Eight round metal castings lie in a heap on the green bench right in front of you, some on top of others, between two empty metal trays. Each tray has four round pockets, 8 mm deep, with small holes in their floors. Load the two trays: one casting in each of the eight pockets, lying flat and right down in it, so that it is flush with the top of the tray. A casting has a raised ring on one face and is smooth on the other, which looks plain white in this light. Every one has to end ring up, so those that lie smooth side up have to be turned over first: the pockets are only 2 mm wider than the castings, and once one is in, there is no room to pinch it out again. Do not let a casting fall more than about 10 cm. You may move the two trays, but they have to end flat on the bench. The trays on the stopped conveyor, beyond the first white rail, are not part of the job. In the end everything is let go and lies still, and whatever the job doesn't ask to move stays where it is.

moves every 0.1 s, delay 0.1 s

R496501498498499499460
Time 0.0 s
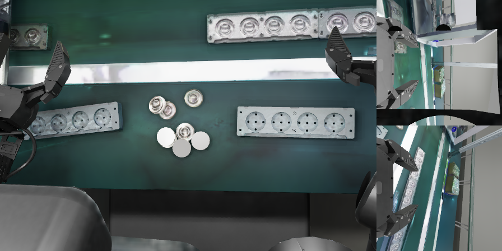C578 R535679306479560578597502525108e528664181 L396681309518528594598497482108e372655163

R493502496496497498460
R483503493491494494460
R476506490487491492460
R469505489488486490472
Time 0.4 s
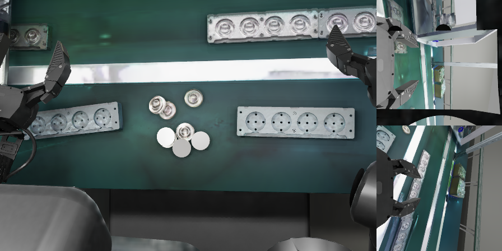C578 R531682303479569569596500529066e535663185 L396681309518528594598497482108e372655163

R481502494493491494482
R491498499495498498492e545475515
R485503493488497494500e576451544
R478503485481493488500e599420571
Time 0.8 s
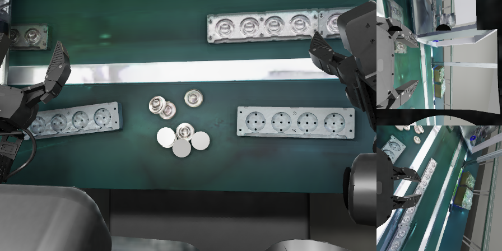C578 R522685301476577560592497540044e548659194 L396681309518528594598497482108e372655163

R467501475474488484500e610383597
R460499465468485481500e599369623
R465503454461486476500e569385641
R486511442455491470500e537402643
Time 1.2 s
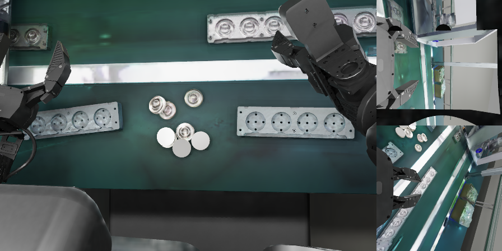C578 R503687303469580551582496557044e562648210 L396681309518528594598497482108e372655163

R505515438452492463500e509414640
R522514436455491460500e497423622
R533512439461488458500e489430605
R542508445471486462500e491439577
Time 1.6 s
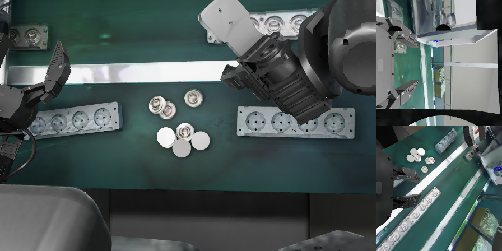C578 R485690289471593522571505570044e566637238 L396681309518528594598497482108e372655163

R541505451481485469500e495450551
R533503467490488479500e499463529
R516502483497493491500e502479511
R505500494500497497500
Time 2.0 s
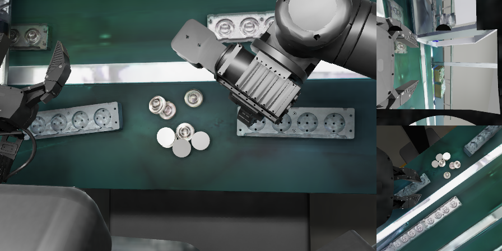C578 R495693274499600500560501580044e564623254 L396681309518528594598497482108e372655163

R501499498
hold
hold
hold
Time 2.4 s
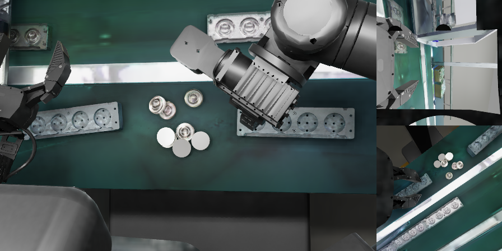C578 R496693273500600500559500581044e564622256 L396681309518528594598497482108e372655163

hold
R494501498
R488501497500501501500
R474501493
R463502490499502501500e481497523
R449503485498502502500e471497531
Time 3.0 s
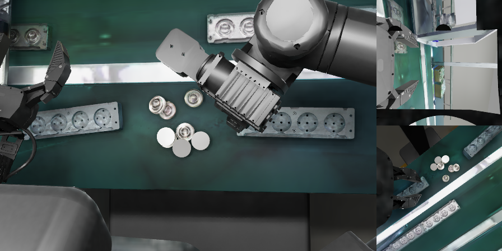C578 R488693271499600500561501580044e559623259 L396681309518528594598497482108e372655163

R444503487499502501500
R440504484499501501500
R440504483499502502500
R449508484498502502500e458501523
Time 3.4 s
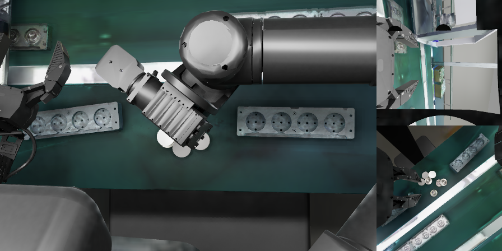C578 R464694265497600499564503577044e544625270 L396681309518528594598497482108e372655163

R457512487e462494520
R475513497
R485515497500500500500
R494512498e493492506
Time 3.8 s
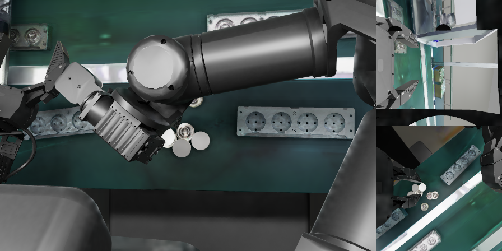C578 R449698261495600498564505576044e531626277 L396681309518528594598497482108e372655163

R498509498e496485508
R501503503
R501501501
hold
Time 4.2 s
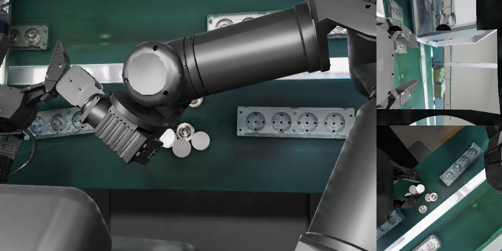C578 R448701260495600497565505576044e529624279 L396681309518528594598497482108e372655163

hold
R501503501
R501506501
R502507501
R501507500e499489504
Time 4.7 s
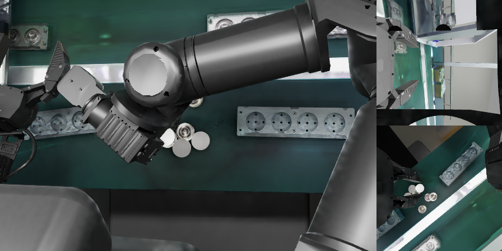C578 R448702261495600498565505576044e529624278 L396681309518528594598497482108e372655163

R501507500e498487506
R502506503
R500506500
R499506500
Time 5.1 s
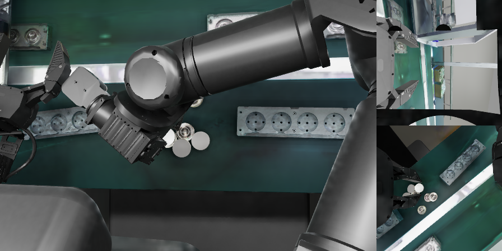C578 R448705261495600497565505576044e528621280 L396681309518528594598497482108e372655163

R500507499
R500507500e498495502
R500507499e498494503
R501504502
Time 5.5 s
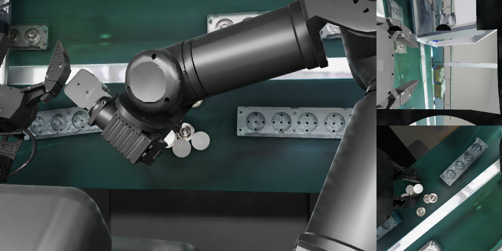C578 R448707260495600497565506576044e528621280 L396681309518528594598497482108e372655163

R500502501
hold
hold
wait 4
R500500501500501500478 L502500498501502501460
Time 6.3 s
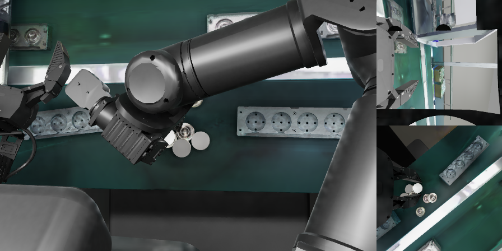C578 R448708260496600497565505576044e527620280 L396681309518528594598497482108e372654163

R500500500500500500478 L505500496503504502460
R501500500500500500484 L511503490506508504460e474489501
R501500500500500500488 L516504486508511506460e468487502
R500495500500500500488 L522508480510515508474
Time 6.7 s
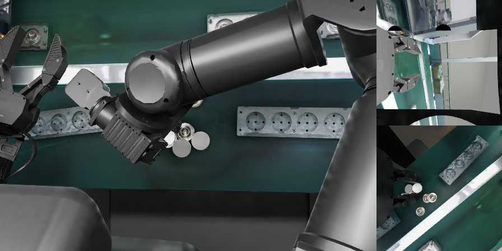C578 R448708261495600497565505576034e527620280 L399680307525521594596503474066e366652163

R500491500500500500488 L526507477513518509484
R500481501500500502490 L526509476513519510494
R500473502500500503490e510481503 L526508476514519511500
R501472504501498510490e527483495 L526506477515519510500
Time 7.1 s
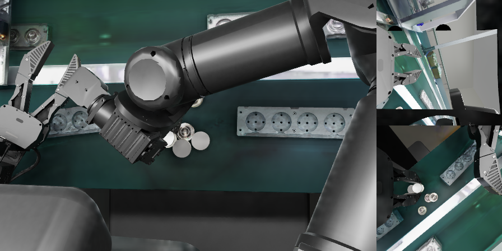C578 R448703260495600496565506576034e530618280 L410681297548508588584524452046e358651166

R501475506502497517490 L526507477514519510500
R505484506501497524490 L526506478514519510500
R505489506501496529490 L526505478515520510500
R510493505500496529490 L525504478515520510500
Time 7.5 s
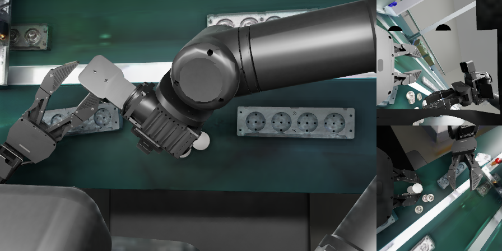C578 R448695263465594496556524579034e548614271 L422683287570499571563548439046e353654174

R509493504500496530490 L525504478515519510500
R510494505500496530490 L526504478515519510500
R510495504500496531490 L526503478515519510500
R511496504500496531490e523506449 L525503479515519510500
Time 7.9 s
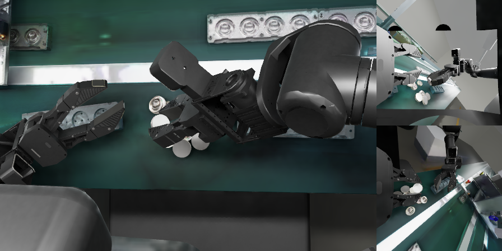C578 R449690265427568492532544584034e571616248 L433684277588498547535570437046e349657185

R513501502498497529490 L525503479515519510500
R510501504499497530490 L524502484512515508500
R510502504499496530490 L524500488510512505500
R509504502499496526490 L520499492506508503500
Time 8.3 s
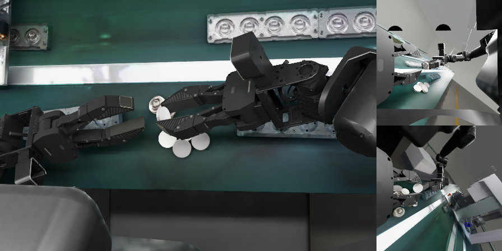C578 R452686268405526486501552585034e575621236 L443686269597504525510584447046e348660194

R506503504499497523490 L516499498503504502500
R503503503499498516490 L511500499
R501504502500499509490 L507499500
R501501502500500504490 L503500500
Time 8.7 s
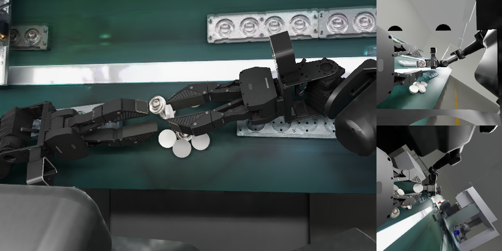C578 R454686268402497480482550584034e569632238 L449686268598506520505586450046e350662197

hold
hold
hold
L504501500501500498500
L507502500501499497500
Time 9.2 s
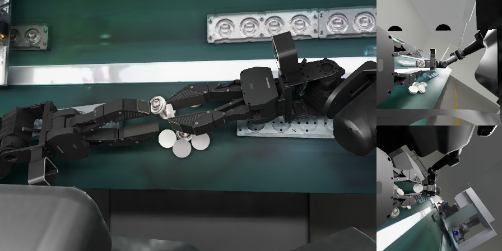C578 R455687269402495481481550584034e568634238 L449686268598505519505587450046e350663197

L505501500500499497500
L505500500
L506501501
L505500501
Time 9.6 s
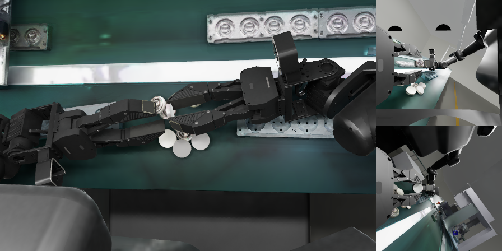C578 R455687269402495481481550584034e568634238 L451686268598502520508587451046e353664197

L505500501
L507500501
L506500501
L505500501
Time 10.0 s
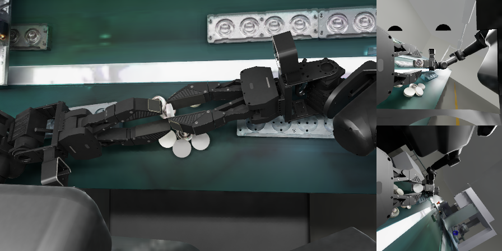C578 R455687269402495481481550584034e568634238 L454687268598502520508587451046e354665198

L505500501
L503500501
hold
hold
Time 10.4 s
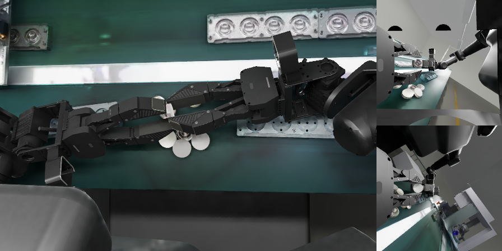C578 R455687269402495481481550584034e568634238 L456686269598502520509587451046e355666198

hold
hold
L500501500500500500476
L500501500500500500476
L500500500500500500483
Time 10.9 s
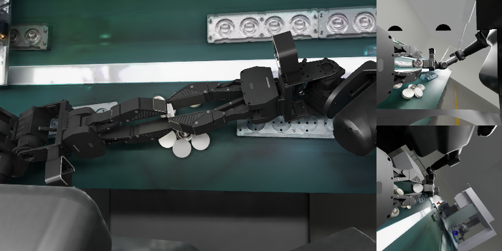C578 R455687269402495481481550584034e568634238 L456687269598502520508587451037e355666198

L500500499500500500488
L500500499500500500488
L500500499500500500488
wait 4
R500500500500500500514
R500500500500500500510
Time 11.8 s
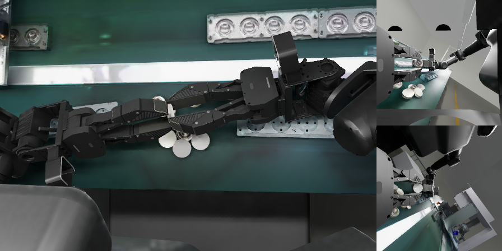C578 R455687269402495481481550584034e568634238 L456687269598502520509587451034e355666198

R500500500500500500507
hold
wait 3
R502500500 L497499501
R505500501 L495499500
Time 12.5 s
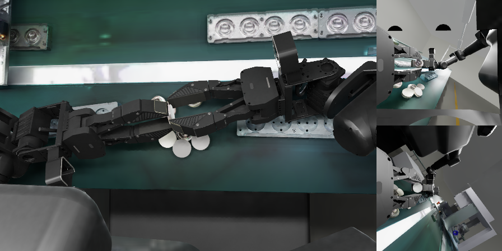C578 R455687269402495481481550584043e568634238 L456687269598502520509587451034e355665198

R509502502500501495500 L485501499499500505490
R511503504500502490500 L477502498499500508490
R508503504500503483500 L466504498499501516490
R505504505500503477500 L460506498497501522490
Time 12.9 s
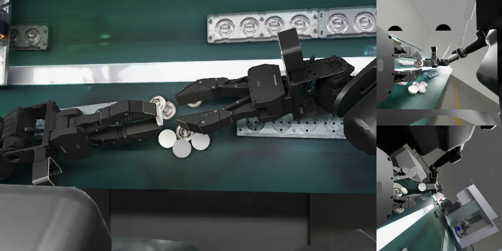C578 R458689271402507484489552585043e571629237 L448687268597511520500586449034e349661196

R503501504500503474500 L456505499497502526490
R501500506501504472500 L454506498497503528490
R499499505502504471500 L453504499498503529490
R498499505501504471500 L454504499497502529490
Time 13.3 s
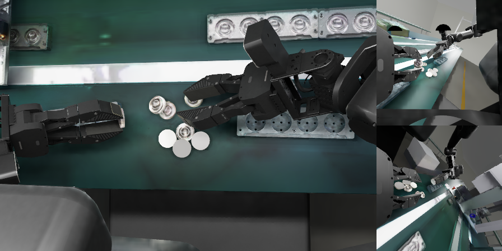C578 R460693273412546490518552584043e576617236 L430691268586549515466576445034e333646196

R497498505501503472500 L454504499497502529490
R496498506502503472500e480508539 L454504499497502529490
R496499506502503472500e469514549 L454503500497502529490
R495500505500502472500 L454503500497503529490
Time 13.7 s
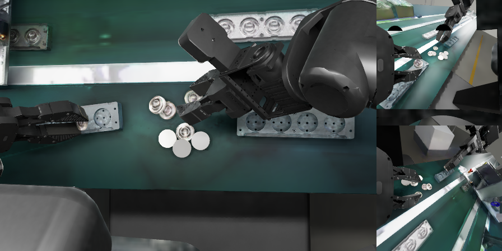C578 R461695275441581497546536581043e571615247 L409693267557582509436551442034e324633199

R496502507500503474500 L454504501497503529490
R496501505501501483500 L474502501499502516490
R498504502499501481500 L475502501499502516490
R503509504499504477500 L466508500498501521490
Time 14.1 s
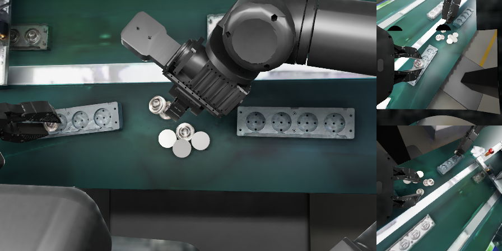C578 R461696278471596500559518578043e555618266 L394695267526596504422524443034e319624208

R498512504500502478500 L468509500498502521490
R500516502500501484500 L478513498497502514490
R499517501500501490500 L486514499498501508490
R502514500499501495500 L493512499499500504490
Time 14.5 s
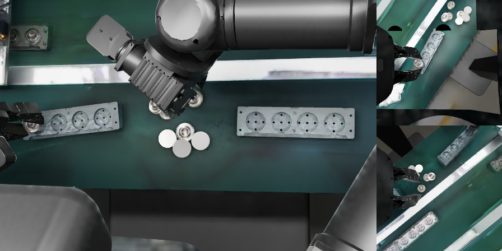C578 R461700279498600501565501576043e539617277 L383699267503600500417502444034e317614219

R501510498 L497508499
R501506498 L498504499e500496503
R500503497 L499502500
R500502498
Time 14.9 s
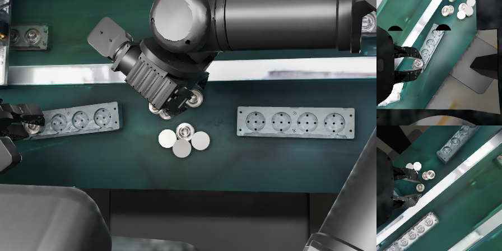C578 R461703280500600500566500575043e536618278 L382702266500600500417500444034e316608224

R501502498 Le500504497
R501502498 Le500505496
R501502498
hold
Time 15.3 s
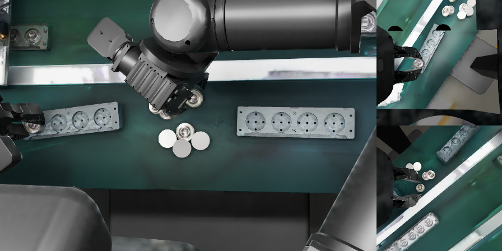C578 R461704279500600500566500576043e536618278 L382702266500600500417500444034e317608225

hold
hold
hold
hold
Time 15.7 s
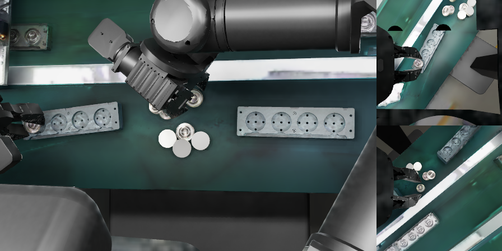C578 R461704279500600500565500576043e536618278 L382702266500600500417500444034e317608225

hold
hold
R500502500 L500501499
R500505500 L501502499
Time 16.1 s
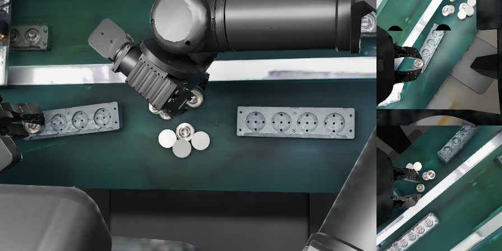C578 R461704279500600500565500576043e536618278 L381702266500600500417500444034e317608225

R500506500 L502503499
R500506500 L503503499
R500506500 L503504498
R500506499 L503504498
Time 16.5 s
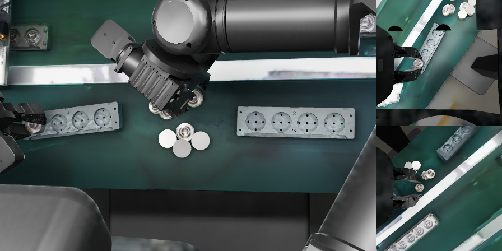C578 R461706279500600500565500576043e536619278 L382703267500600500417500444034e317607226

R500506499 L502503498
R500506499 L501502498
R499505499 L501502499
R499505499 L501503499
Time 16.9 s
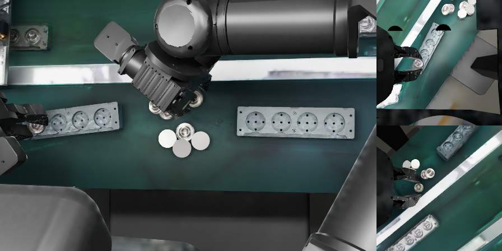C578 R461709279500600500565500576043e536621277 L382704266500600500417500444034e317606228

R499506500 L500503499
R500504500 L500502499
hold
hold
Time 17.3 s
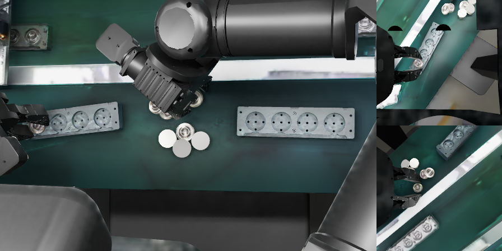C578 R461711279500600500565500576043e535622277 L383705266500600500417500444034e317606228

hold
R500500500500500500479 L500500499500500500514
R500500500500500500479 L500500499500500500510
R500500500500500500484 L500500500500500500507
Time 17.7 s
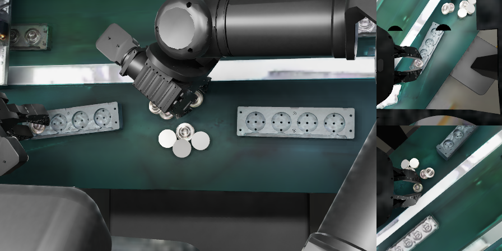C578 R461711279500600500565500576036e535622277 L383705266500600500417500444039e317606228

R500500500500500500488
R500500500500500500488
R500500500500500500488
hold
L500498500
L500497500
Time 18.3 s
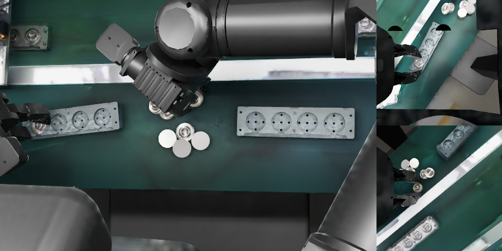C578 R461711279500600500565500576034e535622277 L382705266500600500417500444043e317606228

R500495500 L501492500
R500491500 L502488501
R502482501 L508484502
R504474501 L512480503
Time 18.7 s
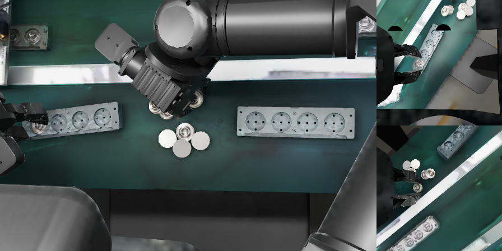C578 R461708278501600499565500576034e536620277 L383701266500600499417499444043e317606227

R517473499 L515478504
R529476496 L518478505
R548485492501499500490 L518481505
R559491489 L518485505
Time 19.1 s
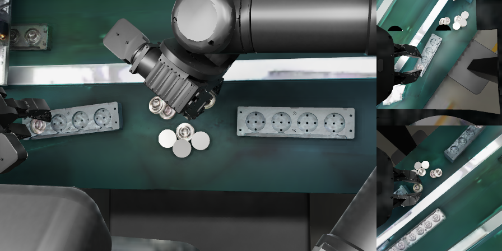C578 R471699277501600499565500576034e546615273 L390693267500600499418499443043e318601234

R565494487 L513490504
R565494486501500501490 L509494502
R566495486501499501490 L504497501
R567496485
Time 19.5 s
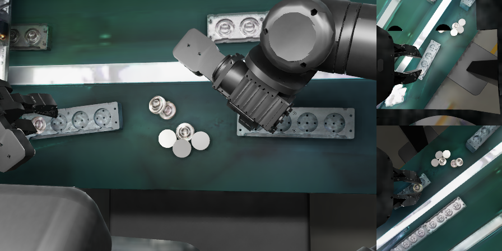C578 R498698271500600500563500577034e567610256 L394690268500600500417500444043e321596240

R560499488
R552502489
R535506492
R522510495500500499490
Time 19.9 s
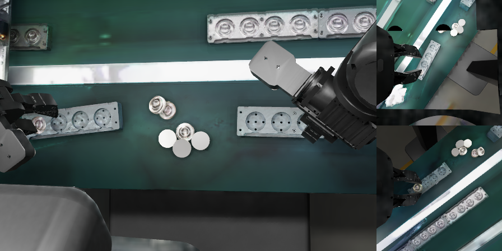C578 R521699267500600500563500578034e579604234 L394689268500600500417500444043e321596241

R508509497
R502507498
R499504499
R498501499
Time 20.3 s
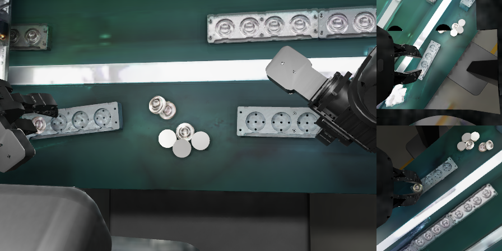C578 R525702266501600500563500578034e581603230 L394689268500600500417500444043e321596241

hold
hold
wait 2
R500502500
R500504500
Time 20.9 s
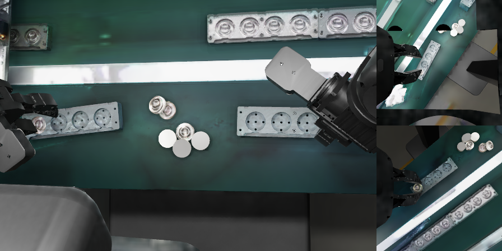C578 R525702266501600500563500578034e580604231 L394689268500600500417500444043e321596241

R500505499
R500505500
R500504500
R500503500
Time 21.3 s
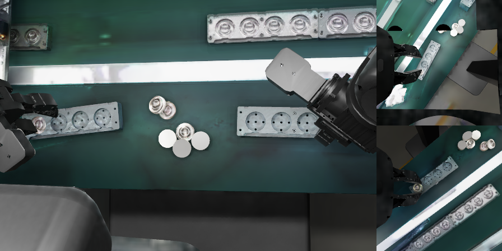C578 R525704266501600500563500578034e580604231 L394689268500600500417500444043e321596241

R500503500
R500503500
hold
hold
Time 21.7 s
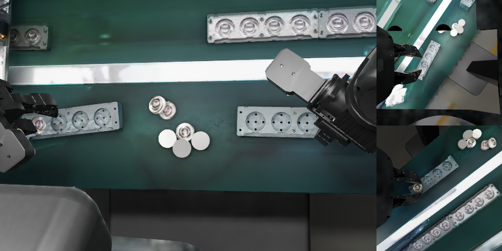C578 R525705266501600500563500578034e580604231 L394689268500600500417500444043e321596241

hold
hold
R500500500500500500514
R500500500500500500510
R500500500500500500507
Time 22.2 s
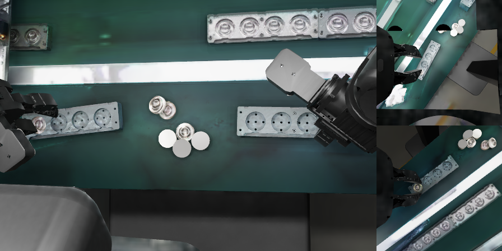C578 R525705266500600500563500578039e580604231 L394689268500600500417500444043e321596241

hold
hold
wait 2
R500496500
R500492500
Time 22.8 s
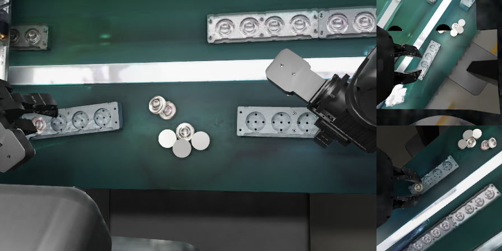C578 R525705265500600499563500578043e580604231 L394689268500600500417500444043e321596241

R493485501501498499500
R485481501501496500500
R465485500501491501500
R451488499501488500500
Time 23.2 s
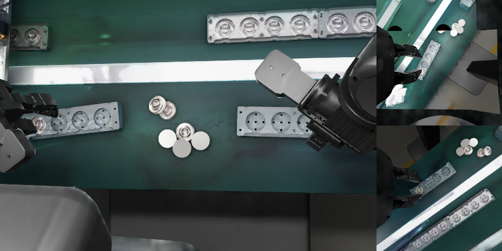C578 R520700264501600499560500580043e578605236 L394689268500600500417500444043e321596241

R437495493500485501500
R432499493500483500500
R429500491500482500500
R429500492500483501500
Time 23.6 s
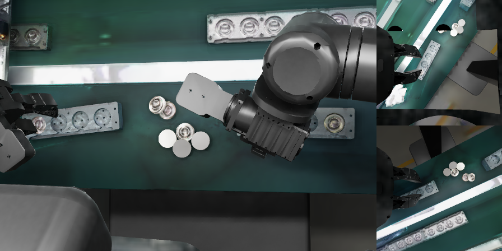C578 R494697262501600500542500591043e564611258 L394689268500600500417500444043e321596241

R437503493500485500500
R443506494500486500500
R461510496500490500500
R475513498500494500500
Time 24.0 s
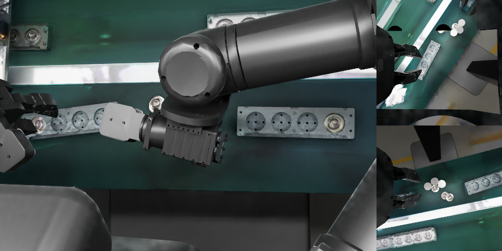C578 R469699259500600500523500597043e541616276 L394689268500600500417500444043e321596241

R490512498
R498509498
R501505499
R501502499
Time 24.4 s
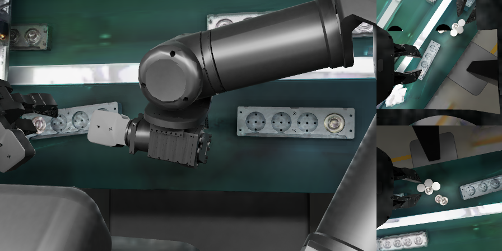C578 R465703258500600500519500598043e534619278 L394689268500600500417500444043e321596241

hold
hold
R500503500
R500505500
R500506499
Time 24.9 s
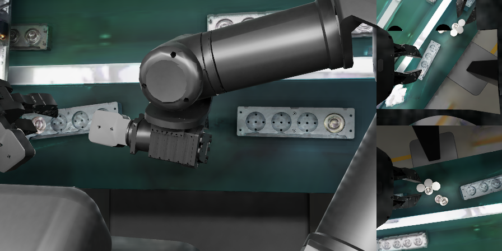C578 R465704258500600500519500598043e534620278 L394689268500600500417500444043e321596241

R501506499
R501506499
R501506500
R501506500
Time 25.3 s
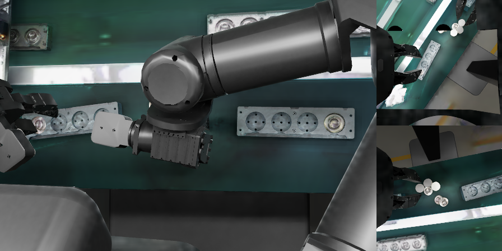C578 R465706258500600500519500598043e534621278 L394689268500600500417500444043e321596241

R500506500
R500506499
R500506499
R501506499
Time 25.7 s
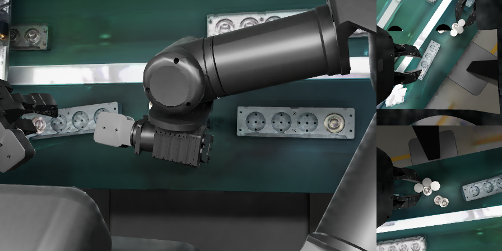C578 R465709258500600500519500598043e534623277 L394689268500600500417500444043e321596241

R501503500
hold
hold
hold
R500500500500500500479 L502500500500500498500
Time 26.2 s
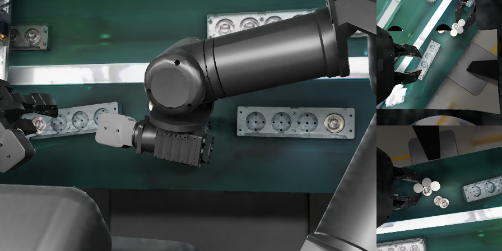C578 R465710258500600500519500598043e534624277 L394689268500600500417500444043e321596240

R500500500500500500479 L504500500501500496500
R500500500500500500484 L509500501501499492500
R500500500500500500489 L514500499501499489500
R500496500500500500489 L518500500502498485500
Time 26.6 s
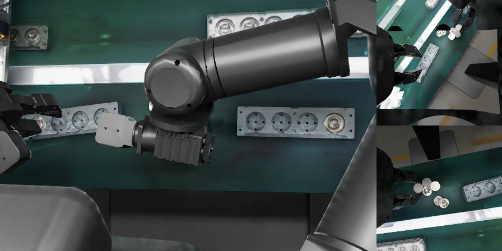C578 R465710258500600500519500598034e534624277 L397689268507600501417506444043e319598237

R500493500500500500489 L522500500503498481500
R500484501 L524500499502498479500
R499477501501500502490 L525500499502498478500
R497475504500500507490 L524501499502498478500
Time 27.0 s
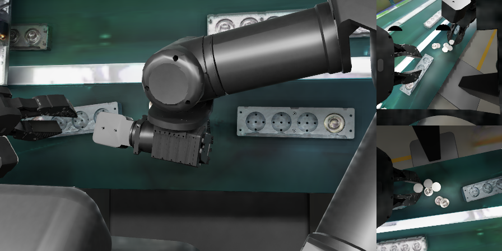C578 R465706258500600499519501598034e536622277 L408688268537593506424534444043e316610221

R495474506498501512490 L524501498502498478500
R494480508496502519490 L524501498502497478500
R493486507495502525490 L524501498501498478500
R495490507494503527490 L523502498501498478500
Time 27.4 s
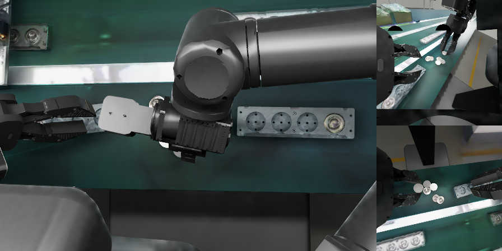C578 R463698260478597494518510598034e549620269 L420687268566574511442560444043e317616212

R495491506493503529490e558498437 L522503498502498479500
R495490507492503532490e556484431 L523503496501499479500
R497489506492502534490e549479428 L519504496501500482500
R503493501495500522490e530485452 L509507495500501490500
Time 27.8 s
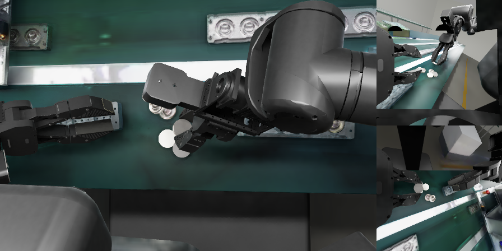C578 R458694263443581487516527595034e569622248 L431685269587547517468578446043e317611222

R506498499494500519490e517490465 L514507492500500488500
R496495503493501526490 L522503496501499481500
R500500505491503527490 L524505494501500481500
R499500504491503526490 L523505495501500483500
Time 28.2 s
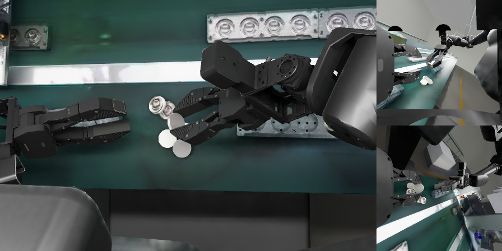C578 R457690265418553481503538592034e576619233 L438685268595524519489585449043e323605246

R497499506491503526490 L521504496501500487500
R495498505491503527490 L519505498501500491500
R496500505493503524490 L515503500500500495500
R496500504493502521490 L512502500
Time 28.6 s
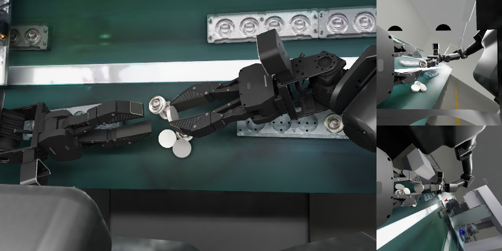C578 R456687268403514479488548587034e573629231 L447686267598506519504586450043e331614257

R496500503495501514490 L507501502
R497502502498501508490e490518495 L505500500
R499499501499501504490e495510495 L503501500
R499499502
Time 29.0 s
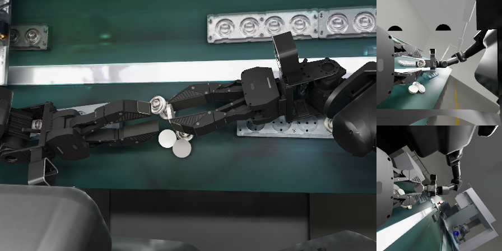C578 R455687268402495480481550584034e568638231 L449686268598506520505586450043e333615259

R499498502
R499498501
R499498501
R499498501
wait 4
L502499501
L505498502
L505498501
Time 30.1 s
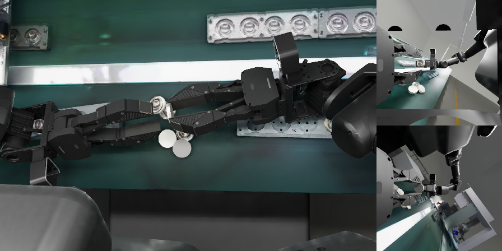C578 R455687269402495481481550584034e568639230 L450686268598506520505586450043e334615260

L506499500
L507500500
L506500500
L505500500
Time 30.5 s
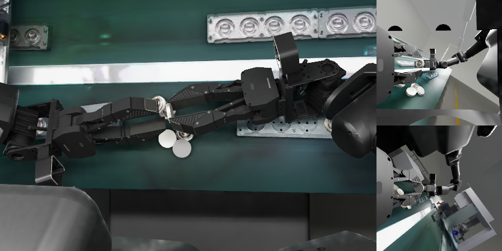C578 R455687269402495481481550584034e568639230 L452686269598506520505586450043e335616261

L506500500
L505500500
L505500500
L506500500
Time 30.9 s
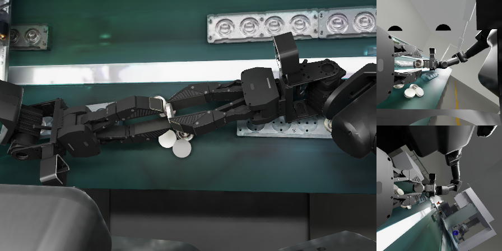C578 R455687269402495481481550584034e568639230 L454686269598506520505586450043e336616262

L504500500
hold
hold
hold
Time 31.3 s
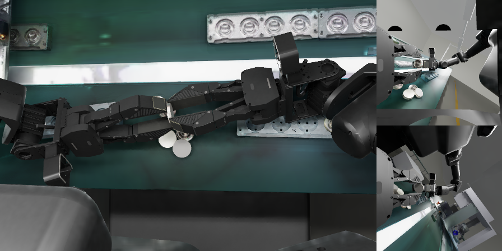C578 R455687269402495481481550584034e568639230 L456686269598506520505586450043e337617263

L500500499500499500479
L500500499500499500479
L499499500500500500485
L499500500500500500489
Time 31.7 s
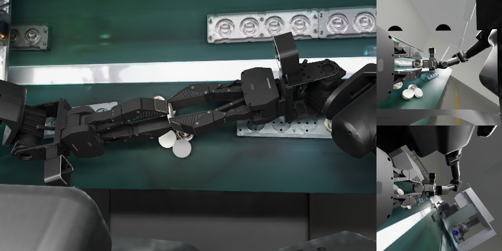C578 R455687269402495481481550584034e568639230 L456686269598506520505586450034e337617263

L499500500500500500489
L499500500500500500489
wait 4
R501501500500500500514
R501501500500500500510
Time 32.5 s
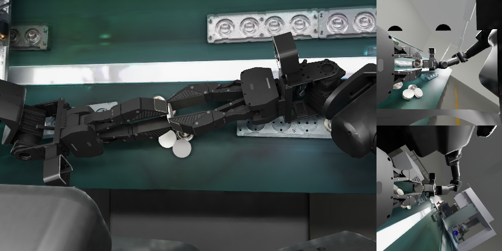C578 R455687269402494481481550584035e568639230 L456686269598506520505586450034e337617263

R500501500500500499507
hold
hold
hold
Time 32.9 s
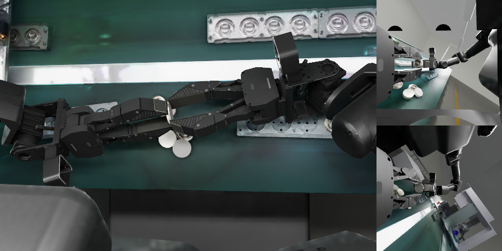C578 R455687269402495481481550584043e568639230 L455686269598506520505586450034e336617263

hold
R502500501 L498500500
R505500501 L496500499
R507502501501500496500 L487501499499500504490
R508504501503500491500 L480502498499500508490
R504503498505498484500 L473502499498500515490
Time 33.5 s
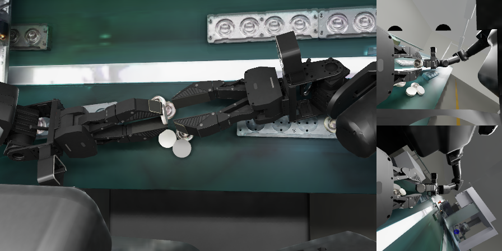C578 R457688269402500481483550585043e569636230 L452687269598510520501586449034e333614259

R499503496506498478500 L468503498497501520490
R495501495508498474500 L465500501497501523490
R492501493508497472500 L464502502497502527490
R490499493509496472500 L465500503498502527490
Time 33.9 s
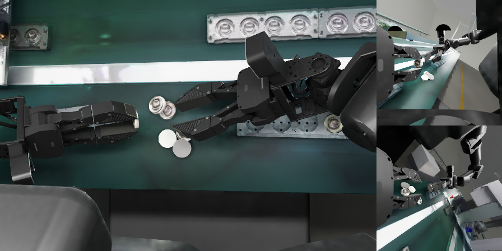C578 R456692267409536480499546589043e575626231 L437691267589544515471578445034e322606242

R489499494509496473500 L470498505499501522490
R491495497506497486500 L483495505500500513490
R490495496506497485500 L480497504499500516490
R494506495507498474500 L467502502498502525490
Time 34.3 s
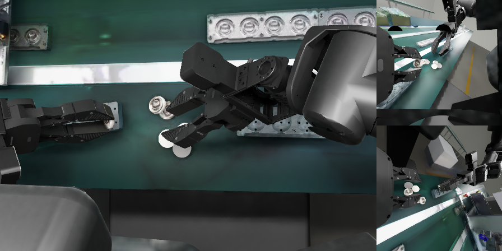C578 R454694265427566483510536593043e572624240 L424692267570570511446562443034e316612220

R485497493509495474500e446533559 L465501503498502527490
R486498495509495473500e429526567 L465502501497502527490
R485500495509496472500e421499574 L464503499497503528490
R489504495510495467500e410472578 L463504499497503528490
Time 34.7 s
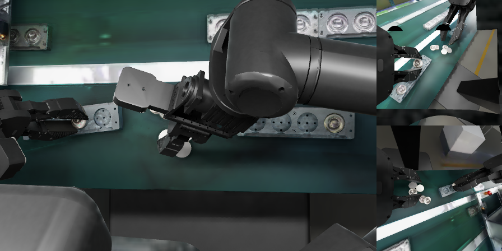C578 R451695262455589489519522596043e553631260 L408694268536593506426533442034e317608224

R494509494509494465500e406462571 L469507499497503524490
R499514497510495464500e405458558 L474511498497503520490
R503519501509496473500e429470534 L483514497498502513490
R502519502505497486500 L491514497498501508490
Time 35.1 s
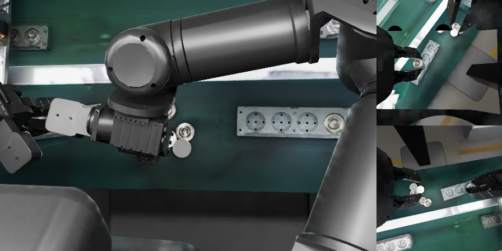C578 R447698259492600497520504598043e525623280 L395698268505600501418505443034e322593243

R502514501501500495500 L495511498499500504490
R501510500 L499508499
R502506500 L500504498
R501503499 L500502499
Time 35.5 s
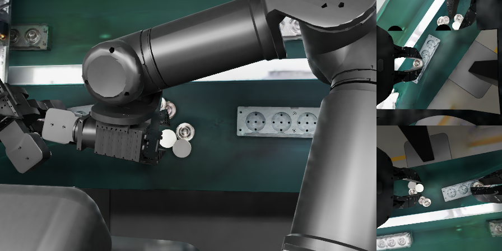C578 R447703260499600500519500598043e517621282 L394702268500600500418500443034e325592249

L500500499
hold
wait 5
R501502500 L500502500
R501505500 L500503500
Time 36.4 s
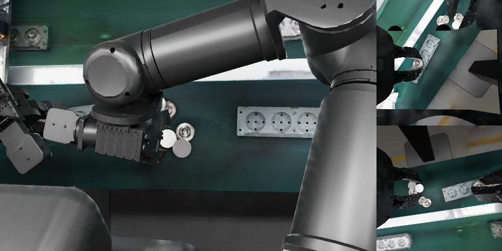C578 R447704260500600500519500598043e517621282 L394702267500600500417500444034e325592249

R501506500 L501503500
R502506500 L501503501
R501506500 L501503501
R501507500 L500503502
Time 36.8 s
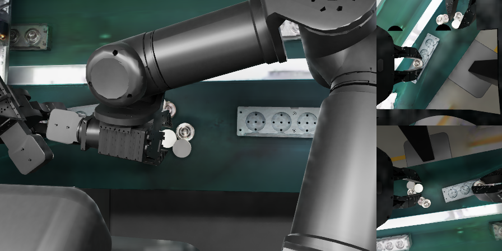C578 R447706260500600500519500598043e517623281 L394703267500600500418500443034e326592250

R501507500 L500502502
R501506500 L501502502
R501506500 L501502501
R501506500 L501502501
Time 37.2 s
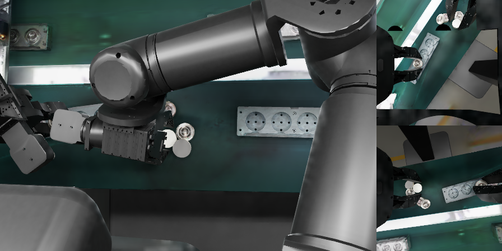C578 R447708260500600500519500598043e517624281 L394704267500600500418500443034e326593251

R501506499 L500502501
R501503500
hold
hold
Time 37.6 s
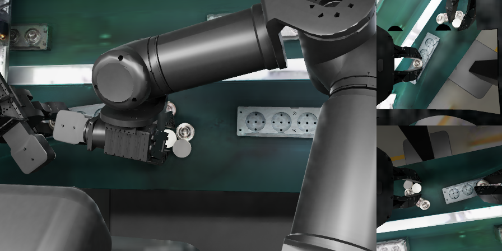C578 R448710260500600500519500598043e517626280 L394705267500600500417500444034e326593251

hold
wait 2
R500500500500500500479 L500500500500500500514
R500500500500500500479 L500500500500500500512
R500500500500500500485 L500500500500500500510
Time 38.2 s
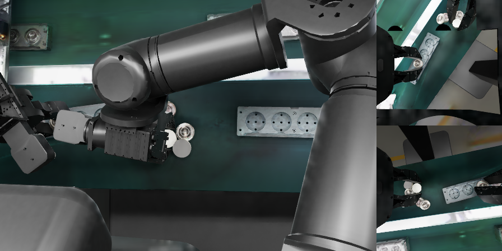C578 R448710260500600500519500598036e517626280 L394705267500600500418500443039e326593251

R500500500500500500488
R500500500500500500488
R500500500500500500488
hold
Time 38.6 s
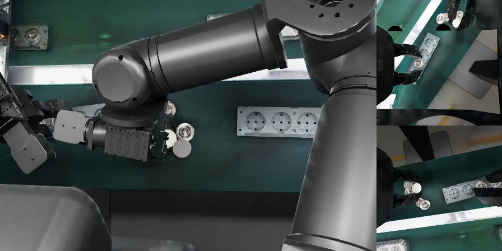C578 R448710260500600500519500598034e517626280 L394705267500600500418500443045e326593251

L500497500
L500495500
R500496500 L503489500500500498500
R500493500 L505484499500500496500
R499484501 L511483500502499490500
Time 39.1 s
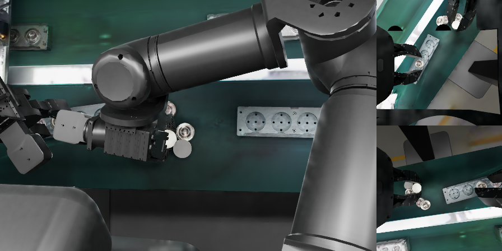C578 R448710259500600499519501598034e517626280 L394703267501600500417501444045e325592250

R499476501500500501490 L517483500502498485500
R499474504499500507490 L525487500502498480500
R500475505498501513490 L529490502504498476500
R502481505496502520490 L531492501504497473500e495565431
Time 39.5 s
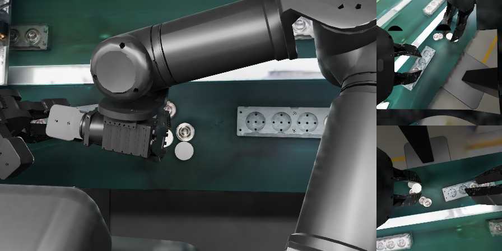C578 R448701260494600498519503598034e523622280 L403696267526596504421524444045e318603230

R503486504494502525490 L532493500503497472500
R505489504493503527490 L530493502503497473500
R505490505492503528490e573514437 L529493502503497474500
R507490505492503529490e569496435 L529494500502497474500
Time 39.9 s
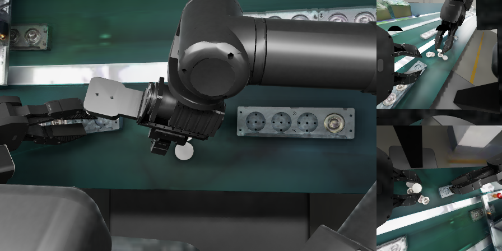C578 R448696262460591489517519597034e548630265 L418692267563577510439557444045e318622209

R508489506492503532490e569484426 L529495499502498474500
R511489504492502535490e560480424 L529496499502498474500
R515491502492501534490e544482434 L529496499502498474500e518539492
R518496500491501531490e524491452 L530495499502498474500e525549490
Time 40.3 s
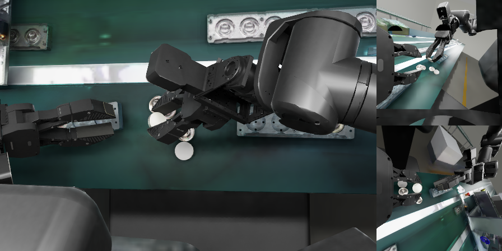C578 R448690266425564483508535593034e569628243 L431689267587546515468578446045e322631206

R515499503491503528490 L531494502502498474500
R510499505491503527490 L529495503502498478500
R508499504491503527490 L527497503502498483500
R506500504492503523490 L521498503501499489500
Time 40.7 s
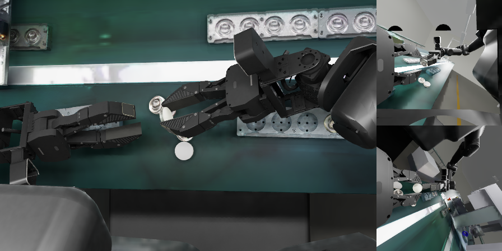C578 R453686268405523479492546588034e573630230 L443686267597513519498586449045e333649203

R505501503493502520490 L517499504500500494500
R502499503496501514490 L511499504
R500501502497501508490 L507499502
R500499501499501504490 L503500501
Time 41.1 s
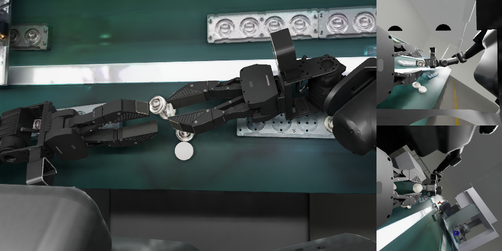C578 R455686269402497480481550585034e568639229 L449686268598505519505586450045e339655204

hold
hold
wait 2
L504499501500499500500
L507499501500498500500
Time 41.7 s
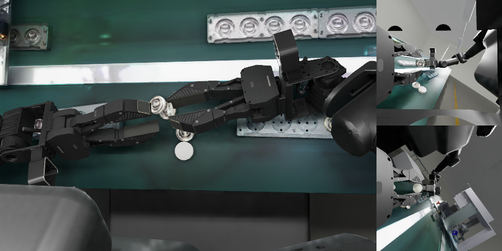C578 R455686269402495481481550585034e568640228 L449686268598505519505586450045e340656204

L506499500
L505499501
L506500501
L506499501
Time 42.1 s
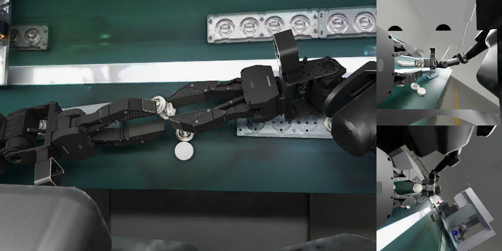C578 R455686269402495481481550585034e568640228 L452686268598506521506586450045e341657203

L506500501
L507500501
L506500501
L505500501
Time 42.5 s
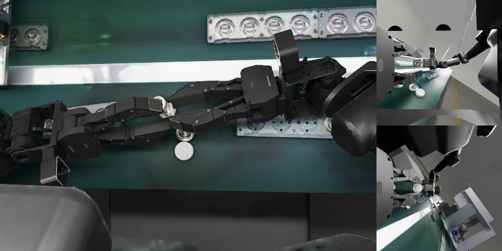C578 R455686269402495481481550585034e568640228 L454686269598505521506586450045e342658204

L505500501
L503500501
hold
hold
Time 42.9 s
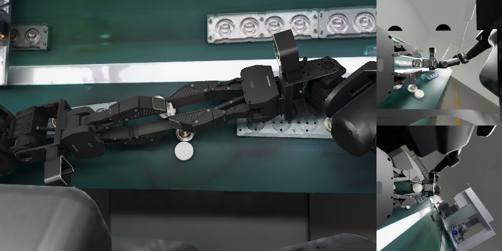C578 R455686269402495481481550585034e568640228 L456686269598505521506586450045e343659204

hold
hold
L500500500500499500477
L500500500500499500477
L500499500500500500483
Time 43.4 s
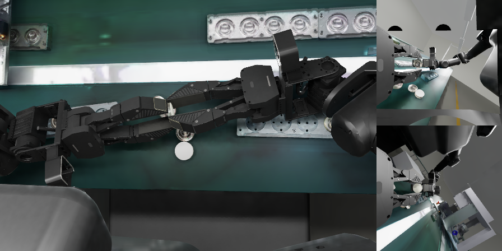C578 R455686269402495481481550585034e568640228 L456686269598506521506586450037e343659204

L500499500500500500488
L500500500500500500488
L500500500500500500488
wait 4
R500500500500500500514
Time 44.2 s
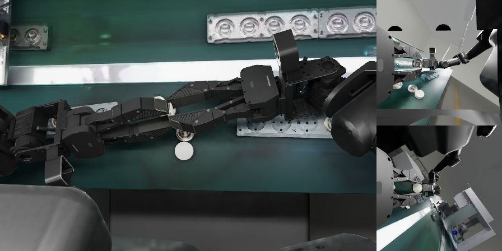C578 R455686269402495481481550585034e568640228 L456686269598505521506586450034e343659204

R500500500500500500510
R500500500500500500507
hold
hold
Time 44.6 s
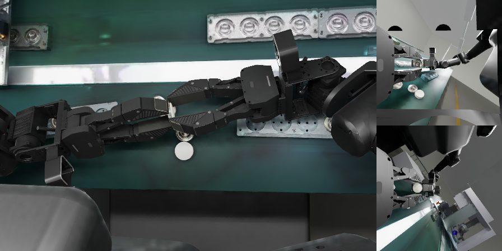C578 R455686269402495481481550585043e568640228 L456686269598505521506586450034e343658204

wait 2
R502500500 L498500499
R505500501 L496500499
R507502502500501495500 L490500499500500503490
R508504504500501491500 L484501499500500506490
R503503504500502484500 L478502499499501512490
R498504506500503477500 L475504499498501517490
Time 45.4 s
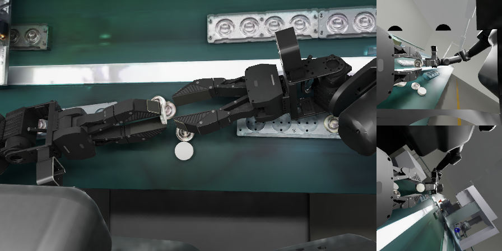C578 R457687270402505482488552584043e570635228 L451687269597512521500586449034e339654203

R494501504501502474500 L473503499498502521490
R490501504501503472500 L473504499497502524490
R488500504501503471500 L473503500497502526490
R488499504502502471500 L473503499497503526490
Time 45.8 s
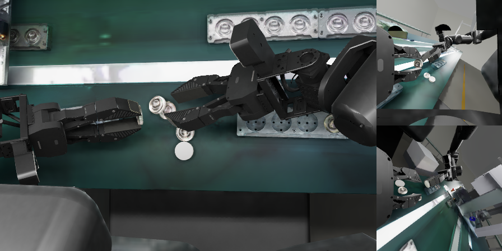C578 R454692272411544488515553583043e574626232 L439690269588545517471578445034e328641205

R487497505502502472500 L473502499498503526490
R486497506502502473500e464526546 L472503500498503526490
R486498507501502477500e456526548 L473502500497503525490
R488496506501501485500 L486499502499502514490
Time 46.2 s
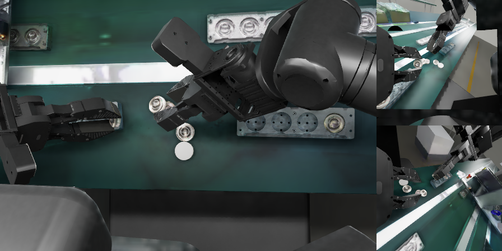C578 R450694273437578492540541582043e564631247 L427693268564576511442557442034e322631211

R490499506501501484500 L487499501499502514490
R495503504500501486500 L488503500498501511490
R491503503500501481500 L488499503499501513490
R494506505500503472500 L476504501497502523490
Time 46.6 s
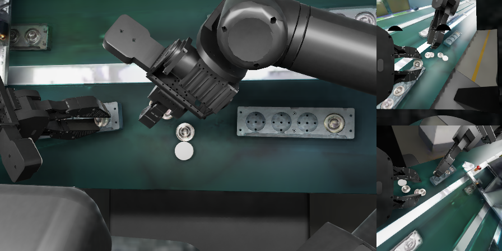C578 R447693274457590494551530581043e548633263 L420694268546588507430541442034e322632217

R488506503500502469500 L477502502498503524490
R489507506501503469500 L478503502498503523490
R492510506500503474500 L483507502498502518490
R494512506500502478500e441468521 L487511502498501514490e510507522
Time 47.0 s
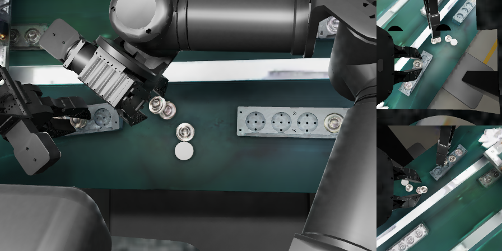C578 R443695275497600495563506578043e523625279 L409696268513599502419512443034e329642225

R498515505501502484500e458471513 L491513500498501510490e503497518
R501515507503501490500 L494512501499501506490
R503513503501501495500 L496510500
R502509501e493487503 L499507500
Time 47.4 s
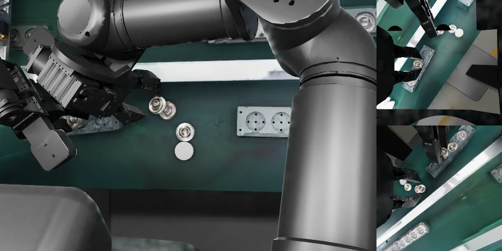C578 R441701276516599495564493576043e507617284 L405701269500600500417500444034e331643231

R502505501e496486504 L500503500e496492505
R504501505 Le496492505
R502501502 L498500501
hold
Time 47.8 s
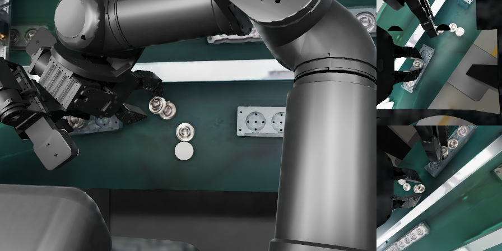C578 R442702276517598495564493576043e505614285 L405702269500600500417500444034e330641232

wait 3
R501503501 L500501501
R501505500 L500503500
R502507499 L501503500
R502507499e497493502 L501504499e497492506
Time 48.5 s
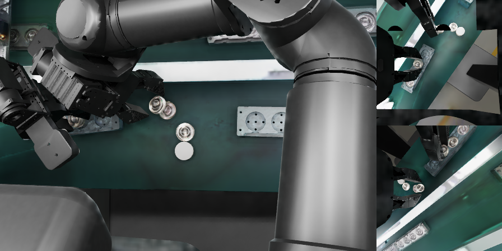C578 R442704277517598496564492576043e505614285 L405702269500600500417500444034e330641233

R502507499e497491502 L501504499e496490508
R502505502 L499503499
R502506500 L500502499
R501506499 L500502500
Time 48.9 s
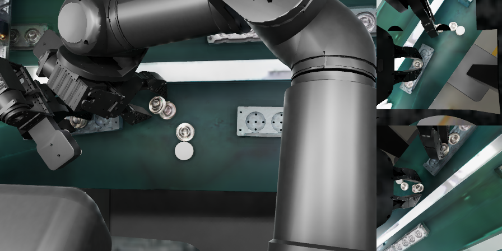C578 R443706276517598496564492576043e505613285 L405704269500600500417500444034e329639234

R501507499 L500503500
R501507499 L500503500e497492505
R501507498 L500502499e497491507
R501504498
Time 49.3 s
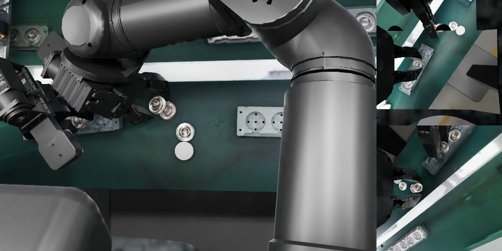C578 R443709276517598496564492576043e505614285 L406705269500600500417500444034e329638235

hold
hold
hold
R500500500500500500479 L500500500500500500514
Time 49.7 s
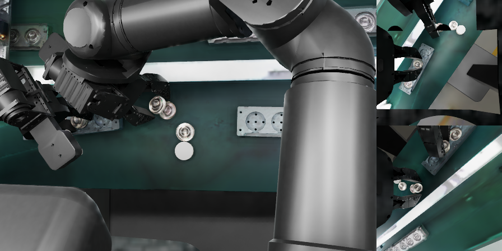C578 R443709276517598496564492576043e505615284 L405705269500600500417500444034e329637236

R500500500500500500479 L500500500500500500510
R500500500500500500484 L500500500500500500507
R500500500500500500488
R500500500500500500488
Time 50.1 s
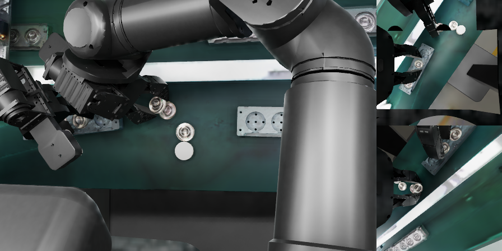C578 R443709276517598496564492576035e505615284 L405705269500600500417500444043e329637236

R500500500500500500488
hold
L500499500
L500498500
R499497500 L500494500
R499493500 L500491500
R500483501 L499485501e496489506
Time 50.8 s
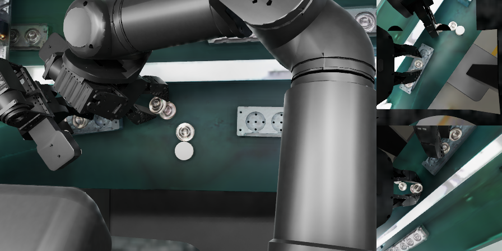C578 R444709276517598495564492576035e505614285 L405703268500600499417500444043e328636236

R500475501 L499481501e495486507
R511474501501499503490 L499479502
R522477498502499504490 L499479500
R541484496503500505490e554482496 L498480501
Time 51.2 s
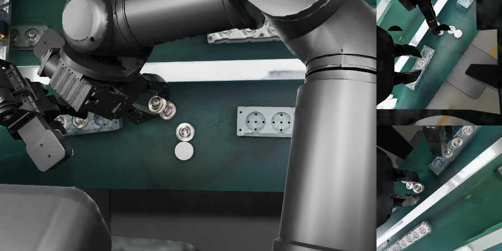C578 R447700275515599496564493576035e512610285 L405696268500600499417500444043e327632238

R552490492504499507490e568484488 L498483501
R563495491504499507490 L499488501
R564497488503499507490 L499492501e497488505
R565497488503499507490 L499495501e497488505
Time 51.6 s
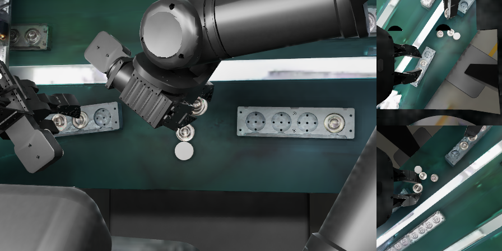C578 R469697273505600501564495577035e540605278 L405690268500600499417500444043e326630239

R565498487503500508490 L499498501
R564498487504500508490
R563497488504500507490
R555500490503500506490
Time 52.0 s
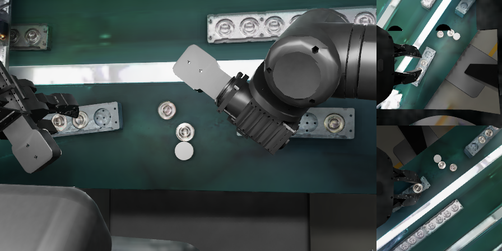C578 R492697270495600506563498578035e568604257 L404689268500600500417500444043e326628240

R547503493503501505490 Le499492504
R531507495502501504490 Le498491504
R519510496
R507509497
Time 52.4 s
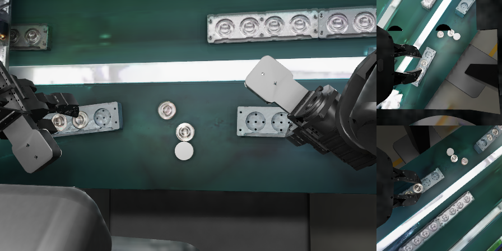C578 R512699267487599510563500578035e581601227 L404689268500600500417500444043e325626241

R501508497
R499504499
hold
hold
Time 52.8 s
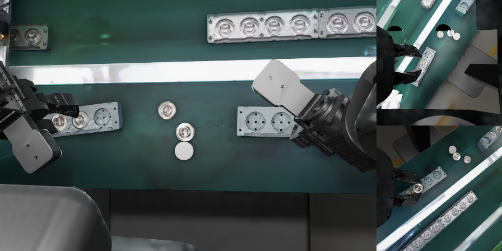C578 R514702266487599510563501578035e582602225 L404689268500600500417500444043e325626241

hold
hold
R500502499
R500503499
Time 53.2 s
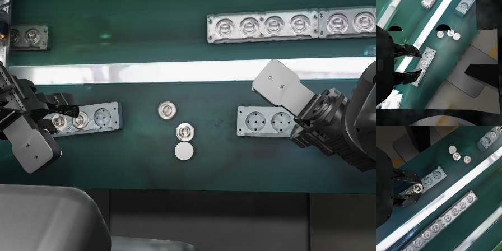C578 R513702266487599510563501578035e582602225 L404689268500600500417500444043e325625241

R500504499
R500505500
R500504499
R500503499
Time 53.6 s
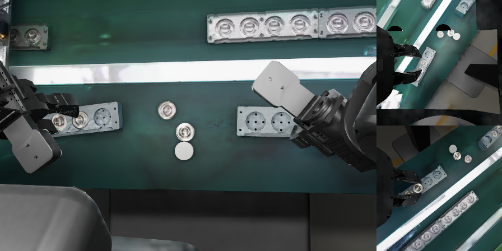C578 R513703266487599510563501578035e582602225 L404689268500600500417500444043e325625241

R500502500
R500502500
hold
hold
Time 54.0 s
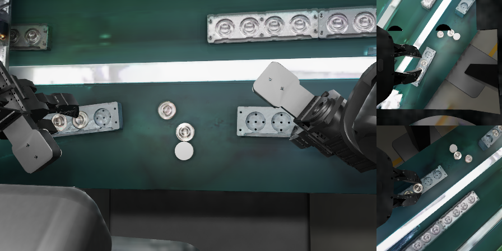C578 R513704266487599510563501578035e582602225 L404689268500600500417500444043e325625241

hold
hold
R500500500500500500514
R500500500500500500510
R500500500500500500507
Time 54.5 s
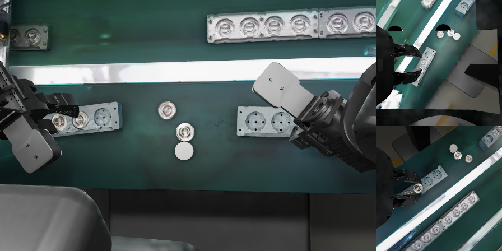C578 R513704266487599510563501578039e582602225 L404689268500600500417500444043e325625241

hold
hold
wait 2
R500497500
R500493500
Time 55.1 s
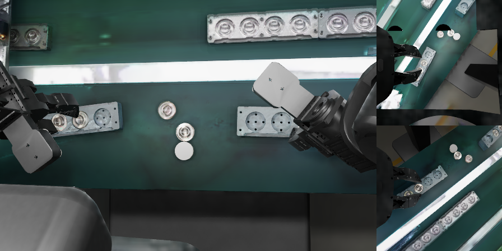C578 R513704266487599510563501578043e582602225 L404689268500600500417500444043e325625241

R495487502
R489483504
R472484507500500498500
R459487509499500497500
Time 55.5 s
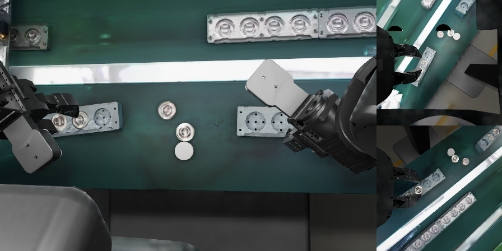C578 R510700265488599508564501577043e580602230 L404689268500600500417500444043e325625241

R445493511499499497500
R438498511498499497500
R434502507497499497500e445521570
R434502508497500496500e439523560
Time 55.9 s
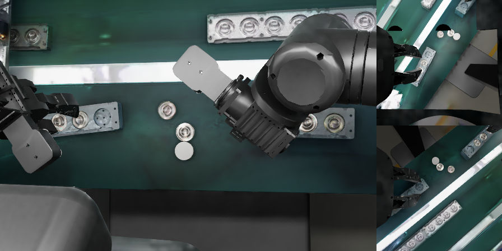C578 R487697269493600506565500576043e565606258 L404689268500600500417500444043e325625241

R431501507497500497500
R432500509498500497500
R441504508498500497500
R449507508499500498500
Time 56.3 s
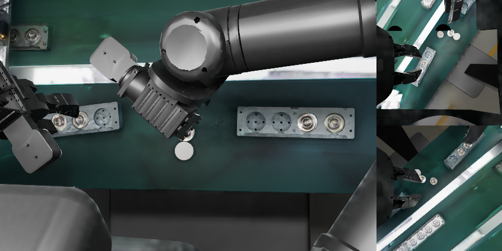C578 R460698272498600501565500576043e540612278 L404689268500600500417500444043e325625241

R467511505
R481513502499500499500
R493512501e487500503
R498509500e494497502
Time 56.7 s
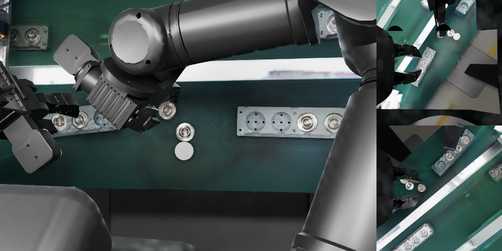C578 R448702273499600500566500575043e525615282 L404689268500600500417500444043e325625241

R501504502
hold
hold
hold
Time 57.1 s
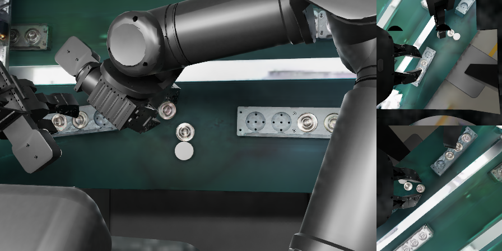C578 R447704273500600500566500575043e523614283 L404689268500600500417500444043e325625241

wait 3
R501502500
R501505500
R501506500
R501507499
R501507499
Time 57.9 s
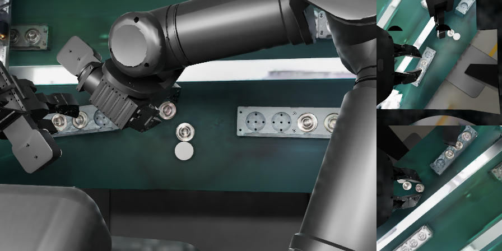C578 R448706274500600500566500575043e523615283 L404689268500600500417500444043e325625241

R501507498
R500507499
R500507499
R500506499
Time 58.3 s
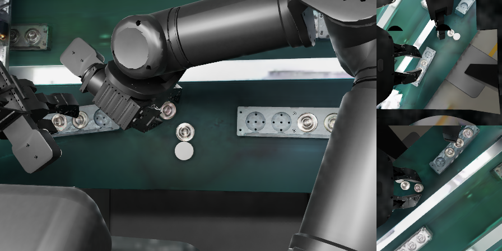C578 R448708274500600500566500575043e523616283 L404689268500600500417500444043e325625241

R501506498
R501507498
R501505498
R500502499
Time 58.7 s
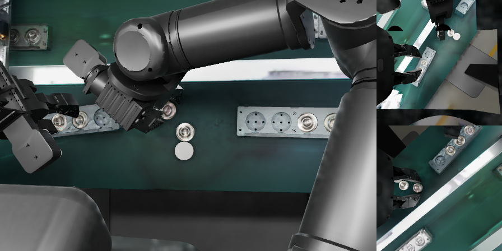C578 R448710274500600500566500575043e523617282 L404689268500600500417500444043e325625241

hold
hold
hold
R500500499500499500479
R500500499500499500479
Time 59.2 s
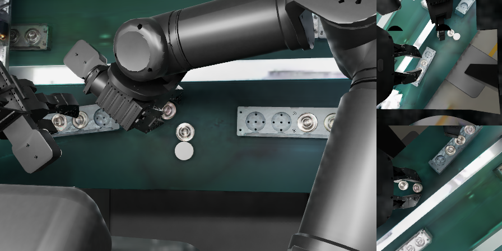C578 R448711274500600500566500576041e523618282 L404689268500600500417500444043e325625241

R500500499500500500484
R500500499500500500489
R500500500500500500489
R500500500500500500489
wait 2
R500495500
R500491500
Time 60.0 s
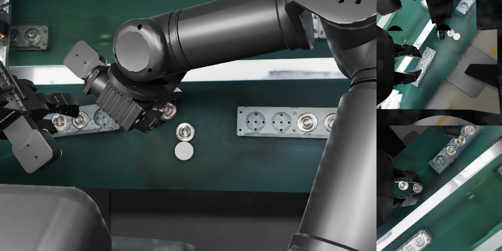C578 R448711273500600500565500576034e523617282 L404689268500600500417500444043e325625241

R503481501
R505473502
R519473501
R534476499
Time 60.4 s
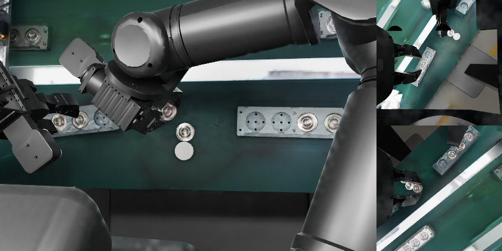C578 R450703272500600499565500576034e527614282 L404689268500600500417500444043e325625241

R553484496500499500490
R563490494
R569494492501499500490
R571495490
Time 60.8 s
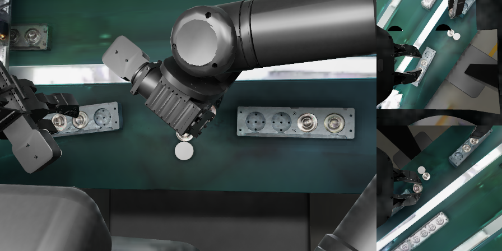C578 R472698270500600500564500577034e547608274 L404689268500600500417500444043e325625241

R564498491
R557501493500500500490
R540507495
R525510499e515507477
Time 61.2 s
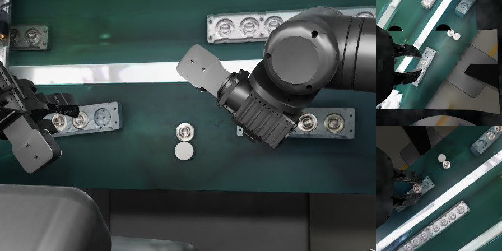C578 R497698267500600500563500578034e567606257 L404689268500600500417500444043e325625241

R511509498e506509489
R502508499
R500504501
R500501502
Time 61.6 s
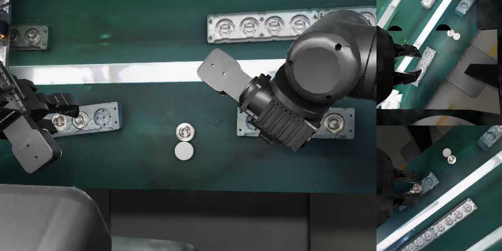C578 R502702266500600500563500578034e571608251 L404689268500600500417500444043e325625241

R500500502
R500499502
R500499502
R500499502
R500500502
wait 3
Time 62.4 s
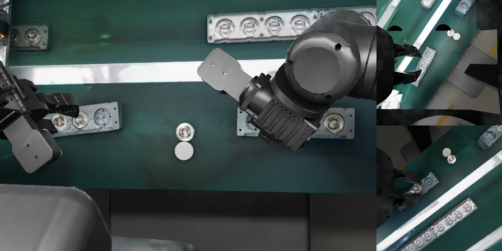C578 R502702266500600500563500578034e571608251 L404689268500600500417500444043e325625241

hold
R500502500
R500504500
R500505499
R499505498
R499505498
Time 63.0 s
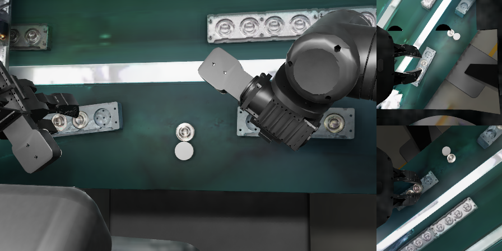C578 R502703267500600501563500578034e571608251 L404689268500600500417500444043e325625241

R500504498
R501504497
R500503497
R500502497
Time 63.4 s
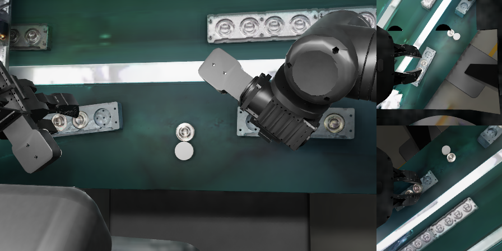C578 R502704267500600501563500578034e570609252 L404689268500600500417500444043e325625241

R500502498
R500502498
R500501497
R500501497
R500501498
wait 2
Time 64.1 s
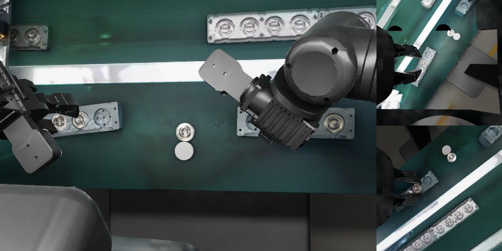C578 R502705267500600500563500578034e570609252 L404689268500600500417500444043e325625241

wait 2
R500500500500500500514
R500500500500500500510
R500500500500500500507
hold
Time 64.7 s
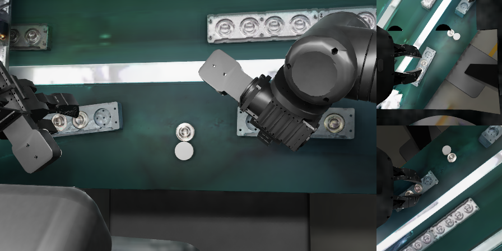C578 R502705267500600500563500578042e570609252 L404689268500600500417500444043e325625241

hold
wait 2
R500497500
R500493500
R496488500500501500500
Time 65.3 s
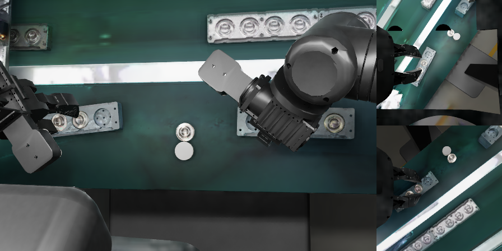C578 R502704266500600500563501578042e570609252 L404689268500600500417500444043e325625241

R492484500501503500500
R477485497501508500500
R466487492501511500500
R453494486500514500500
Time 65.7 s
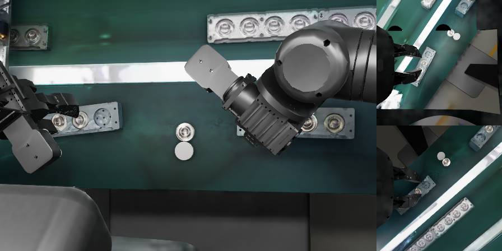C578 R495698265500600500570500571042e567609255 L404689268500600500417500444043e325625241

R444499483499518500500
R440501479499519500500
R441501479499518500500
R448504480499515501500
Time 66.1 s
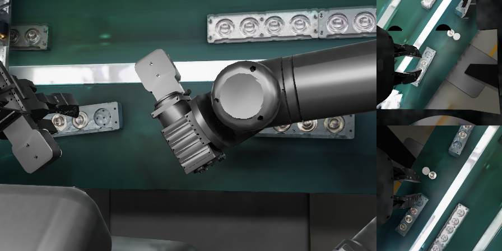C578 R473698259501600501587499548042e554617267 L404689268500600500417500444043e325625241

R456508484499513501500
R472512490499508501500e468506515
R484514495499504500500e478494514
R497510502
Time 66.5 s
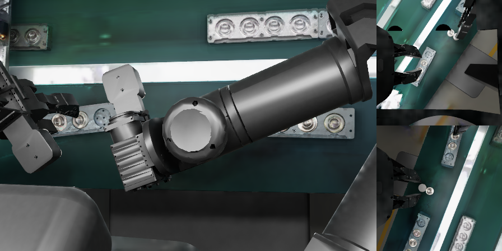C578 R457701253499600499594501534042e539626274 L404689268500600500417500444043e325625241

R500507501
R501504502e497491505
R500502501e497491505
R501500503
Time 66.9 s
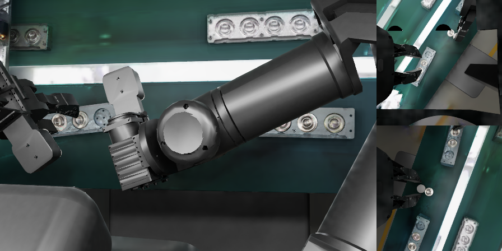C578 R456704253500600499594501533042e536624276 L404689268500600500417500444043e325625241

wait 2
R501502501
R501505501
R501506501e495488506
R501507500e493485508
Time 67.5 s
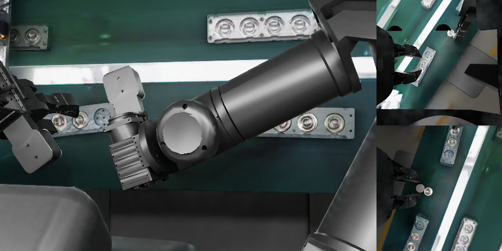C578 R456705253500600499594500533043e535622277 L404689268500600500417500444043e325625241

R502506503
R502506501
R501506501
R500507501e493490506
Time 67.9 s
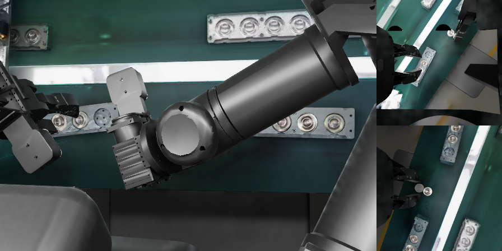C578 R457707254500600500594500533043e533619279 L404689268500600500417500444043e325625241

R500507500e491488507
R502505503
R501506502
R500504502
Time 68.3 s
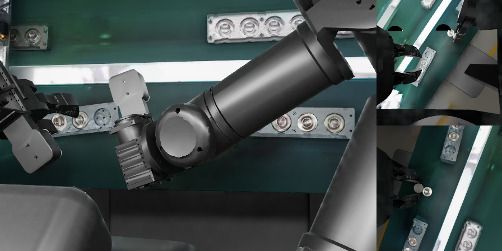C578 R457710253500600499594500533043e531617280 L404689268500600500417500444043e325625241

Re497496502
Re498496502
hold
hold
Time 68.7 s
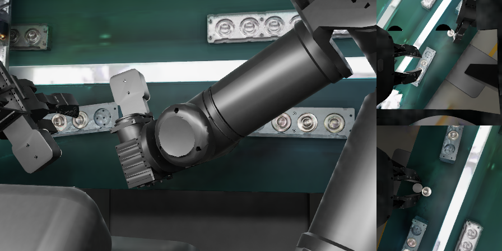C578 R456711254500600500594500533043e530616281 L404689268500600500417500444043e325625241

hold
R500500500501500500479 L502500500501500498500
R500500500500500500479 L503500500501500496500
R500500498500500500485 L507499499500500493500
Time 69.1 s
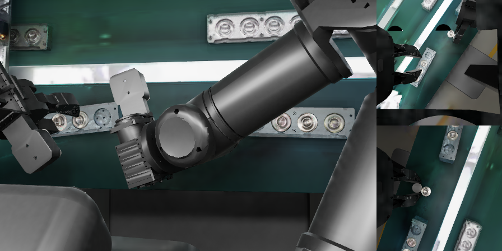C578 R456711254500600500594500533038e530616281 L405689268501600501417501444043e325625241

R500500500500500500489 L510499500501499489500
R500496499500500500489e496489504 L514499500502499484500
R500491500500500500489e496485505 L516499499502499482500
R500481502501499501490 L517499499503498480500
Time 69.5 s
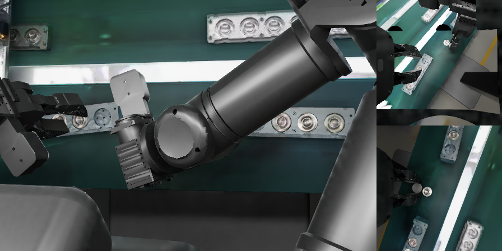C578 R457710253500600499595500533034e530614281 L411689268523597503420520443043e320618233

R499474503501499503490 L518499499503498479500
R498473506503497509490 L517500498502498479500
R498475508505494514490 L517501497501498479500
R500483509506492520490 L516502496501498479500
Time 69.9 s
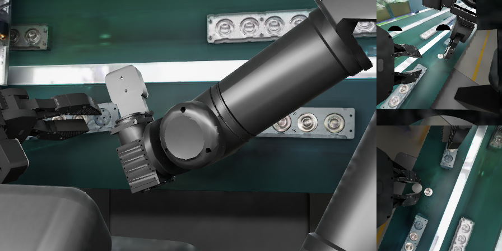C578 R456702254494600501593505535034e534609281 L419687268550586509431545444043e317609225

R501489510507490525490 L517502497501499479500
R505493510507490526490 L517503497501499479500
R505494511508490526490 L518502498501498479500
R506495511507490526490 L519502496501498479500
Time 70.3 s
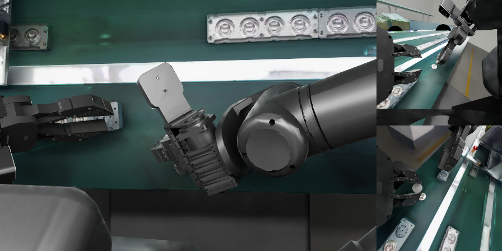C578 R454695258453588507576536554034e561604263 L429686268577562513454570445043e316608223

R506495511507490526490e541509434 L519502497502499478500
R507496515507491526490e529512443 L519502496501499478500
R506497513507491526490 L519503497501498478500
R505498514507491526490 L519503497501499481500
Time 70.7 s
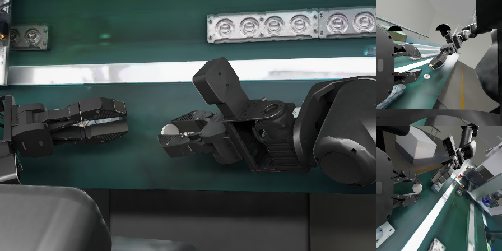C578 R453691262420560503544555571034e576607241 L438685268593532517481583448043e318618225

R505500510506490526490 L518504498501499483500
R505501510507489526490 L518502500501499486500
R504501508507489526490 L517503499500500490500
R502501507506490523490 L513501500500500495500
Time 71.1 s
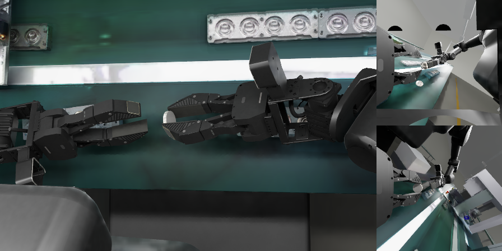C578 R454687266403522492506558581034e574614242 L445685268598509519502587450043e323630229

R501502507506491520490e477538517 L510502500500500498500e506513498
R500502506505494514490e483530508 L507501500e504510497
R499502505502497508490 L505501501
R499500502501499504490 L503501501
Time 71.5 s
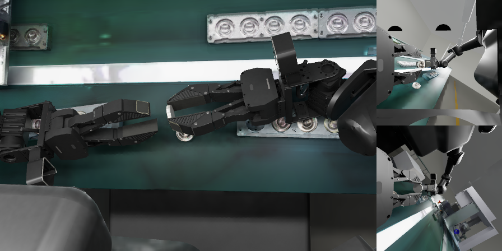C578 R455686268402498482483551584034e567626249 L449685268598505519505587450043e325635229

hold
hold
hold
hold
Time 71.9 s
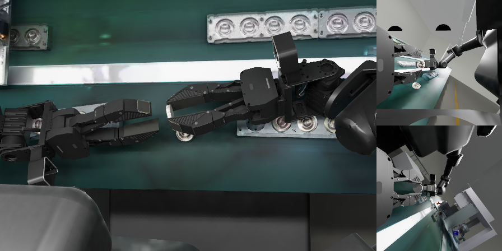C578 R454686269402495481481550584034e565628249 L449685268598505519505587450043e326635229

hold
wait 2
L503501500
L506501500500498500500
L505501499
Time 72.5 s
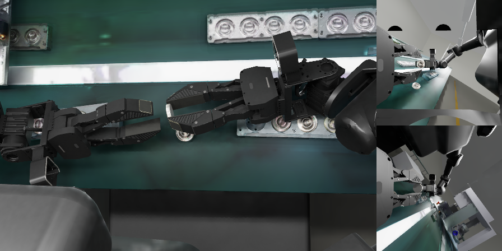C578 R454686269402495481481550584034e565628249 L450686268598505520505587451043e326636229

L505499498
L507499500
L506500500
L506499500
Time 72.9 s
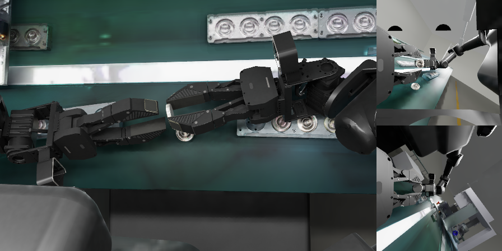C578 R454686269402495481481550584034e565628249 L452686268598505521506587451043e327637229

L506500501
L505499500
L505499500
L506499500
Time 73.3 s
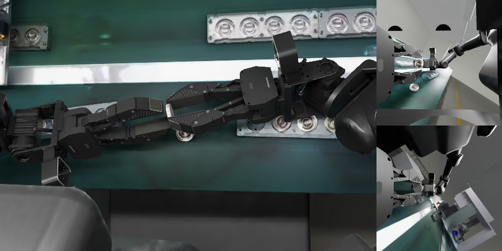C578 R454686269402495481481550584034e565628249 L454686269598505521506587451043e328638230

L504499500
hold
hold
hold
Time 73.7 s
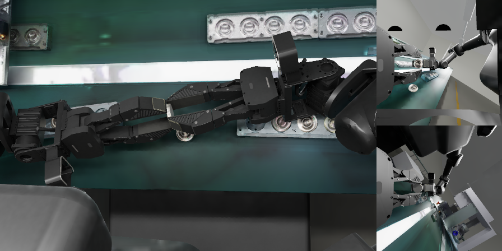C578 R454686269402495481481550584034e565628249 L456686269598505521506587451043e328639230

L500500499500500500479
L500500499500500500479
L500499500500500500485
L500499500500500500489
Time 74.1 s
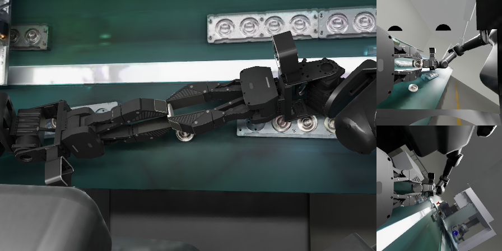C578 R454686269402495481481550585034e565628249 L456686269598505521506587451034e328639230

L500499500500500500489
L500499500500500499489
hold
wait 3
R501500500500500500514
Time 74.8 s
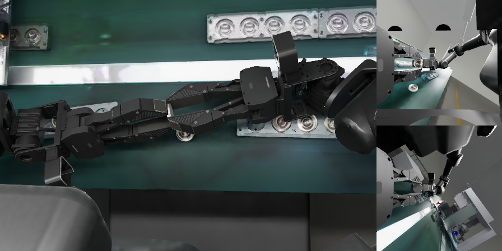C578 R454686269402495481481550585034e565628249 L455686269598505521506587451034e328639230

R501500500500500500510
R501500500500500500507
hold
hold
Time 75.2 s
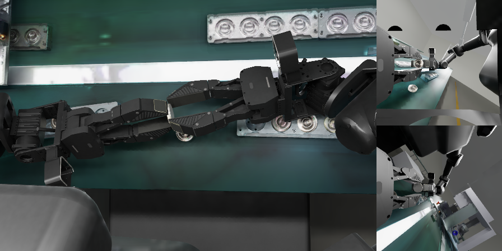C578 R455686269402495481481550585043e565628249 L456686269598504521507587451034e328639230

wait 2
R503501501 L497501499
R505501501 L495501499
R507503501500501495500 L489502499499500505490
R509504501500502490500 L484503498499501509490
R506504499500503483500 L479502499499501515490
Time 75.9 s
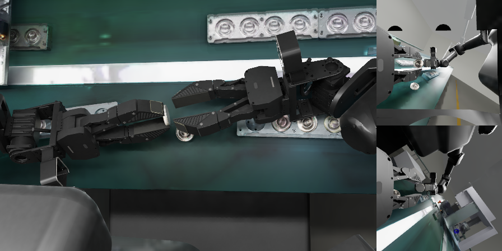C578 R457688269402500482484551585043e567625248 L453687268597509520502586450034e326636229

R503505498500504477500 L477503501498501521490
R500502497501504474500 L478501501497502524490
R497502496501505472500 L479501502497502527490
R495500495501505472500e509480489 L478501502498502528490
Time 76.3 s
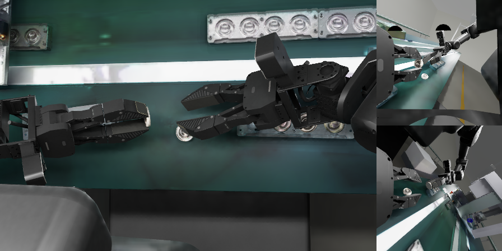C578 R459693268408536488510553584043e575613243 L443690268589542517473579445034e320623227

R494500494501504472500e501487503 L479500502498503527490
R493499496501503472500 L479501502497503527490
R492500494501502472500 L479501504497502527490
R493502495502502472500 L481500503497502527490
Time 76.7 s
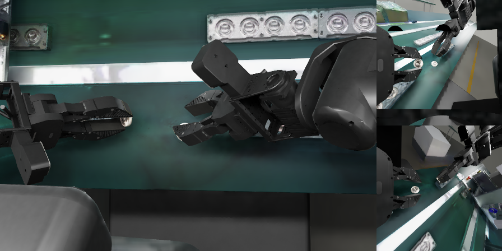C578 R459697267432573495540542581043e573606247 L432693269563577510441556442034e319619229

R493503494501502472500 L482500503498503527490
R493504493501502471500 L482500503498503526490
R494506496501502471500e433505555 L482502502497502526490e529538530
R494507496500502475500e436509541 L485507501497502522490e529532527
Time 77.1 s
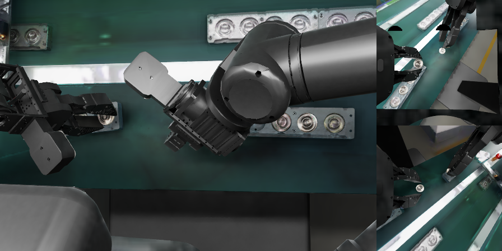C578 R459700264471596499560519578043e553604270 L422695270525597504421523443034e326629239

R492508495500503479500 L489511501497501518490
R495508497500502485500 L490514501498501513490
R497508497500500491500 L495514500499501507490
R500506499500500496500 L496511499499500504490e502496508
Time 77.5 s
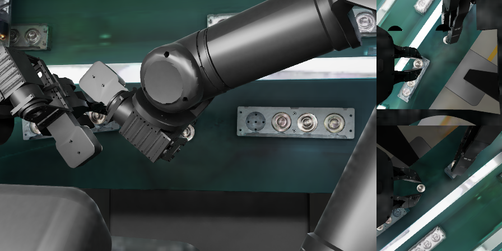C578 R457702263496600500565503576043e533606282 L418698270503600501417503444034e335638247

R500504499 L499508499e500492508
R501502499 L498504501
L497502500
hold
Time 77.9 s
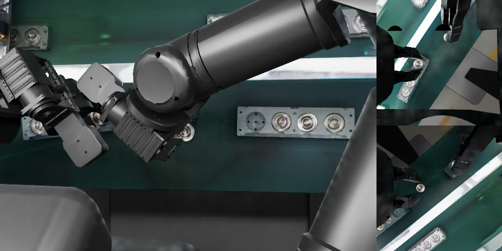C578 R457704263499600500565500576043e530606283 L417702270500600500417500444034e336637250

hold
hold
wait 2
R500503500 L501502500
R500506500 L501503500
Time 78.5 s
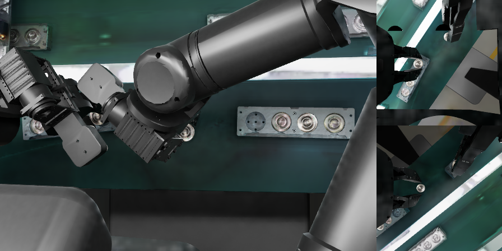C578 R457704263500600500565500576043e530607283 L416702270500600500417500444034e336637249

R500506500 L502503500
R500506500 L502503499
R499507500 L502504499e499492506
R499507500 L501504499e499490507
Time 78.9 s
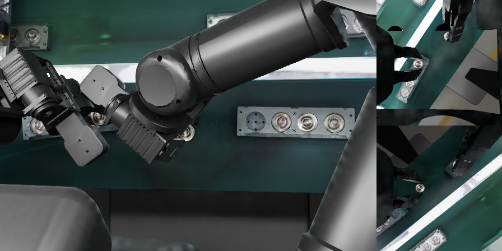C578 R457706263500600500565500576043e530608282 L417703270500600500417500444034e336637250

R500506500 L498502501
R500506501 L500502499
R500506501 L500502500
R500506500 L500502500
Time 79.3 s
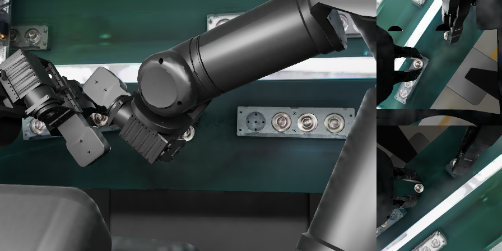C578 R457709263500600500565500576043e529609282 L417704270500600500417500444034e336635252

R500506500 L501502500e500493505
R499504500 Le500493505
R500500500 L500500500
R500500500
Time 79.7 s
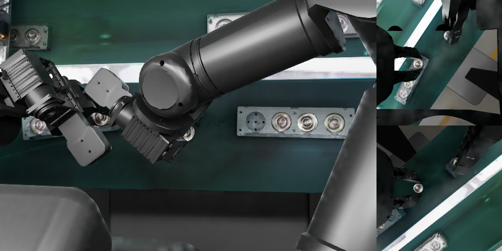C578 R457710262500600500565500576043e529610282 L417705270500600500417500444034e336633253

hold
hold
R500500500500500500479 L500500500500500500540
R500500500500500500479 L500500500500500500540
R500500500500500500485 L500500500500500500540
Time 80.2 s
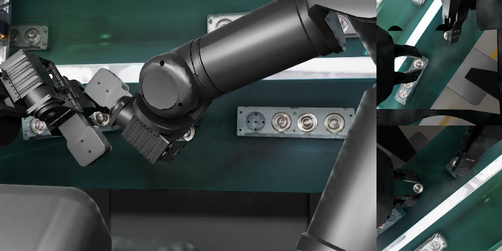C578 R457710262500600500565500576036e529610282 L417705270500600500417500444050e336633253

R500500500500500500489 L500500500500500500540
R500500500500500500489 L500500500500500500537
R500500500500500500489 L500500500500500500526
L500500500500500500513
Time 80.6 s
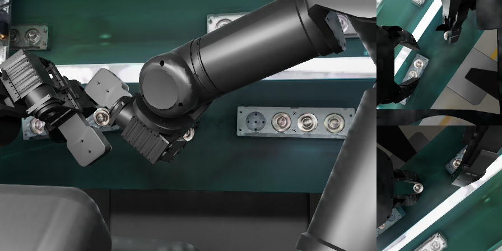C578 R457710262500600500565500576034e529610282 L417705270500600500417500444100e336633253

hold
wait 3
L500498500
L500496500
R500496500 L499492500
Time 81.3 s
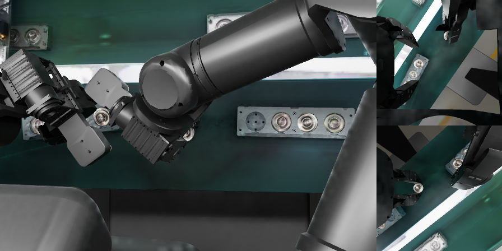C578 R457710262500600500565500576034e529610282 L417705270500600500417500444108e336633253

R500492500 L498488500
R502483502 L494483500e493485502
R503475503 L490480499e489480499
R515473505 L484478500
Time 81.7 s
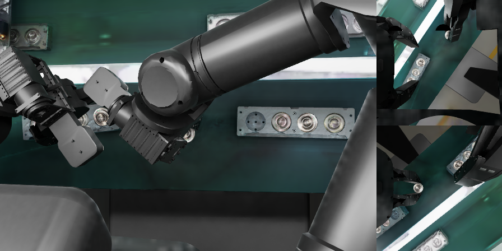C578 R458706262500600499565501576034e531608282 L415699269500600499417500444108e333629252

R527474506 L482478498
R544482508501499500490 L482481499
R555488509 L483485499
R556496507501499500490e554498464 L488490500
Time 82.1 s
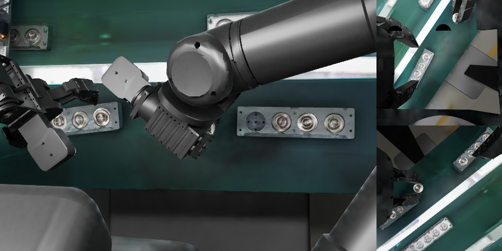C578 R472698264500600500564500577034e545601276 L407692268500600499417499444108e327622247

R550501506e545504463 L492493500
R532507503 L497496500
R519510503 L500498500
R509509500
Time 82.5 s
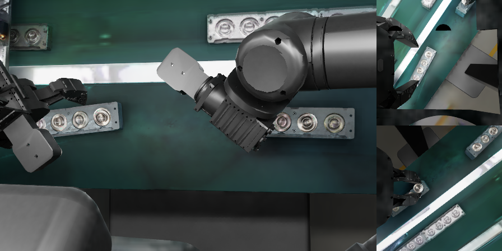C578 R488699267500600501563500578034e561601265 L404690268500600500417500444108e325619244

R503508500 Le500494503
R500504500 Le500494503
hold
hold
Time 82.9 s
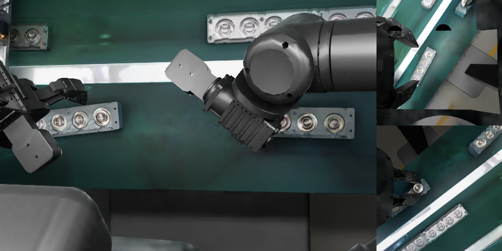C578 R491702267500600501563500577034e562602264 L404689268500600500417500444108e325618245

hold
hold
hold
hold
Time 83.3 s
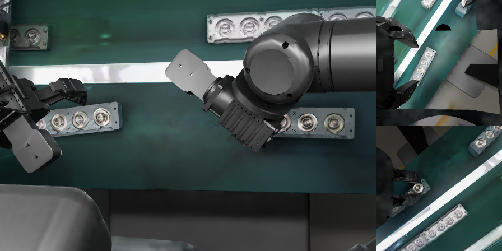C578 R491702267500600500563500577034e562602264 L404689268500600500417500444108e325618245

hold
R500502500
R501504500
R501505500
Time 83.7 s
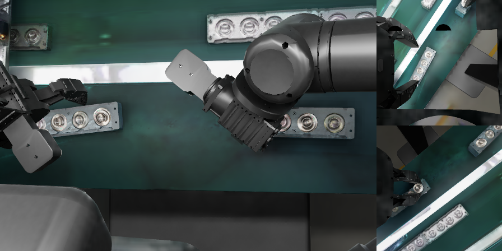C578 R491702267500600501563500577034e562602264 L404689268500600500417500444108e325618245

R501506500
R500505500
R500504499
R500503499
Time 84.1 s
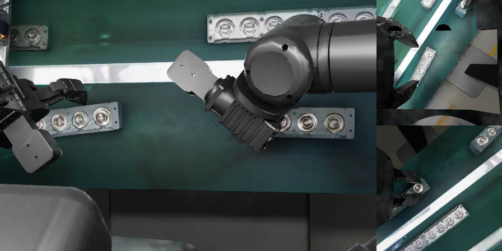C578 R491704267500600501563500577034e562603264 L404689268500600500417500444108e325618245

R500503500
hold
hold
hold
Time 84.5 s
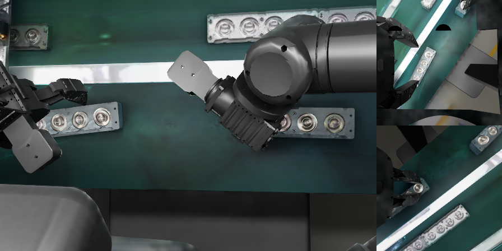C578 R491705267500600500563500577034e561604264 L404689268500600500417500444108e325618245

hold
R500500500500500500540
R500500500500500500540
R500500500500500500540
R500500500500500500540
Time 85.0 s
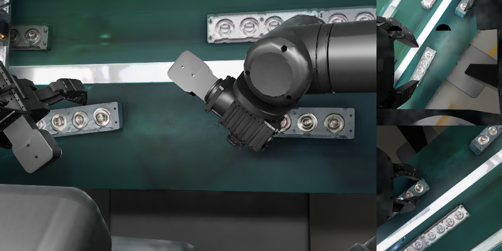C578 R491705267500600500563500577066e561604264 L404689268500600500417500444108e325618245

R500500500500500500537
R500500500500500500525
R500500500500500500512
hold
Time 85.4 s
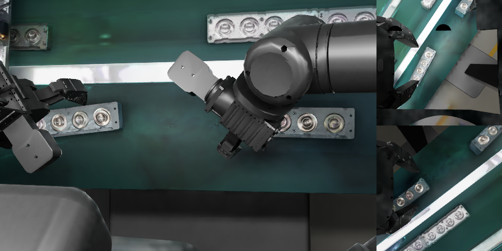C578 R491705267500600500563500577106e561604264 L404689268500600500417500444108e325618245

hold
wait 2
R500496500
R500492500
R507483500
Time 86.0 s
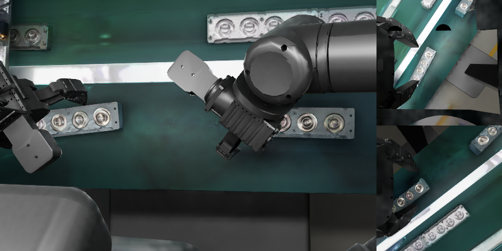C578 R491704266500600500564500577108e562603263 L404689268500600500417500444108e325618245

R512474501
R520470503
R525470503
R521478502
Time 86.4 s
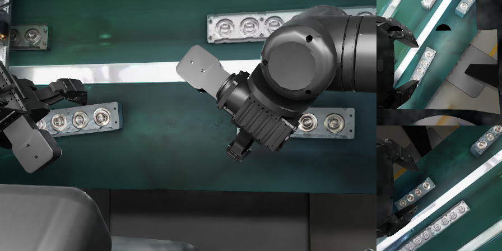C578 R497695266500600499563500578108e567598258 L404689268500600500417500444108e325618245

R515485503
R508492501
R502497502
hold
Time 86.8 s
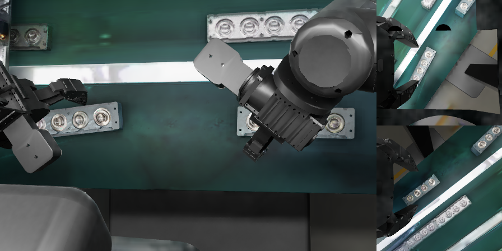C578 R503690266500600500564500577108e572596251 L404689268500600500417500444108e325618245

hold
hold
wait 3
L505502505500500500460
L510504510500500500460
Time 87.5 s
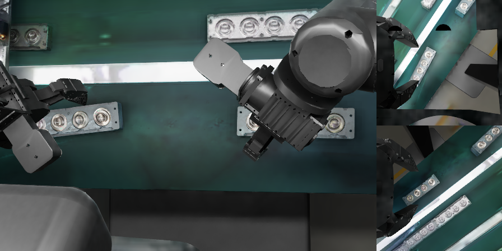C578 R503690267500600500563500577108e572596251 L404689268500600500417500444108e325618245

L518511519500500500460
L524516526500500500460
L521519522500500500460
L516520516500500500460
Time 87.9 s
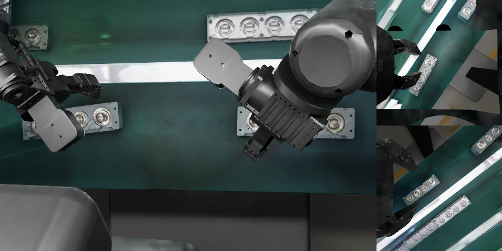C578 R503690267500600500563500577108e572596251 L412694276500600500417500444055e331622254

L508515507500500501460
L503509502500500501472e504498506
L501505499499500500485e501496504
hold
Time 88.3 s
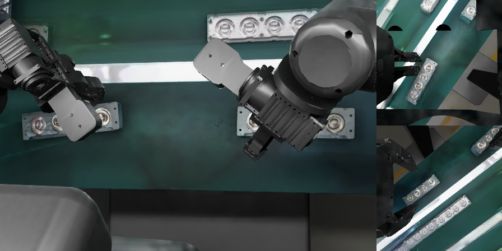C578 R503690267500600500563500577108e572596251 L415699279500600500417500444008e335624258

hold
hold
hold
L500503501
L500506501
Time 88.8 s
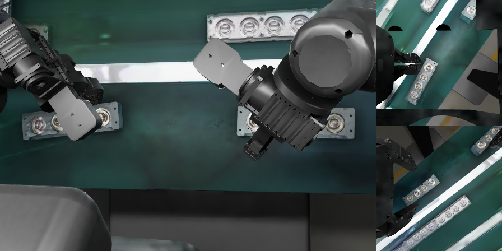C578 R503690267500600500563500577108e572596251 L415699279500600500417500444003e335624258

L500506500
L500506499
L501507499
L501507499
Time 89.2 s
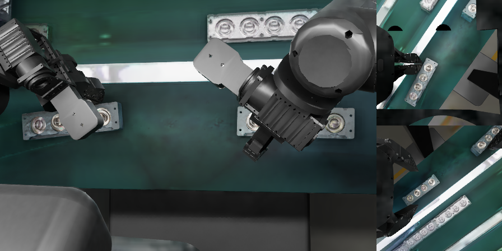C578 R503690267500600500563500577108e572596251 L415702280500600500417500444003e335625258

L500506499
L500506500
L500504500
hold
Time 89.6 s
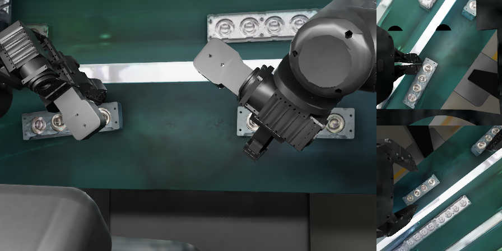C578 R503690267500600500563500577108e572596251 L415704279500600500417500444003e336625258

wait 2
L501500499
hold
L500500497
L500500495
L500500494
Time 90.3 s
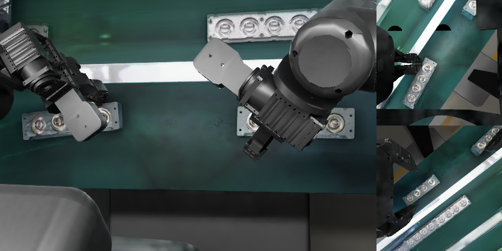C578 R503690267500600500563500577108e572596251 L416704279500600500417500444003e336626258

L499500495
L498500496
L498500497
L498492498
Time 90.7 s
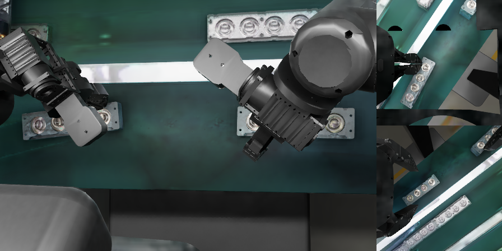C578 R503690267500600500563500577108e572596251 L416704277500600500417500444003e336626258

L498483499
L499472503
L500466505e497482505
L500471505e498482505
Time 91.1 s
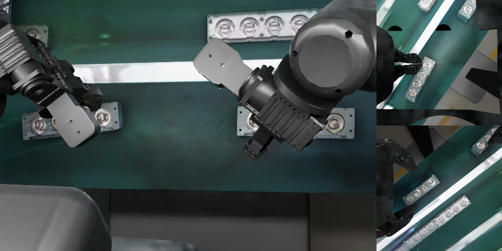C578 R503690267500600500563500577108e572596251 L415699276500600499417499444003e335624258

L499478505
L498489501
L499495502
hold
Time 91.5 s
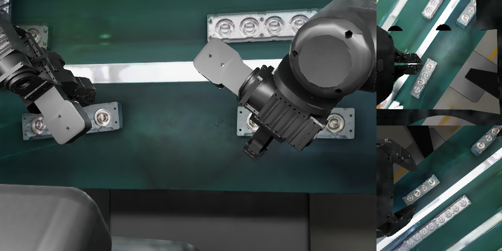C578 R503690267500600500563500577108e572596251 L416690278500600500417500444003e334619259

hold
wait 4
L494500495500500500540
L489500491500500500540
L482501484500500500540
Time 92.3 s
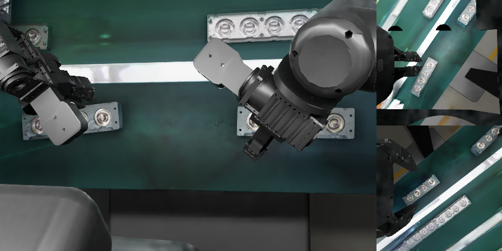C578 R503690267500600500563500577108e572596251 L414689277500600500418500443022e332618257

L477501478500501500540
L480501480500501500540
L485501485500500500540
L493501492500500500540
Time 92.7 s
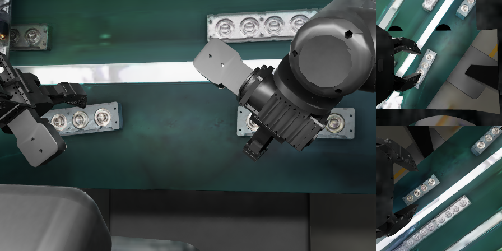C578 R503690267500600500563500577108e572596251 L405689270500600500417500444074e326616248

L499501497500501500528
L501501499500501500516
L501501499500500500506
hold
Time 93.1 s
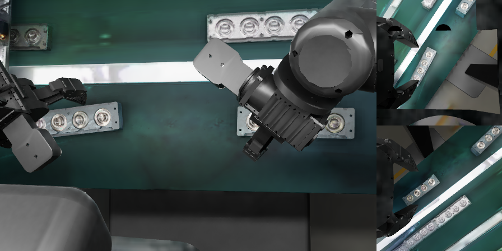C578 R503690267500600500563500577108e572596251 L404689268500600500417500444108e324615246

hold
hold
hold
hold
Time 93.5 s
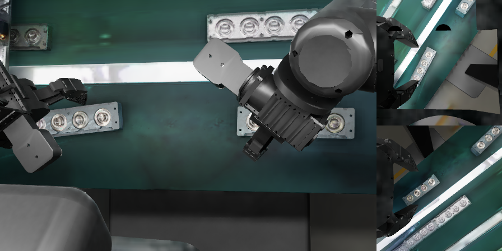C578 R503690267500600500563500577108e572596251 L404689268500600500417500444108e325615246

hold
hold
hold
hold
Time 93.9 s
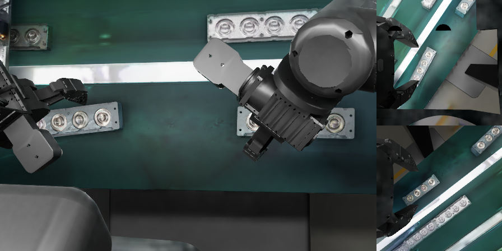C578 R503690267500600500563500577108e572596251 L404689268500600500417500444108e325615246

hold
hold
hold
hold
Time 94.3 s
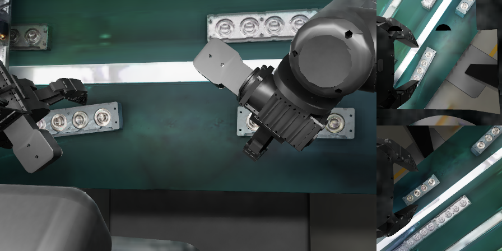C578 R503690267500600500563500577108e572596251 L404689268500600500417500444108e325615246

done
